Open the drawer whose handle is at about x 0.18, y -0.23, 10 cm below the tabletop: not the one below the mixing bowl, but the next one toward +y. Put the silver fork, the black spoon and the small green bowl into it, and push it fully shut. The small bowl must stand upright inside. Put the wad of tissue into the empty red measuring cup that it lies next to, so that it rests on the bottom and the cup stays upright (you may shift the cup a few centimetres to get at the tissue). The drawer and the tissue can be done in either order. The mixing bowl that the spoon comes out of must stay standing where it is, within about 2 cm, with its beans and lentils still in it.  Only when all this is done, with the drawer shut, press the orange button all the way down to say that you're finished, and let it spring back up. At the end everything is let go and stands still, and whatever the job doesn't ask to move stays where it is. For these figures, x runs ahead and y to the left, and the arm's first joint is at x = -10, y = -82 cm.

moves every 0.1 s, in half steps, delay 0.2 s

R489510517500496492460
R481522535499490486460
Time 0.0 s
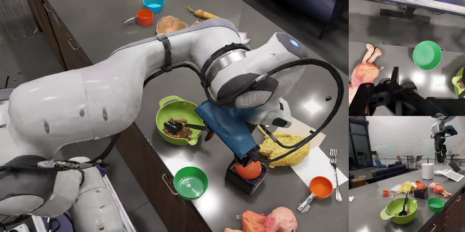C551 R532674357473596496439486578088e439612320

R461544570497480470460
R442560597497472458460
R422572616496466446467
R411580621496464439476
R408584617497464435485
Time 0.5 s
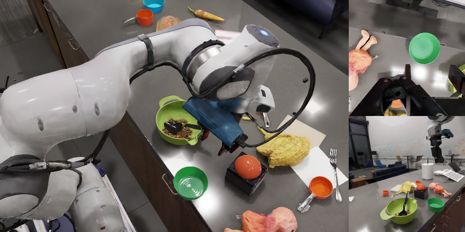C551 R528681370485599493429494570053e433613318

R409588613497464435494
R412588610499462434500
R414588610499462434500
R416586607499462434500
R414584608499462434500
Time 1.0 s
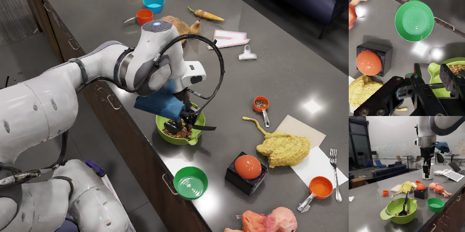C551 R510697396524597492417525549034e419620310

R412582608502456446500
R406582610505452458500
R400584609507446470500
R393588608507444476500
R381592601508442480500
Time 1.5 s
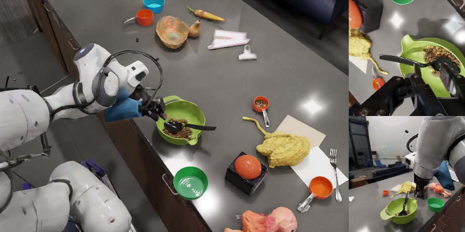C551 R491713419558582505420555525034e412623310

R373594592506442480500
R372594587506442480500
R371594583506444480500
R376596588506444480500
R382594596506444480500
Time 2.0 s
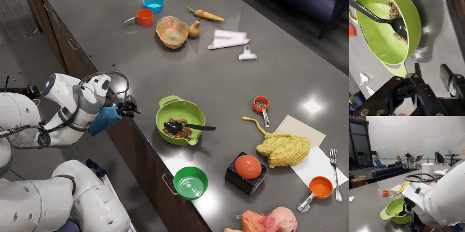C551 R466730437561572533425566496034e408624319

R396594610506454482500
R408594619508466482500
R421598631508472482500
R428604642508474482500
R435610648509476484500
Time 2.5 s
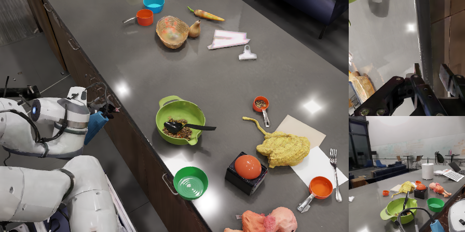C551 R442749453553566553435572475034e391637335

R440616651509476486500
R446610642509478488500
R450604630509480488500
R462582603508486490500
R471562578507490494500
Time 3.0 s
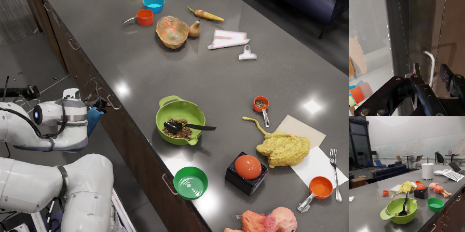C551 R429768476548561563445577467034e378661352

R481538552505494497500
R489520533
R495512522
R497508515
R501508512
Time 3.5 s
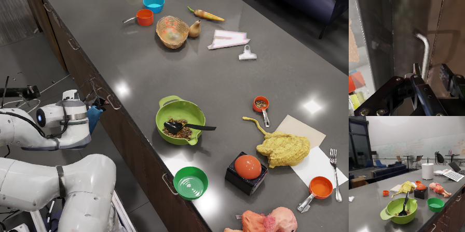C551 R425777486548557567451580466034e375675359

R500508510
R501508506
R501506504
hold
hold
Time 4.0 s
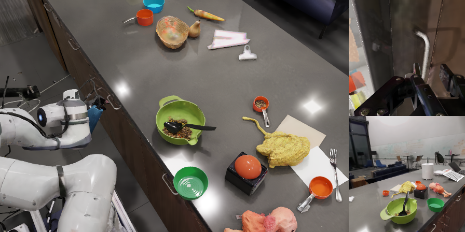C551 R425778487547557567450580467034e375676360

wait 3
R506506509
R514514517
R524526534
R533536546
R531536544
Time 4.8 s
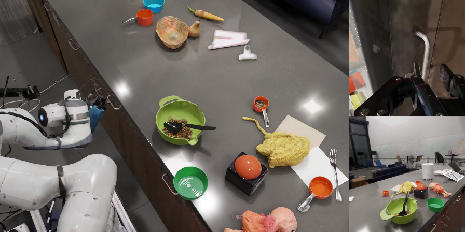C551 R425779489547557567450580467034e376678361

R523530540
R512520526
R502508516
R495502507
R495498503
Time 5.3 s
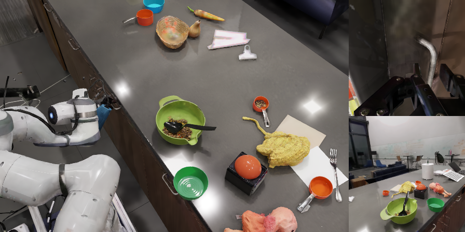C551 R431784495547558567449580467034e378683368

R496498501
hold
hold
hold
R500498500500498500466
R500498500500498500466
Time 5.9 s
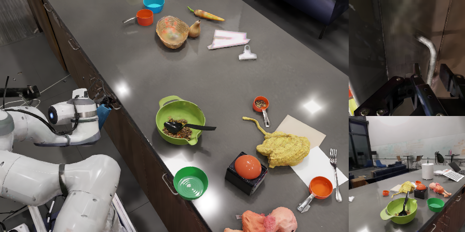C551 R430784495547557567449580467034e378684369

R500498500500500500469
R502498500500500500478
R502498500500500498487
R500498500500500498491
R500498500500500498491
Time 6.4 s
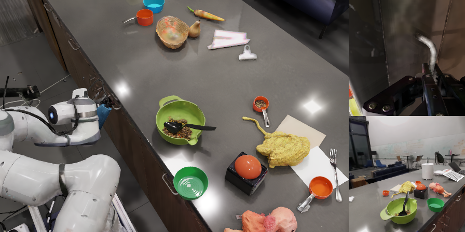C551 R430784495547557567449580467009e378684368

R500498500500500498491
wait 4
R485498489
R471498480
R440498460
R411498440
R384498424
R367498411
R360498407499500506491
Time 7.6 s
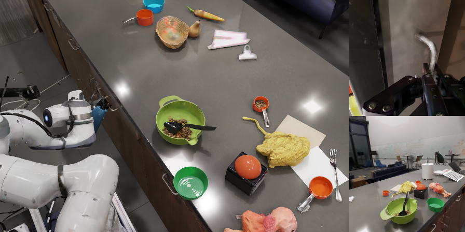C551 R425784492548556568452581468009e376683363

R358500407498500509491
R363500410498500509491
R367500413498502509491
R372500414498502509491
R374498416498502509491
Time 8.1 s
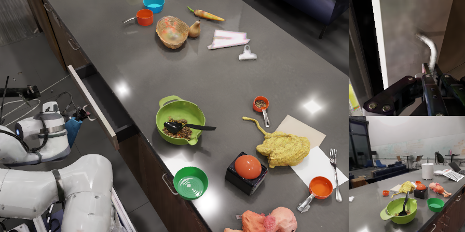C551 R402784477548555569453582468009e371678347

R384498424498502509491
R396498431498504509491
R423498450497504507491
R447498465497504507491
R471498482497504507491
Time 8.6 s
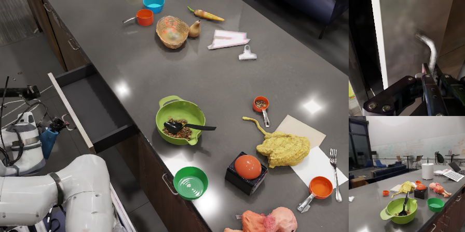C551 R382784464547555569453582467009e371674335

R488498491497506505491
R493498495497506505521
R493498495499506504521
R493498495499506504521
R495498495499506504520
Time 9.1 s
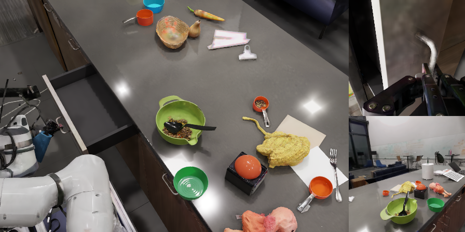C551 R377784461546556569452581467010e371672333

R497500495497506505511
R499500496497504505500
hold
hold
hold
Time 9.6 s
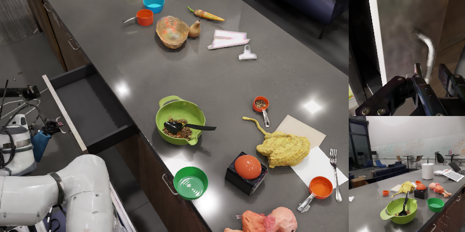C551 R376784461547557568450580467030e372671334

hold
hold
hold
hold
hold
hold
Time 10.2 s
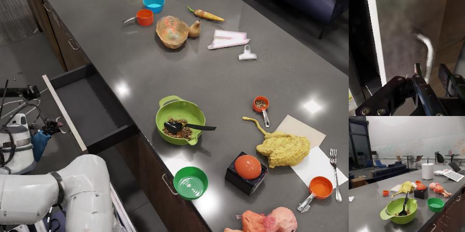C551 R376784460546558567449579466030e372670335

hold
hold
R493488485
R484476473
R485446444501504504500
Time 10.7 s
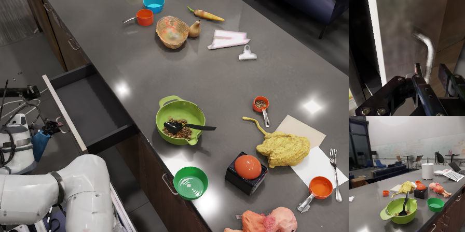C551 R376784460546558567449579466030e372669334

R490416418499510506500
R518386399497518515500
R544370385495526522500
R584372391490532527508
R612384399487534532508
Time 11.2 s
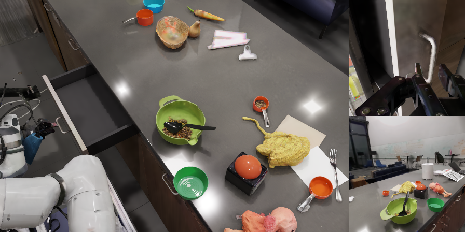C551 R375773452548557567447579471030e376661326

R638406419485536534506
R651424435484536537500
R656438448484534537500
R652444457486532536500
R647448462486528538500
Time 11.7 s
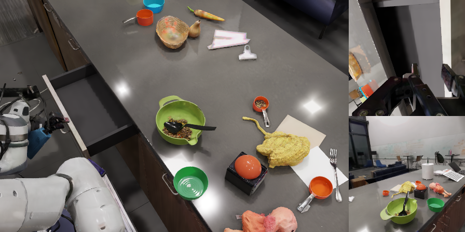C551 R399750441553564556431571484038e392637317

R640448468488524538500
R637448473490524537500
R633444480492522539500
R632438486496522538500
R633432490500522535500
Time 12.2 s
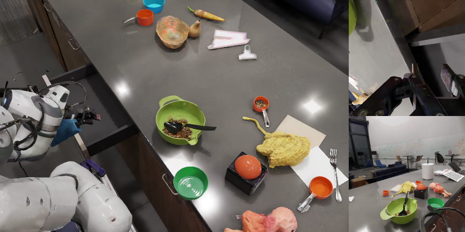C551 R432739435551576539418557498038e412622316

R636428492501524533500
R640420493502526528500
R642418486502526528500
R644418482504526526500
R643424470504526528500
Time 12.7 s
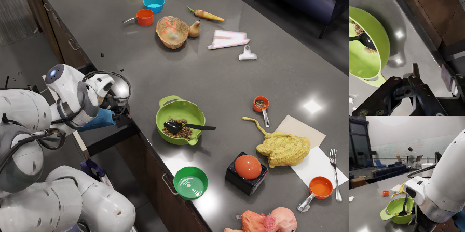C551 R461729432541587525409539513038e425617313

R643430461504526526500
R643442445506526527500
R643454433507526529500
R631472417509526533500
R622484407510528535500
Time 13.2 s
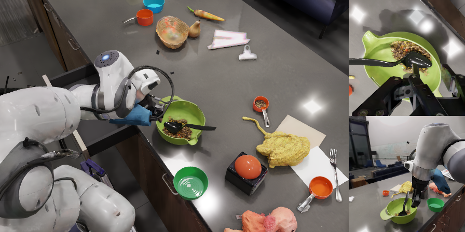C551 R490722421531594515408525531038e430616310

R607500396512528536500
R597512388514528536500
R584528380515528538500
R572540377515528538500
R566550376514528536500
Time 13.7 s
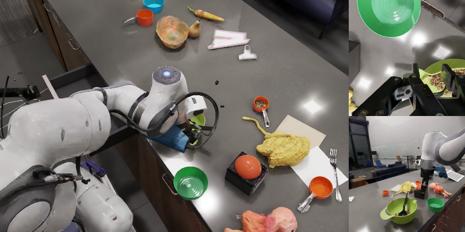C551 R512725398511599511414504551038e433615309

R564554377514528536500
R561550388513526532500
R559542400513524528500
R556524432511518520500
R549512456509514514500
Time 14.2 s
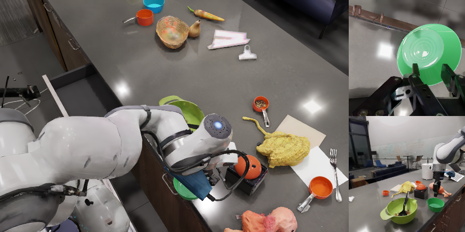C551 R522738371489598513427483566038e439614311

R542498484510508506500
R533488503509504502500
R527482510510502498500
R525478513509500496500
R524476515511500495500
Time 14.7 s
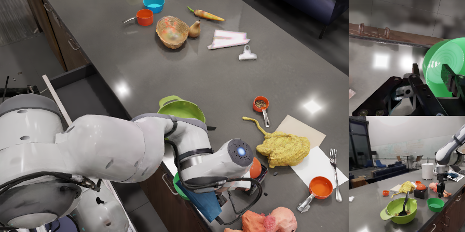C551 R526743362481597514434476572038e447612316

R524476515511500495500
R519480512509500496500
R512486508508500498500
R503492503
R498496500
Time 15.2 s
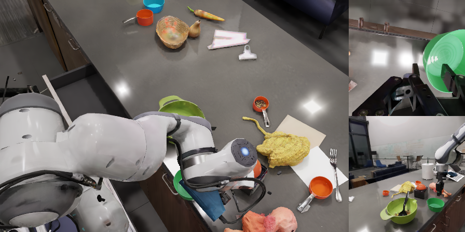C551 R529741363482597517434475571038e447611317

hold
R496498501
hold
hold
hold
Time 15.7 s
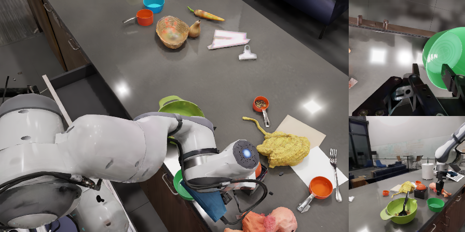C551 R529740363482596519434474570038e447612316

hold
R498504500
R498504500
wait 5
R499514506
R498528509
R495550513
R495566515
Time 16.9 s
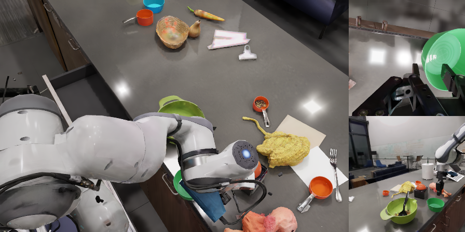C551 R528741364481596519434473570038e447612316

R499566513
R502558508
R507540503
R510524500
R512514497
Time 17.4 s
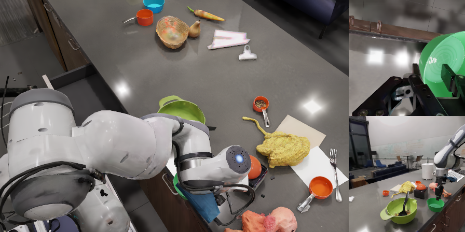C551 R525749366481596520435472570038e452611319

R512508497
R512508499
R512508499
R510508500
R506506499
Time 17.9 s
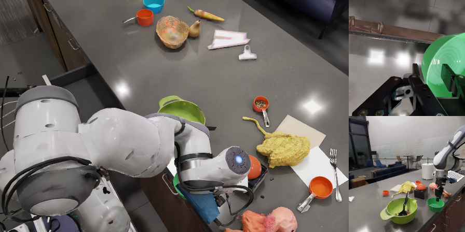C551 R526751366481596520434473570038e454611321

R504504499
hold
hold
R502498502
R502496502
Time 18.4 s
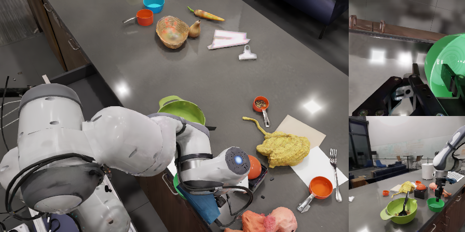C551 R526752366482596519434474570038e455611322

R502498502500500500462
R502498500500500500462
R500498500500500500464
R500500500498500500474
R498500500498500500483
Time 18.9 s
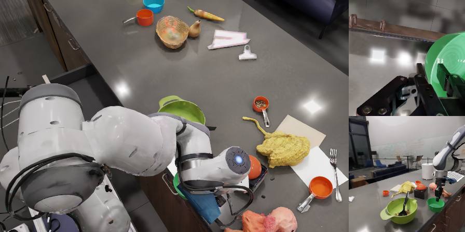C551 R527752366482597519434474570022e455611322

R498500500498500500492
hold
hold
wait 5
R497482497
R497462497
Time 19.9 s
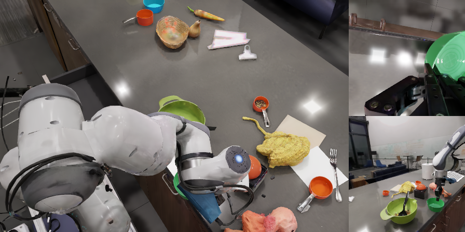C551 R527752367483597519434474570004e455611322

R499430496
R499402496
R501404494
R500420492505502497497
R498448490
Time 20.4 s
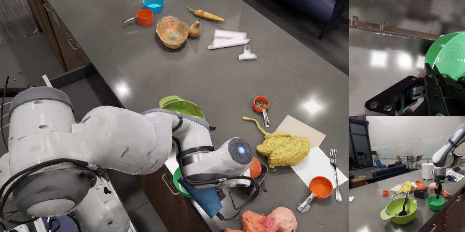C551 R527745367481597517434475571004e451611320

R496470491
R496482491
R494488491
R496490493
R497492497
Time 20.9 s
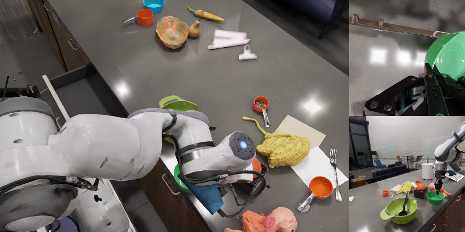C551 R527738367482597519434474571004e445612315

R498494498
hold
hold
R498504500
R498504500
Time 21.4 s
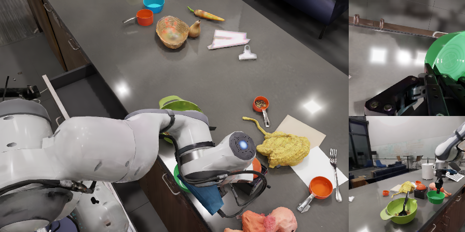C551 R527736366483597519434474571004e443612314

hold
hold
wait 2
R488484511
R472468521
R438440545500502500497
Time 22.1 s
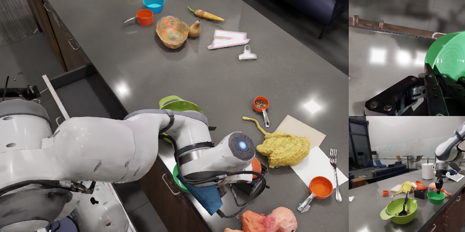C551 R527736366482597519434474571004e442613313

R412418563
R386410583502504500497
R369414600504506499497
R357432619508506498497
R351450628508506500497
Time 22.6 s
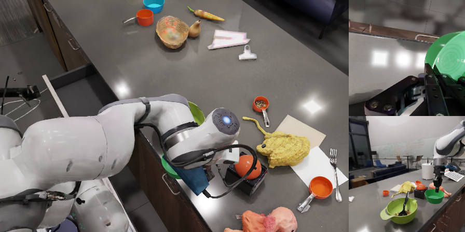C551 R515726376483597516435476572004e432616308

R352474632507506503497
R354490634505506505497
R361506638505504505497
R369518645505506505497
R372532648505506505497
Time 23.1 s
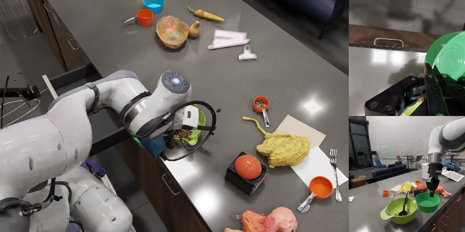C551 R489718398485597517437477574004e424622299

R375544652503506505497
R377550653501504506497
R376550659502504508497
R373550664500504510497
R372552669500506510497
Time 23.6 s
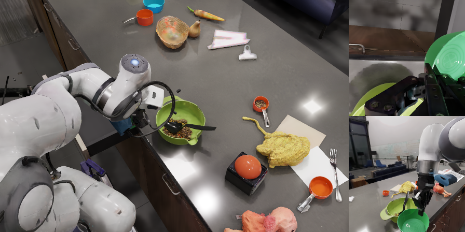C551 R466724422488597520439477576003e431617307

R370554669500506510497
R367556672501506512497
R368558669501506512497
R370558669500506510497
R373560671498506511497
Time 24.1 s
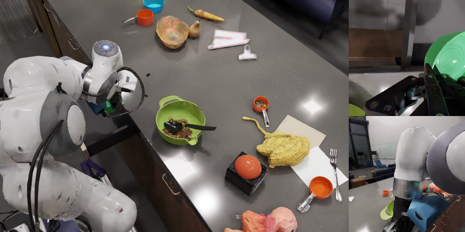C551 R443732447489597521441477577004e440611332

R373560672498506511497
R374562674499506513497
R369564673501508512497
R366568670499508513497
R366574668498508509497
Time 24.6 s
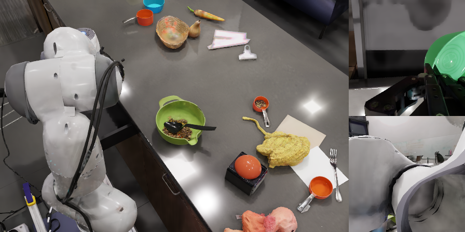C551 R421739473489597521443476579004e451616362

R379588653497506507497
R394604639497504503497
R424624608
R447638582
R471648554
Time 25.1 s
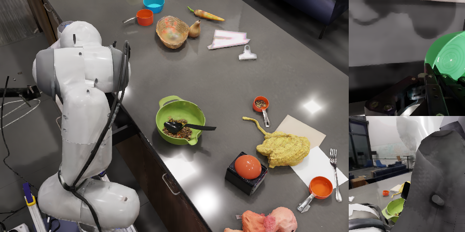C551 R399750498485596523447472580003e450632388

R484650537
R488634529
R489620523
R488594521
R488574519
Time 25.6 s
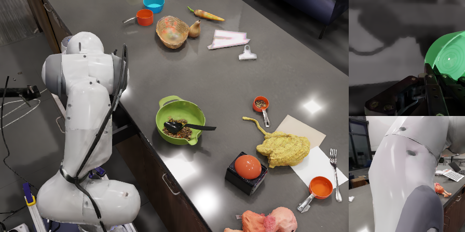C551 R395773504486597520447475581003e446648402

R490548519
R489532517
R491522514
R492518512
R494518510
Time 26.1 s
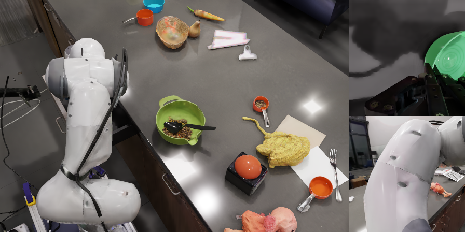C551 R395782505485597520447475581003e445654405

R494520510
R494520508
R495516505
R497508505
R502508500
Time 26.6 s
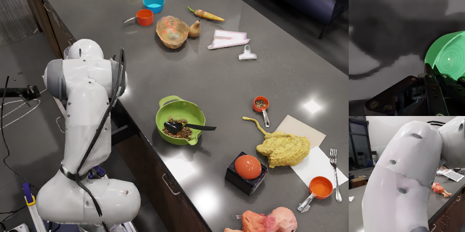C551 R394784506486597522447474581004e444656406

R503506495
R505506495
R505506495
R505506495498500500528
R505506495498500500528
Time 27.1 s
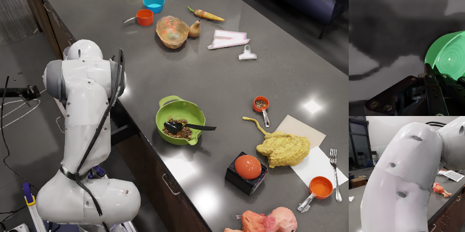C551 R393784507486596522447473581003e443657406

R503506495498500500527
R500496498498500500519
R497486503500500500510
R495482505
R497484503
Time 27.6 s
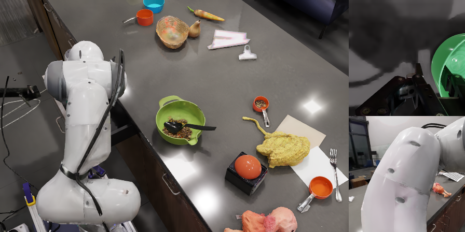C551 R394787506486597521447475581031e443658407

R496488499
R497490495
R500494492
R502496491
R503498493
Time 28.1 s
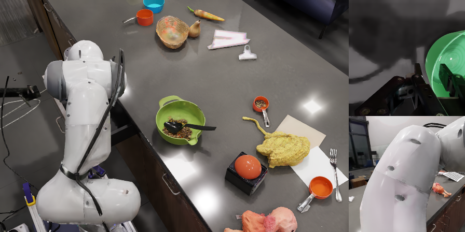C551 R394785507486596522447474581032e443657407

R503500493
R504482489
R505464487
R528434469498506500508
R549410454498510498508
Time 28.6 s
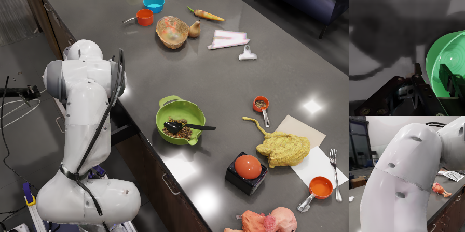C551 R394784507486597522447475581032e443655405

R584402429495520497507
R613404409492528494500
R630408395490534492500
R636412387490536492500
R638414386490536492500
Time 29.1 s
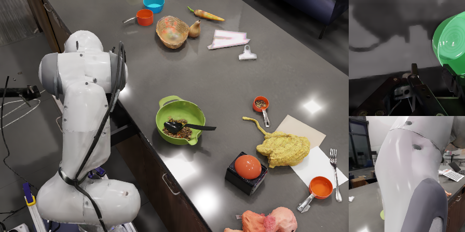C551 R405769500491597521454477586040e447642397

R634414387492538492500
R633414390492538492500
R629412391492538492500
R627412393492536492500
R626412397494536491500
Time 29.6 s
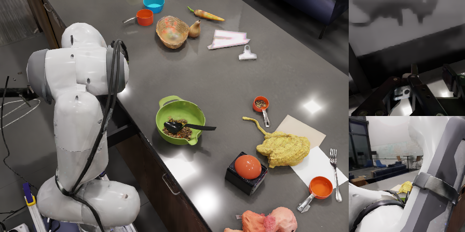C551 R430754482502599515473486595040e451624378

R625414400494536493500
R623414402496536493500
R624416404496536493500
R622418405496536493500
R627428408496536493500
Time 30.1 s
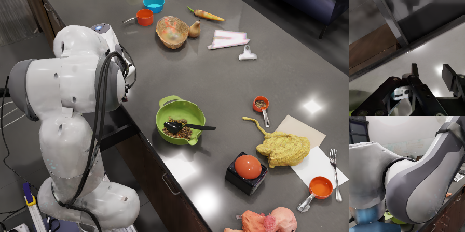C551 R456738464512599507495493600040e452614358

R631438411496536493500
R639458415496536493500
R645476418496534491500
R651498425495534489500
R652514430493534489500
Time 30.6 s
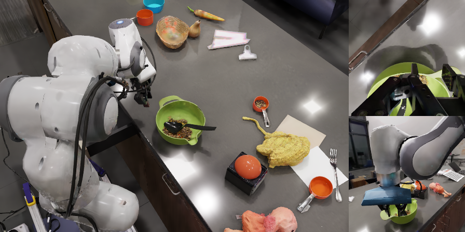C551 R481726446517599499519498598040e452610341

R639524442493530489500
R627526453495526489500
R594524472496520491500
R569522488499514494500
R542516505501508496500
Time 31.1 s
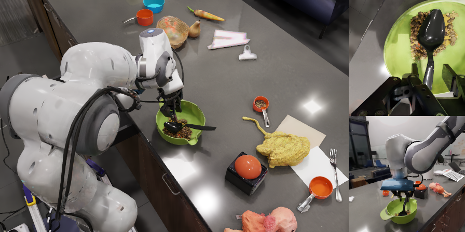C551 R507728431522597490539501592040e454610338

R526510515
R519506520
R517504523
R517504523
R517504523
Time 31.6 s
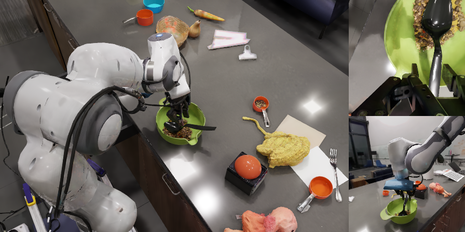C551 R512730428522597487544502590040e455610340

R516504523
R513504520
R509502512
R506502507
hold
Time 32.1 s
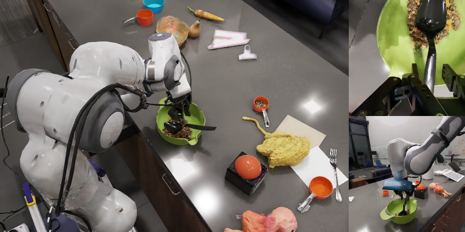C551 R514730430523597489543500590040e456610341

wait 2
R498498498
R504514501
R511530504
R519556502
R522578499
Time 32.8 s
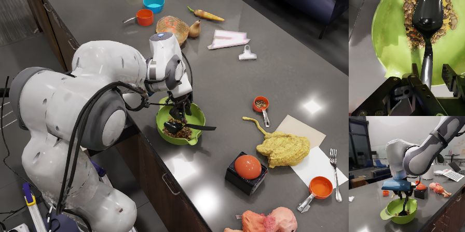C551 R515731431524597489543500590040e457611343

R519576494
R512566491
R505540493
R499518494
R497504495
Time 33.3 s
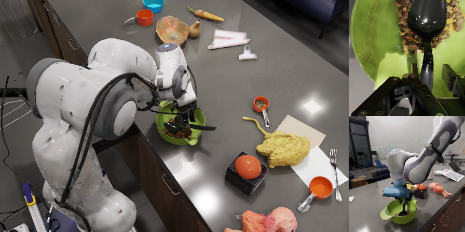C551 R519742431524597489543500590040e461612350

R497500495
R497500495
R497500495
R497500495
R497500495
R497500495500502500460
R497498495500502500460
R497496497500500500462
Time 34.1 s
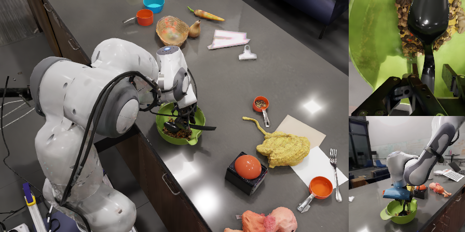C551 R519744431523597489543500590039e462613351

R498496498500500500471
R498496498500500500481
R500498498500500500481
R500498500500500500481
hold
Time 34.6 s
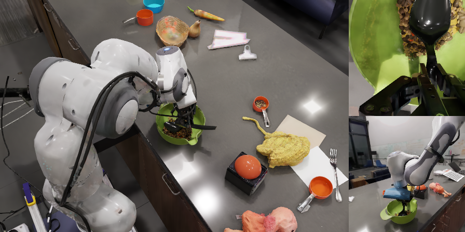C551 R518744431523597489544500590019e461612351

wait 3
R500482500
R500464500
R498426500
R497394497
R495380497
R490380500
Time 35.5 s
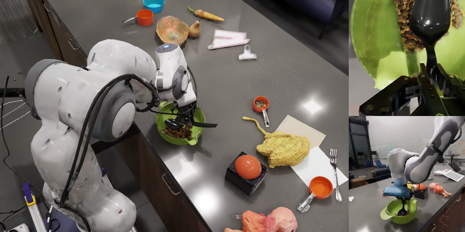C551 R519739431525596490544498590019e460612347

R486410501497498505490
R484440502495498507490
R484472504495498507490
R485490506494498508490
R485498506494498508490
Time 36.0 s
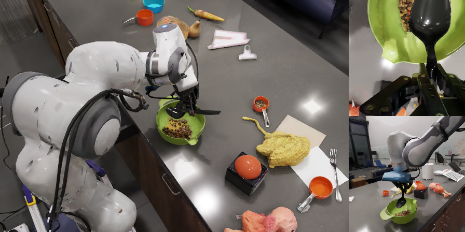C551 R520721430527596490545496589019e455610338

R485498507494498508490
R487498507495498507490
R488498509495498507490
R492498508495498507490
R495500507497498505490
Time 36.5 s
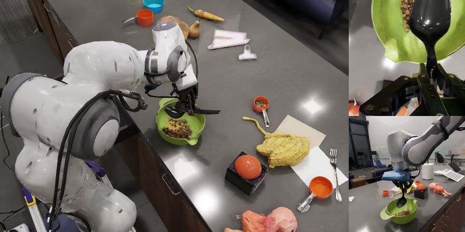C551 R519720430526596490545498589018e454610337

R499504506
R503504503
R502504502
hold
hold
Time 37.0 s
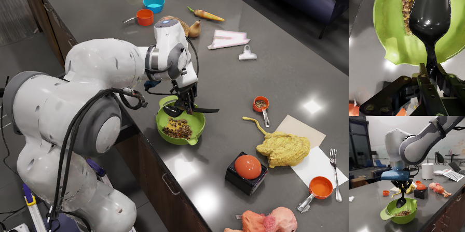C551 R518720431523597488544500590018e455610339

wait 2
R484496502498490502490
R467492508495478503490
R430488518489458507490
R401484527486440509490
R378484534484426512490
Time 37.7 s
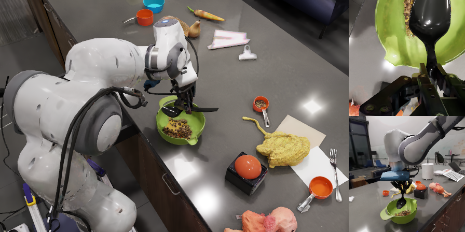C551 R516720432523597488538503593018e455610339

R371486536482420512490
R371494538480416513490
R375500539480416513490
R378512542479414515490
R384522547479414515490
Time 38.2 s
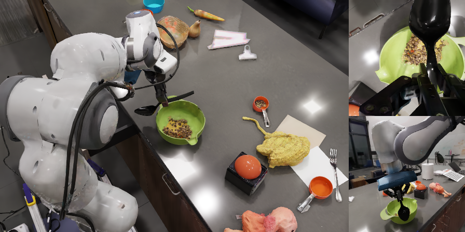C551 R493719440521597487489515598018e452610340

R387536554476414514490
R391546560476416514490
R393556563476416514490
R396562565476416514490
R403568567476414514490
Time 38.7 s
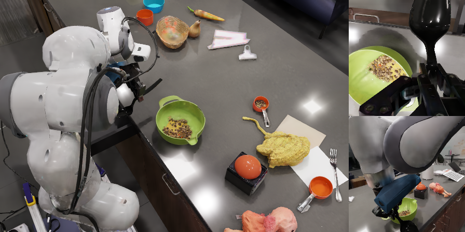C551 R468723448519597486437523574018e451611347

R405572569476414514490
R408576572476414514490
R410580574478414513490
R413580575478414511490
R417582576480414511490
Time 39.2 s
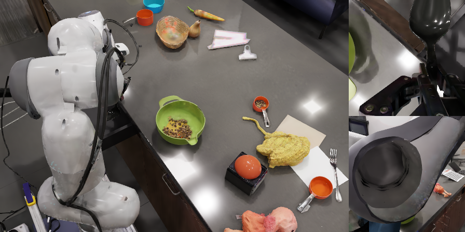C551 R447735458517597482405522524018e451617364

R417584578479412509490
R419586578479412509490
R428592572483422508490
R437598568485434506490
R457610555492456502490
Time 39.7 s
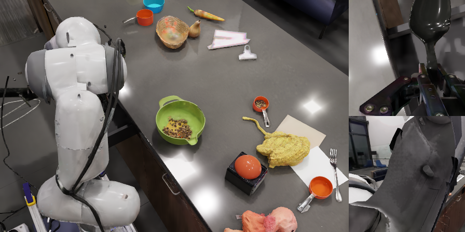C551 R429750469518596479406511467018e449628383

R471618545498476498490
R488626536501488496490
R497630531505494497490
R503616530507496496490
R504602528509498496490
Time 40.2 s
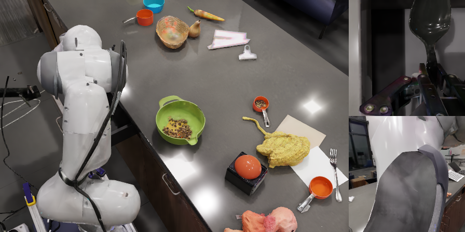C551 R421771474520595475416504447018e447642397

R504576528509498496490
R502558526511500493490
R502534526511500493490
R501518524511500493490
R503508522511500493490
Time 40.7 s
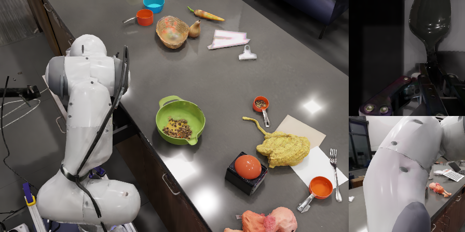C551 R421787475519595474416502445018e446652404

R505504521511500493490
R506504519511500493490
R506506517511500493490
R503506514509500496490
R501504506505500497490
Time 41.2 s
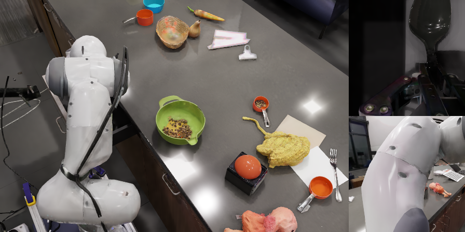C551 R421788476520595476416504445018e446653405

hold
hold
hold
hold
hold
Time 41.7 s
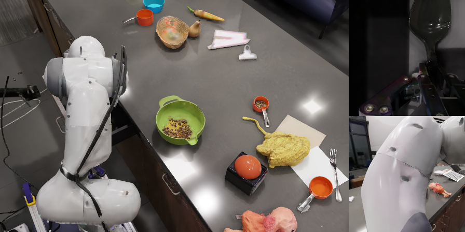C551 R421789478522595479416507446018e445653405

hold
R501500496500500500516
R501500496500500500516
R501500496500500500516
R502498498500500500510
R500496502
R500494502
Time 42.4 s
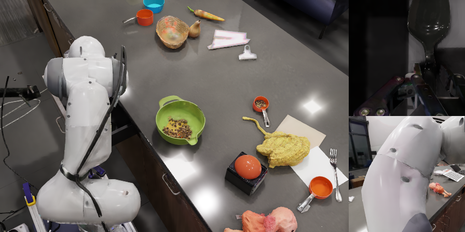C551 R421790477522595479416507445034e445653405

R500494502
R500494502
R500496502
hold
hold
hold
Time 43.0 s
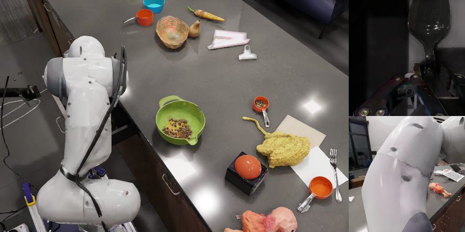C551 R421789478522595479416507445035e445653404

R502480498
R500458498
R499414496
R498376492
R502340481
R502320473493500504500
R533326454493504506500
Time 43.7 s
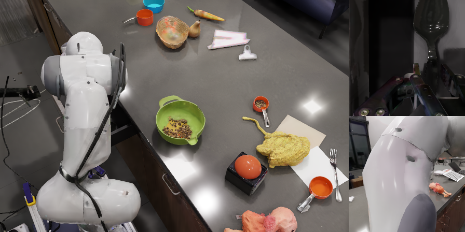C551 R421778480523596482417510446035e445647401

R563342436495508505500
R600374416497516505500
R623400402497524505500
R634420394497528507500
R638430393499528506500
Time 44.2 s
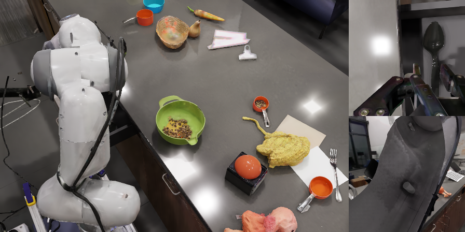C551 R432748476523596482413512452035e449630386

R636434395504528507500
R631436400506528507500
R628438403508528508500
R627440408510528508500
R627446410510528508500
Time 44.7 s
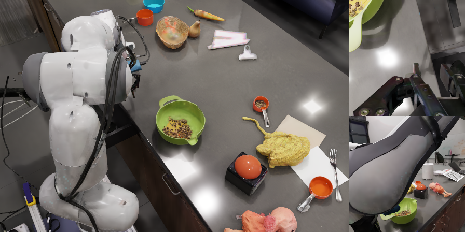C551 R461735459519596478405512472035e454617366

R628450411512528508500
R628454413512528508506
R629458417512528508506
R627464420512528508505
R628468422512528508500
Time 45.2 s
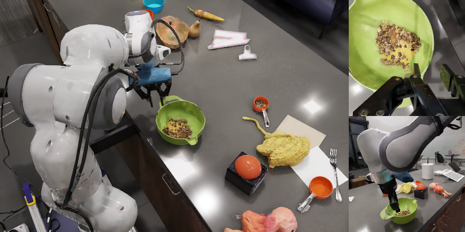C551 R490725441514597479401514494038e455612349

R630474423512528508500
R631476425512528508500
R633482427512528508500
R635484426512528506500
R637490428513528505500
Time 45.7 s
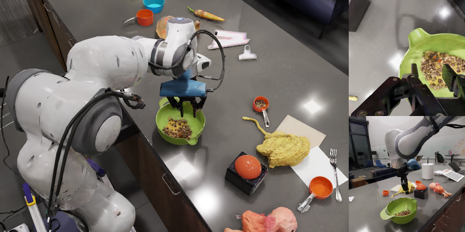C551 R519719424510598482402513517041e455610340

R640492429513526505500
R642496431513526505500
R647502434512526506500
R649510435512528506500
R654518436510528506500
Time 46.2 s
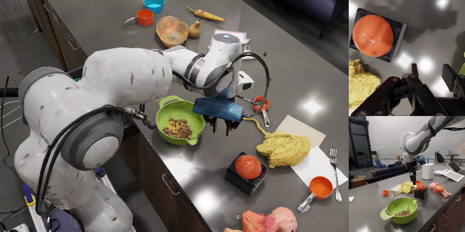C551 R545717404506599486408511538041e459610337

R657528433509528504500
R659532431509528504500
R660538429509526504500
R660542429509526504500
R662546426509526502500
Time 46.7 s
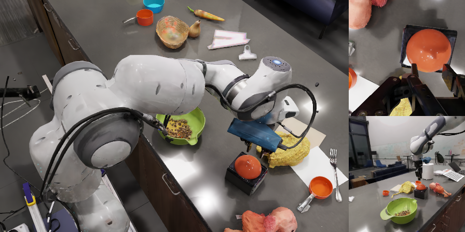C551 R571720385503599490419508558041e469613341

R664550426509528502500
R663554424511528502500
R665556423511526502500
R665564423511526502500
R664574426509526502500
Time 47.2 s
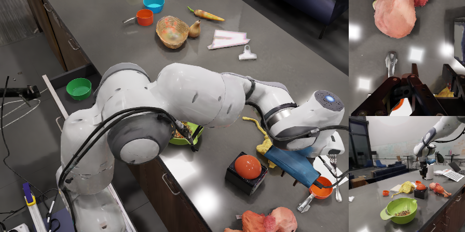C551 R596727366501600495434504575041e486619347

R632598449507516503500
R602620471505506503500
R567612499
R547592518504494501500
R537556526504494499500
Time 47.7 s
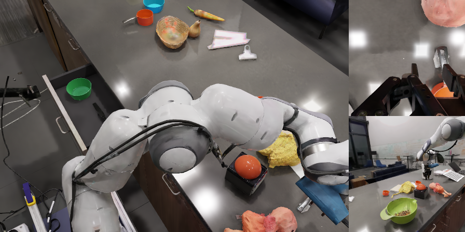C551 R617742350500600498447502585041e504632349

R529526526506494499500
R526508525508494498500
R523502521508494498500
R521504520508494498500
R519508518506494501500
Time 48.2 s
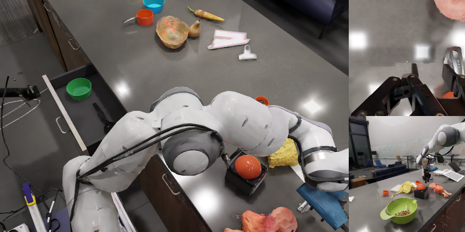C551 R620750350500600497447503585041e510638351

R516510515504496501500
R510510510
R505508505
hold
hold
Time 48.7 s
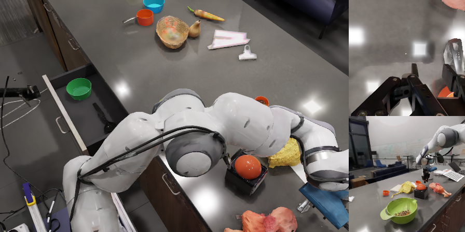C551 R622751352501600499446501584041e511639351

R494494501
R494494501
R494496501
R494498499
R496498499
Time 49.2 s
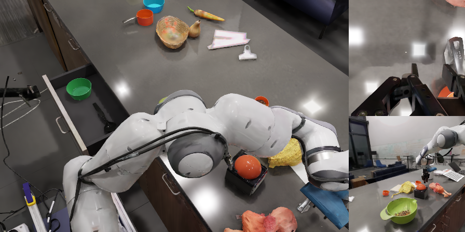C551 R623751352500600499445500584041e512640351

R496498499
R496498499
R496498499
R496498499
R496498499
R496498499
R496498499
R496498499
R496498499
R496500499
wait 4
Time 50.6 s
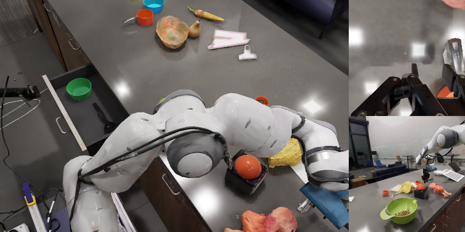C551 R622751352499600500445500584041e511640351

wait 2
R505514497
R511526493
R509536494
R512542497
R509534504
R507524513
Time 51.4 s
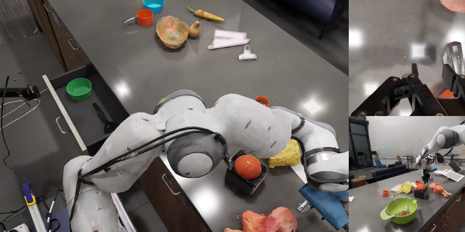C551 R621753352498600499446500584041e512640351

R498516525
R488510536
R477506544
R472502547
R472498541
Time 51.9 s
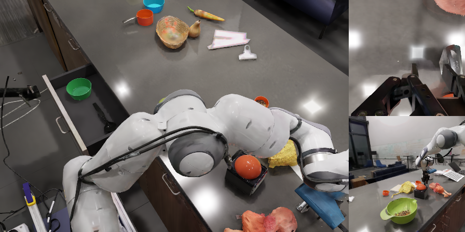C551 R619756354497600499445499583041e512641352

R478498532
R488498517
R497500505
hold
R506502499
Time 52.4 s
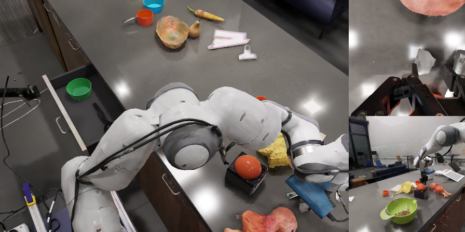C551 R614756361497600500445499583041e508638354

R508502498
R510502500
R506500501
R504500501
hold
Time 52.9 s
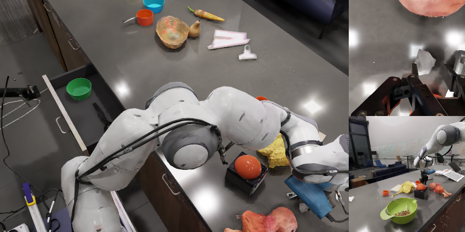C551 R614756361499600500445499584041e508637354

hold
hold
hold
hold
R498508492
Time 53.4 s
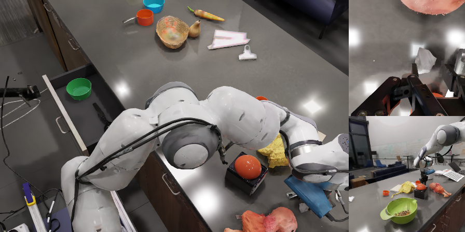C551 R614756361500600500446500584041e508637354

R495516487
R495518489
R498516490
R501514494
R503512495
R505512497
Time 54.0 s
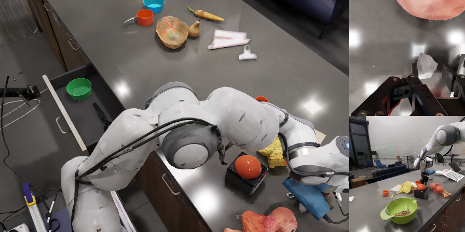C551 R613758360500600499446501584041e508637354

R505514497
R505516497
R507518496
R508516498
R510514498
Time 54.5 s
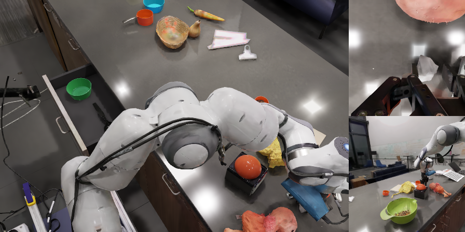C551 R613759360500600499446501584041e508637354

R510514498
R510512498
R510512498
R510512498
R510508498
R510508498
R508508498
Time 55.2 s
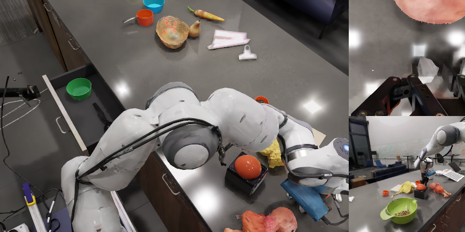C551 R613760360500600499446501584041e508637354

R508508500
R506508501
R504508501
R502508502
R500508502
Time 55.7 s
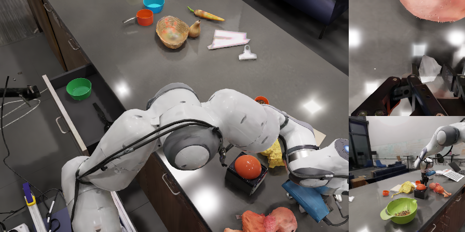C551 R614760360500600499445501584041e508638354

R500508502
R498508502
R498498502
R498490502
R498490502502500502460
R498490502502500502460
R498490502502500502461
R497492503502500502471
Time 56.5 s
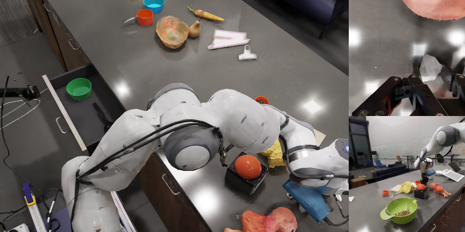C551 R614759360500600499445501584034e509638354

R495492503502500502476
R495492503500500502478
R495492503500500502478
R495492503500500502478
R495492503
R495492503
R497492503
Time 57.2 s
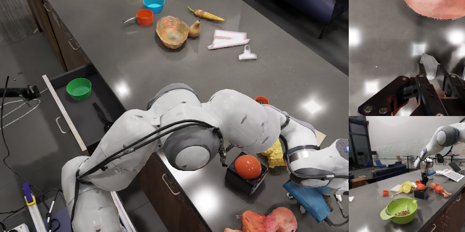C551 R614759359500600499445501584022e509638354

R496494501
R496476501
R496458501
R498420500
R500390498
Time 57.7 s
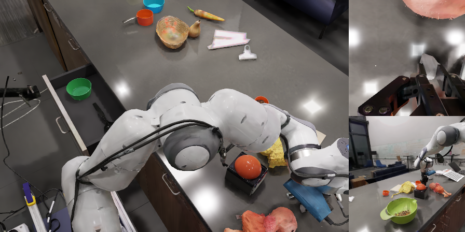C551 R614758360500600500445500584022e508637354

R524386523493500497490
R548396547488500494490
R564444565482502492490
R574492571477504491490
R566524555478504493490
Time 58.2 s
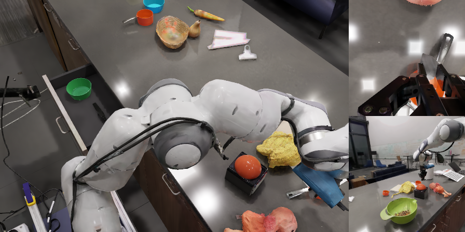C551 R618738366501600502444499583022e505634353

R559538536480504494490
R545532510485504495490
R533520492487506495490
R523508484489506496490
R517504484489504496490
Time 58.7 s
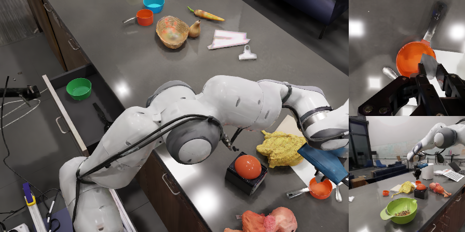C551 R625739377504600496444505582022e509640358

R513502487491504498490
R511506487491504498490
R510506490491504498490
R507508494494502499490
R504504499
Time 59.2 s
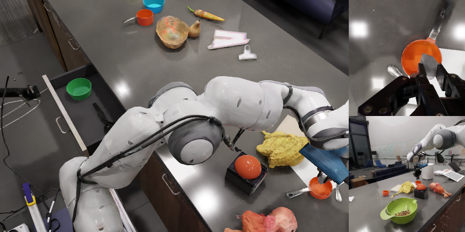C551 R627739376505600494445508583022e510641359

hold
hold
hold
hold
hold
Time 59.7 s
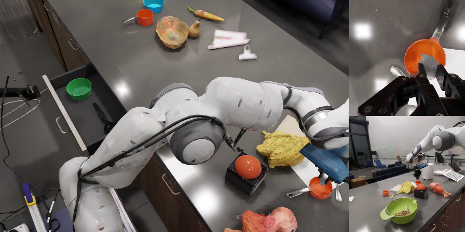C551 R628740375505599491445510583022e511643360

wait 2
R502516500
R508530498
R509542496
R512548497
R514548497
R518544498503500495490
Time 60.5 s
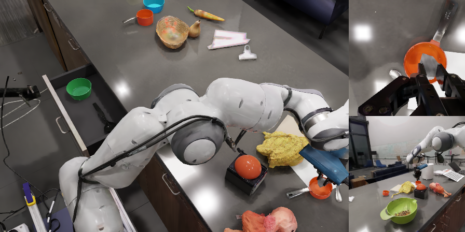C551 R627743375503599490445510583022e511644360

R518542498505500493490
R516540500505500493490
R515536501505500495490
R511534502507500494490
R509526502507500494490
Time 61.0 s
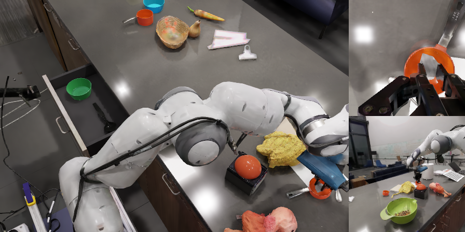C551 R628750374503599489445511583022e513647361

R509518504507500496490
R507510505507502496490
R507508505507502496490
R508506506507500496490
R508506506507500496490
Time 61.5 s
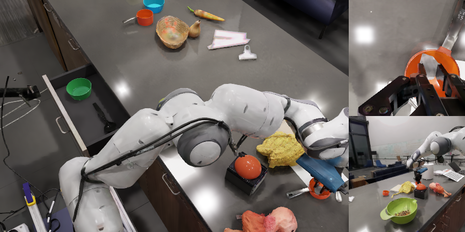C551 R628753373504599488445512583022e514649361

R506506507507500496490
R501506506508500498490
R498506502
R496502501
R496500501
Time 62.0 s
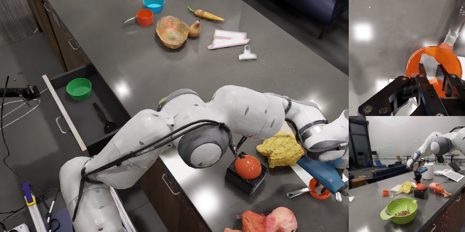C551 R629754374505599491446511584022e514649361

R496496501
R496496501
R496496501
R496496501
R496496501500500500514
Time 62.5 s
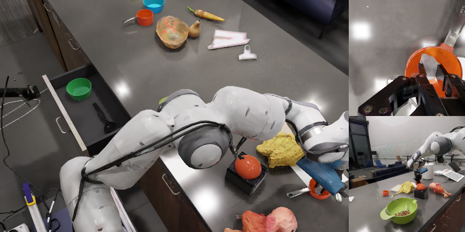C551 R629755374505600492445510583022e515649360

R496496501500500500511
R498496498500500500511
R498498500498500500505
hold
hold
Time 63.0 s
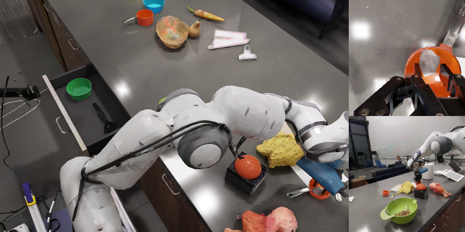C551 R629754374505600492445510583033e514648360

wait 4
R501500496
R499488496
R497476497
R495462497
R493452497
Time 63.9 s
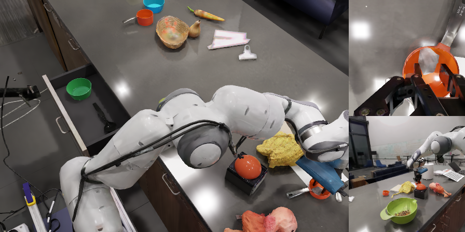C551 R629754375505600492445509583033e514648360

R489444498
R487438497
R492420502497500503492
R498402509497500503492
R517420519498474498494
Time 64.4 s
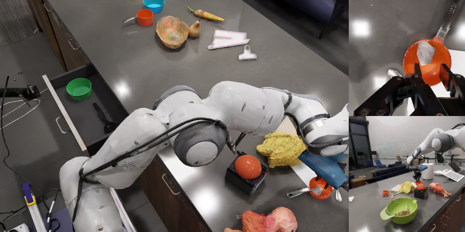C551 R629746376506600493445509583032e512645360

R535442527499450496500
R548476532499430496500
R557498532499420496500
R567512532499418494500
R577520530500416492500
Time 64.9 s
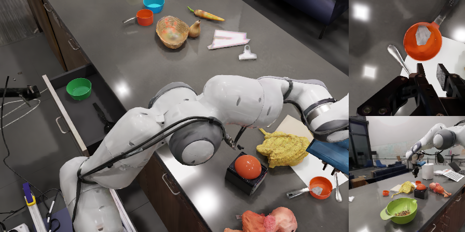C551 R632733381510599496426510567025e511642359

R583538532502422491500
R588554533502430491500
R580580525502452491500
R572602519501472494500
R558592511501488494500
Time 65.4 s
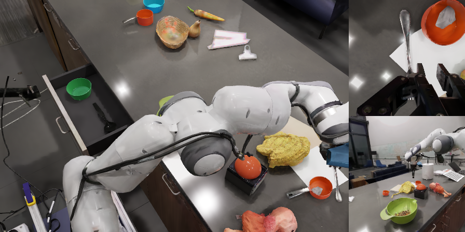C551 R640738387513599503404512525025e516650357

R547572508501494496500
R540540505501496496500
R533514503503496495500
R529500502503498495500
R525498501
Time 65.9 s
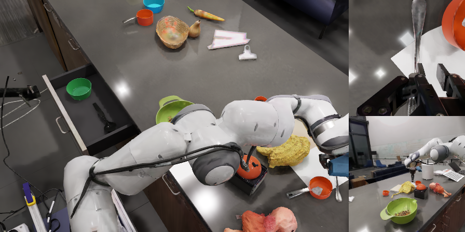C551 R645752389513599503402512517025e522661358

R523500501
R520504499
R518506498
R512504497
R508502500
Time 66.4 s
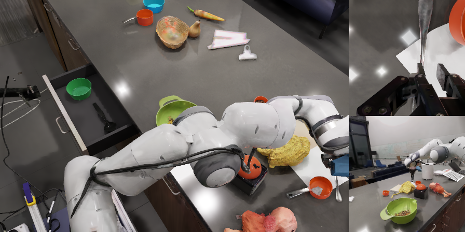C551 R647751389514599504402513517025e523663357

hold
hold
R496498501
R494498499
R493500497
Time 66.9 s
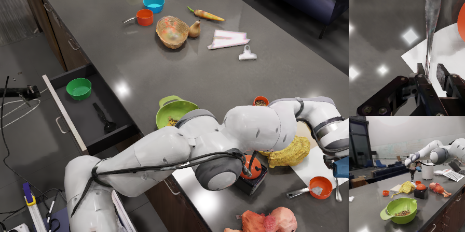C551 R649752389515599505402514516025e524665357

R493500497
R496514499
R500528500
R502534500
R504534501
R507526503
R511520502
R511510502
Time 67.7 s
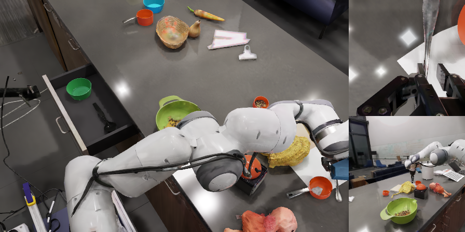C551 R648757389513599504402513516025e525667357

R511504502
R511502502
R511502502
R511502502
R508502500
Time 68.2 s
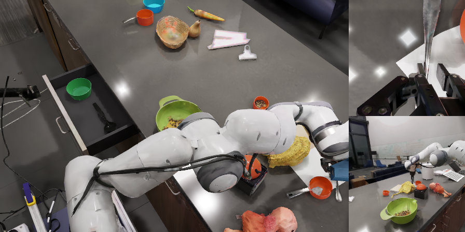C551 R648758389513599504402513516025e525669357

R506502501
R504502501
R504502501
hold
hold
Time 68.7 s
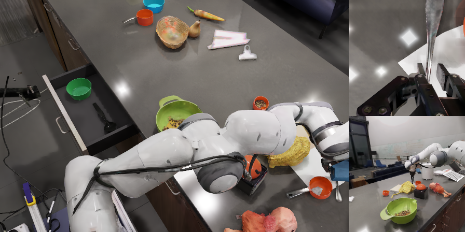C551 R649758389514599504402513516025e525669357

hold
hold
R500500502500502500475
R500500502500502500475
R498502500500502500477
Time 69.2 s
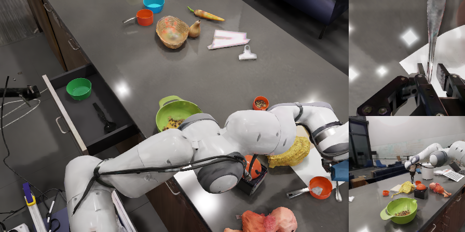C551 R649758389515599504402514516024e526670357

R498502500500502500486
R498500500500502500492
R498500500500500500492
R498500500500500500492
hold
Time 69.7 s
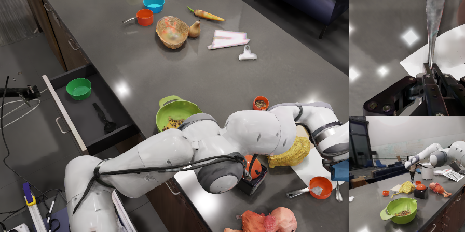C551 R650758389515599504402514517008e526669357

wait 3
R496486501
R496472501
R496442501
R496414499
R494400499
R489398496
R485422495497500507492
R484444493497500507492
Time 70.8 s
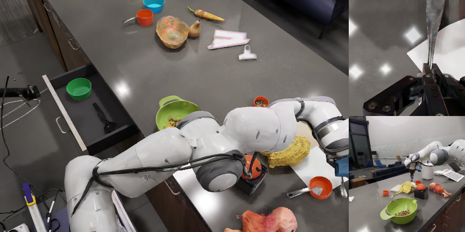C551 R651750390518598505403516517008e525667357

R486468491495500507492
R486482491495500505492
R488486491497500505492
R488486491497500505492
R488486491497500505492
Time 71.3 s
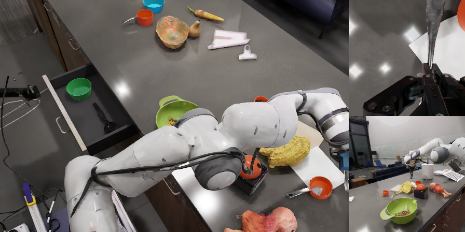C551 R651743391517598506403516517008e524664356

R488486491497500505492
R490486490
R492486492
R496490493
R499496496
hold
R500504500
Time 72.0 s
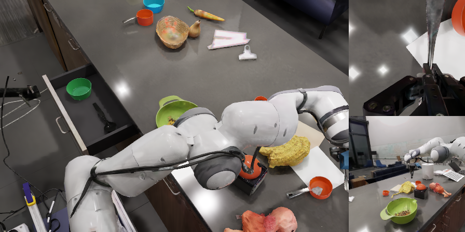C551 R649740389515599505402514517008e524663356

R500504500
R500504502
R500504502
R500504502
R500504502
R500504502
R500504502
R500504502
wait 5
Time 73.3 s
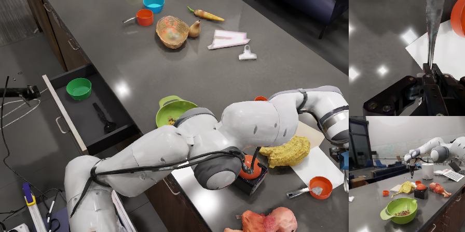C551 R649741389515599504402514517008e523662357

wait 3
R487488513
R471476527500496500492
R432456552498492500492
R399438570498490502492
R361430583498488502492
R334430583499486504492
R316440575499484504492
R306452567501484504492
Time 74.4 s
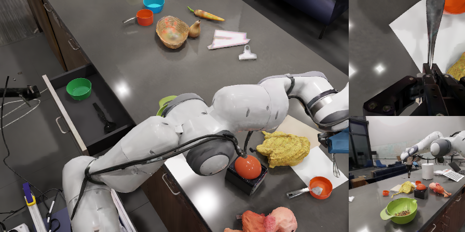C551 R638734402514599504402514511008e516652360

R302464559501484504492
R299470554501486504492
R299476552501486504492
R302478551500486502492
R304480549500484502492
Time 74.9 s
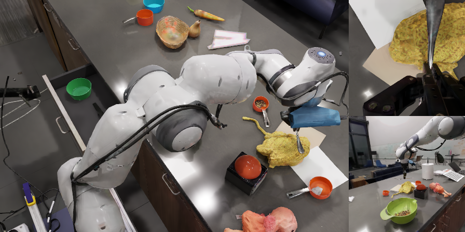C551 R607727419511599505401511502008e497631361

R308482548500484502492
R310484547500484502492
R314484547502486500492
R318486546502486500492
R320486545502486500492
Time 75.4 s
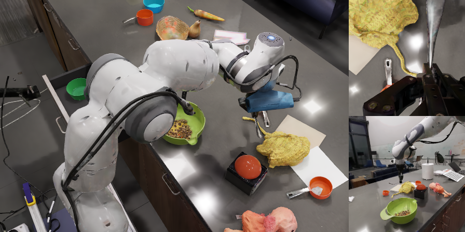C551 R572725433507600505401508491008e480620357

R322486547502484500492
R324486548502484498492
R327486550502486498492
R329488549502486498492
R331490549502486500492
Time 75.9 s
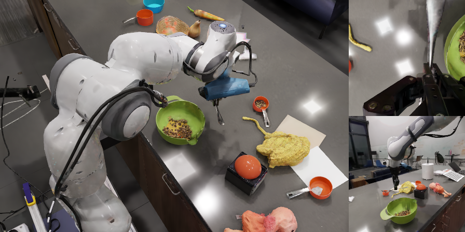C551 R538724445505600506402506482008e467614353

R333492548502486500492
R332498546502486500492
R331502549502486500492
R330508547502486502492
R330512545502486502492
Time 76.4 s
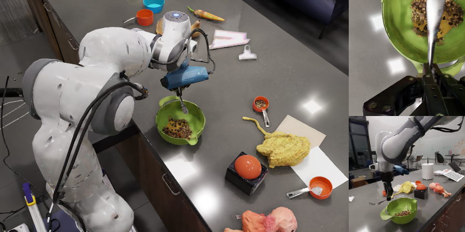C551 R504723456503600506404505472008e459612351

R331520543502486502492
R333526542503486503492
R333538540501486504492
R334550538501486504492
R337562533501486504492
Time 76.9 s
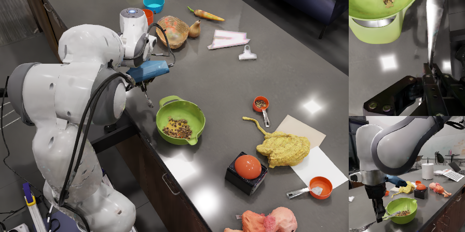C551 R470727464502600506407504462008e454612353

R339572531501486504492
R343582523501486504492
R345588521501486504492
R344592519501486504492
R344596519499486504492
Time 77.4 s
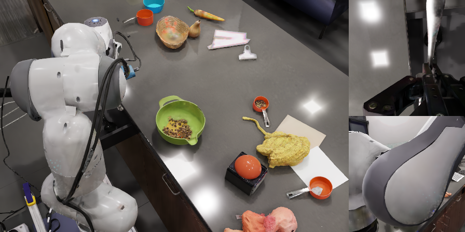C551 R438739468499600506411502454008e452615362

R361602521499488504492
R379608526499490504492
R414618528501494504492
R445624529
R473630527
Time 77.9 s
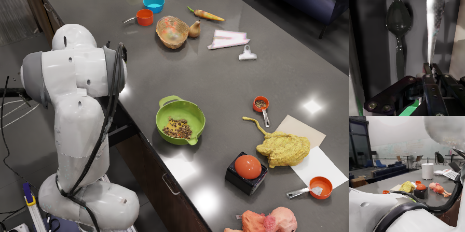C551 R411757467498600505416501446008e451623377

R489630525
R496616526
R496600526
R493576524
R493556524
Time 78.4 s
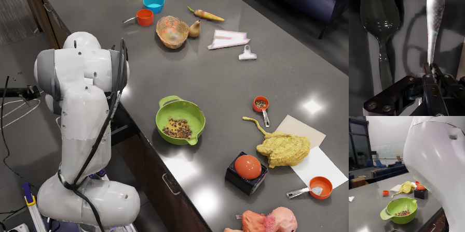C551 R407781467497600505416500445008e449635391

R493532522
R495514522
R497502521
R498498519
R500500516
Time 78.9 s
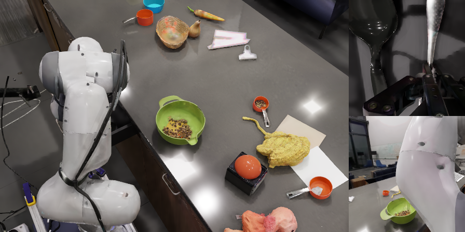C551 R406790468496600504416499445008e448641397

R499502513
R498502509
R499502504
hold
hold
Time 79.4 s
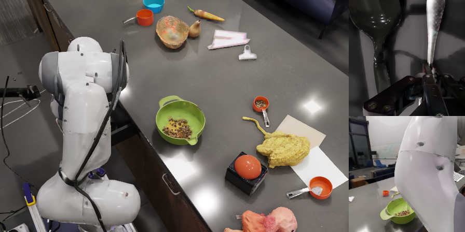C551 R406789470497600506416500445008e447642397

hold
hold
R500500498498500500514
R500500498498500500514
R500500498498500500514
R500500498498500500506
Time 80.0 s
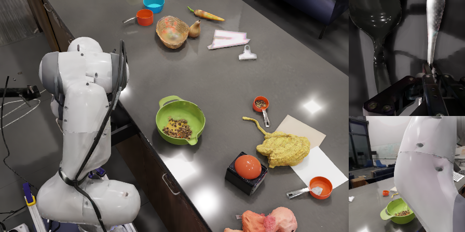C551 R406790471497600506416500445012e447642398

hold
hold
hold
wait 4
R500476498
R502454500
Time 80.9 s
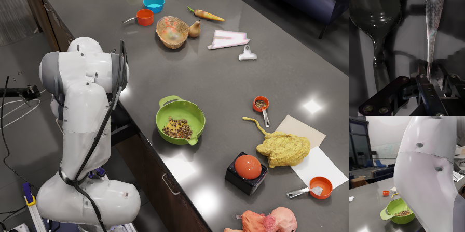C551 R406790471497600505416500445022e447642397

R505408495500500500478
R511366487502498500478
R508348455505498493480
R504346419509498484490
R488390376515498468500
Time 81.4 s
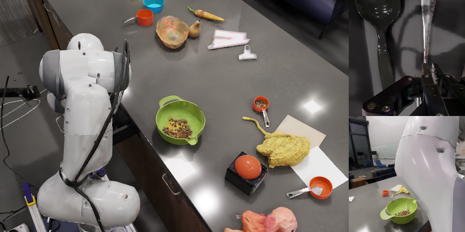C551 R404779473495600505416499446006e449637393

R474432348524502453500
R463466336530504444500
R456482336536504441500
R463506357537504444500
R473526381539504446500
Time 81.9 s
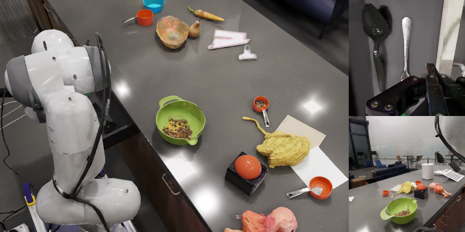C551 R398765453519597515419524446000e440623376

R491562426537504448500
R504596464534502451500
R509622496532502452500
R509640514530502452500
R519620530523502464500
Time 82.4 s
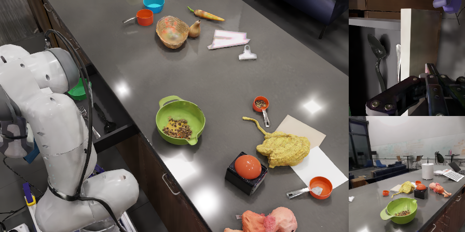C551 R393771432552578535435562457000e424627373

R527596539517500476500
R542556548511500487500
R551524554507500494500
R565506559
R500500500500500500500
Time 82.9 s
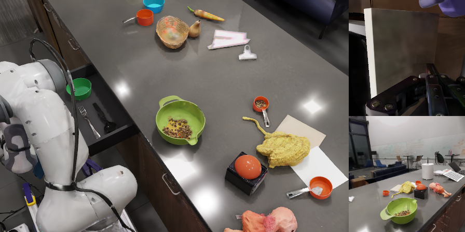C551 R399790436566562541448578465000e410644385

R500500500
R492500494
R494500493
R501502494
R501502494
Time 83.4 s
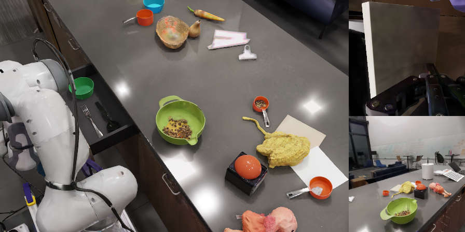C551 R400790438567562541448578466000e410645386

R503502495
R508502498
R513502503
R520502506502498500500
R525500509
R530500514
R531500520
R543500527
R558500538
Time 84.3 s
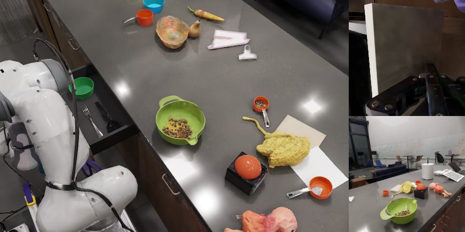C551 R402790439568561541449579466000e411645387

R582502553
R599500564
R617500574499496506500
R629498579499496504500
R633494580499496504500
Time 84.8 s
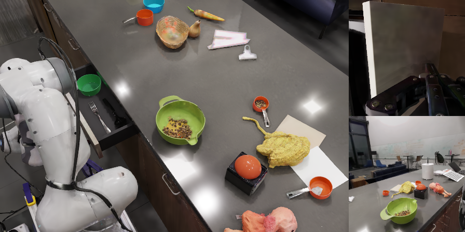C551 R412791446568560542450580467000e414645389

R632494577497496505500
R628494574497496505500
R621492571495496505500
R600494559495496505500
R579494550497496505500
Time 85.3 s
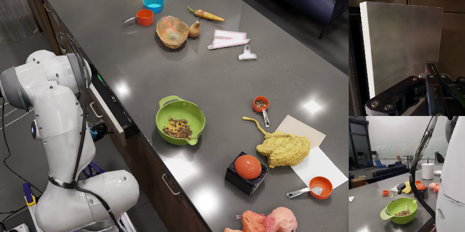C551 R436791461568559543450581468000e424645394

R554496537497494505500
R533498527497494505500
R521500522497494505500
R517502521497494507500
R521502522497494507500
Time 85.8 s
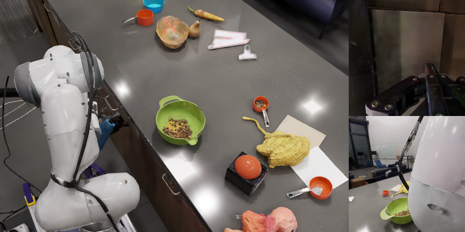C551 R451790469569559542450581469000e431645397

R526502523497494505500
R528502524497494505500
R528502524497494505500
R528502522497494503500
R528500522
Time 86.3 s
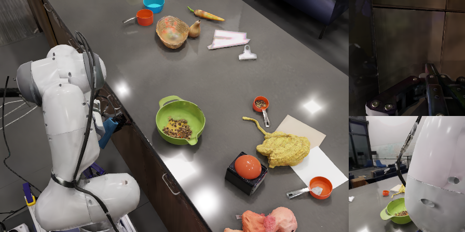C551 R452790471568560542449580468000e432645397

R528500522
R527498520
R529498520
R529498520
R527498520
R527498520
R512488509
R498478498
R463454474
R429430449
R426386420498502509500
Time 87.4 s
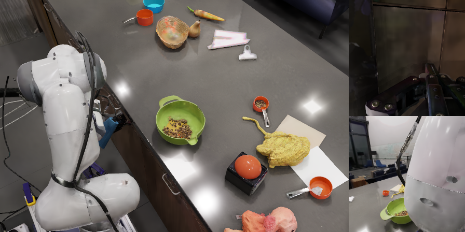C551 R452790471567561542449579467000e432643396

R441352403495506513500
R488322400493512522500
R529306401490516529500
R569314396490518535500
R590332389489518541500
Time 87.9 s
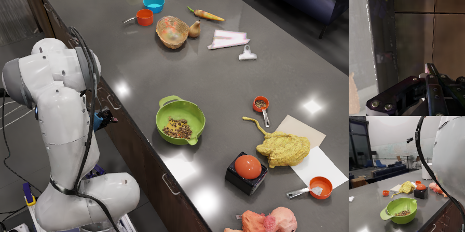C551 R440771462565566538442575469000e434630382

R608354379491518543500
R615372373491518543500
R617386373493516543500
R615394373495516542500
R612400378498514544500
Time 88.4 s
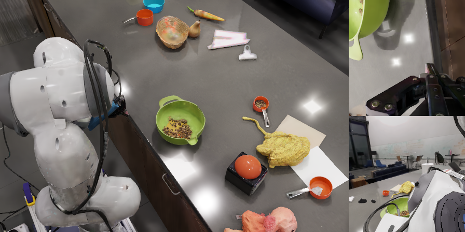C551 R459743445554581521423558475000e449612348

R609402383500514543500
R611402383499516541500
R609402385499516539500
R610408389499516539500
R613414394499518539500
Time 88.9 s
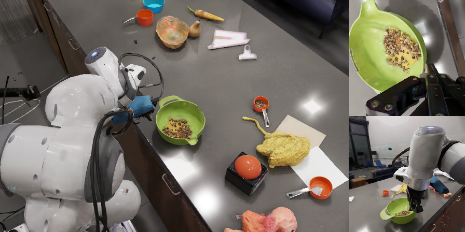C551 R484724425535593509408536485000e458613312

R623424402499518539500
R633432408496518538500
R645450416496520536500
R655464424495522534500
R665488432497528523500
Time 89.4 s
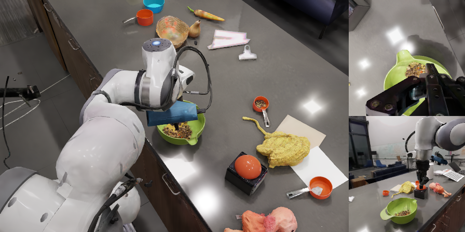C551 R509710404513599502401513497000e460621293

R673506440497532513500
R677530447495536505500
R679546455494538501500
R675562468497536497500
R671572477497536495500
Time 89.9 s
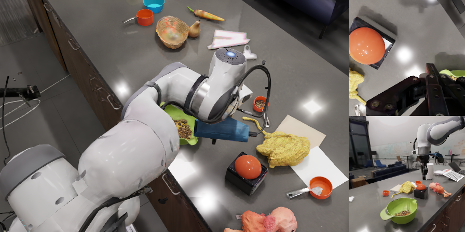C551 R538709390499600501401498517000e463618299

R639562487495528495500
R610548496494520493500
R577526503494510493500
R553512506496504493500
R536504506498502492500
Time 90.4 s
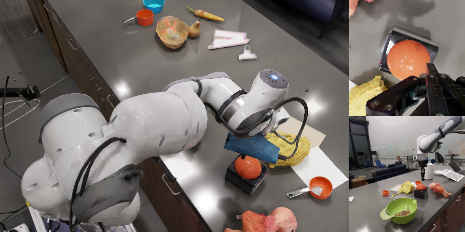C551 R560720384497600501407497536000e469613319

R528500504503502493500
R523498503503502495500
R521498503505502495500
R517498502
R509500504
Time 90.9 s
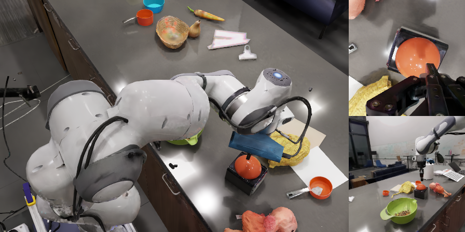C551 R564721385499600499407499537000e469612326

R503502503
hold
hold
hold
hold
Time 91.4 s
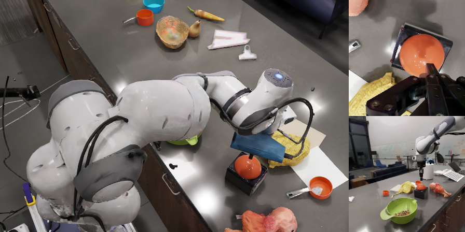C551 R565721385501600500407501538000e470612327

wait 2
R504516499
R508534500
R508544498
R506548499
R502542498
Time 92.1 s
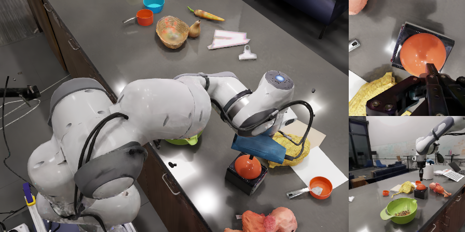C551 R566723386500600501407500538000e470612329

R500534498
R498528498
R496526499
R494526499
R492526500
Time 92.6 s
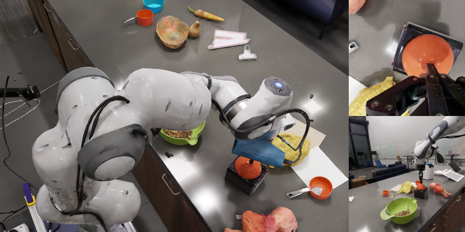C551 R567729386501600500407501538000e470612336

R492526500
R490526500
R489522498
R489520498
R489520496
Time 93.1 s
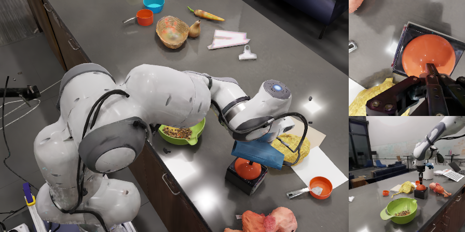C551 R568731386501600500407501538000e470612339

R489520496
R489520496
R489520496
R489520496
R489520496
R489500496
R489482496
R489440496498500500540
R487398499498500502540
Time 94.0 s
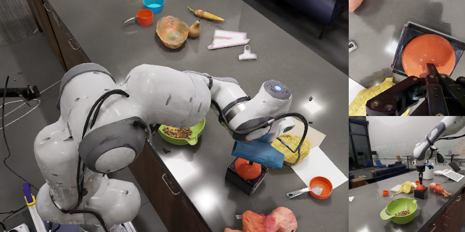C551 R568731386501600501407501537000e470612338

R485376497501502504540
R486366493503504503540
R487394487500504502540
R486424483498504502540
R486456483496504501540
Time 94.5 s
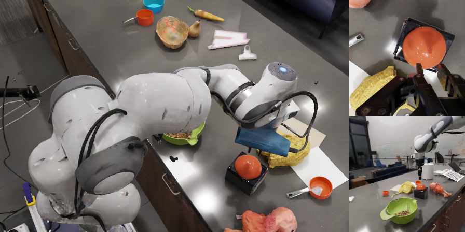C551 R568716388501600501407501536033e470612329

R486478483494504501540
R488488482492504500534
R488490482492504500525
R490490482492504500516
R490490482494504501508
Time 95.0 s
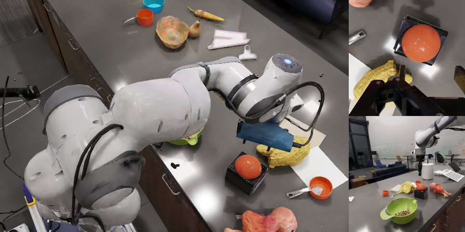C551 R567709388501600503407500536075e469612323

R491490486
R494492491
R497494495
hold
hold
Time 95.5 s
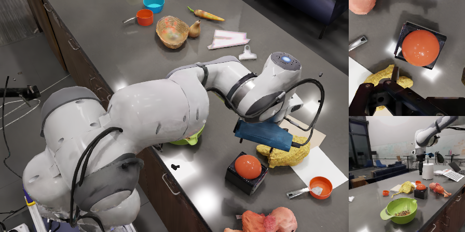C551 R566708386500600500407500537088e468612322

hold
R500504502
R500504502
R500504502
R500504502
R500504502
R500504502
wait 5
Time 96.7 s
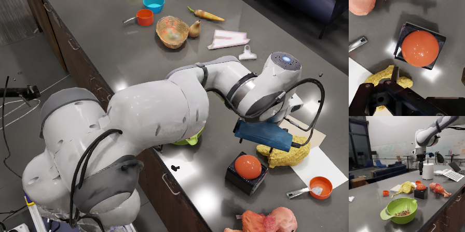C551 R566708385500600500407500537088e468613322

hold
hold
hold
hold
hold
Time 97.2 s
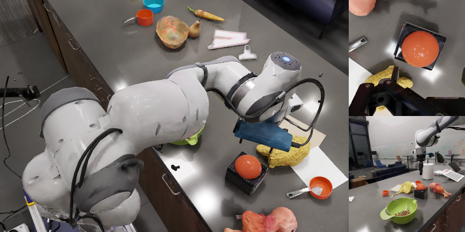C551 R566708385500600499407500537088e468612322

hold
hold
hold
hold
hold
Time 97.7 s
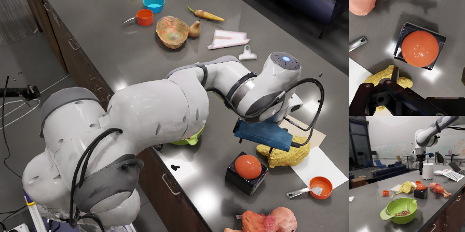C551 R566708385500600499407500537088e468612322

hold
hold
hold
hold
hold
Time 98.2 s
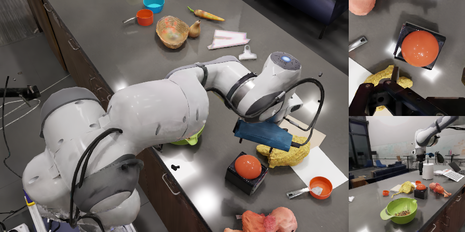C551 R566708385500600500407500537088e468612322

done
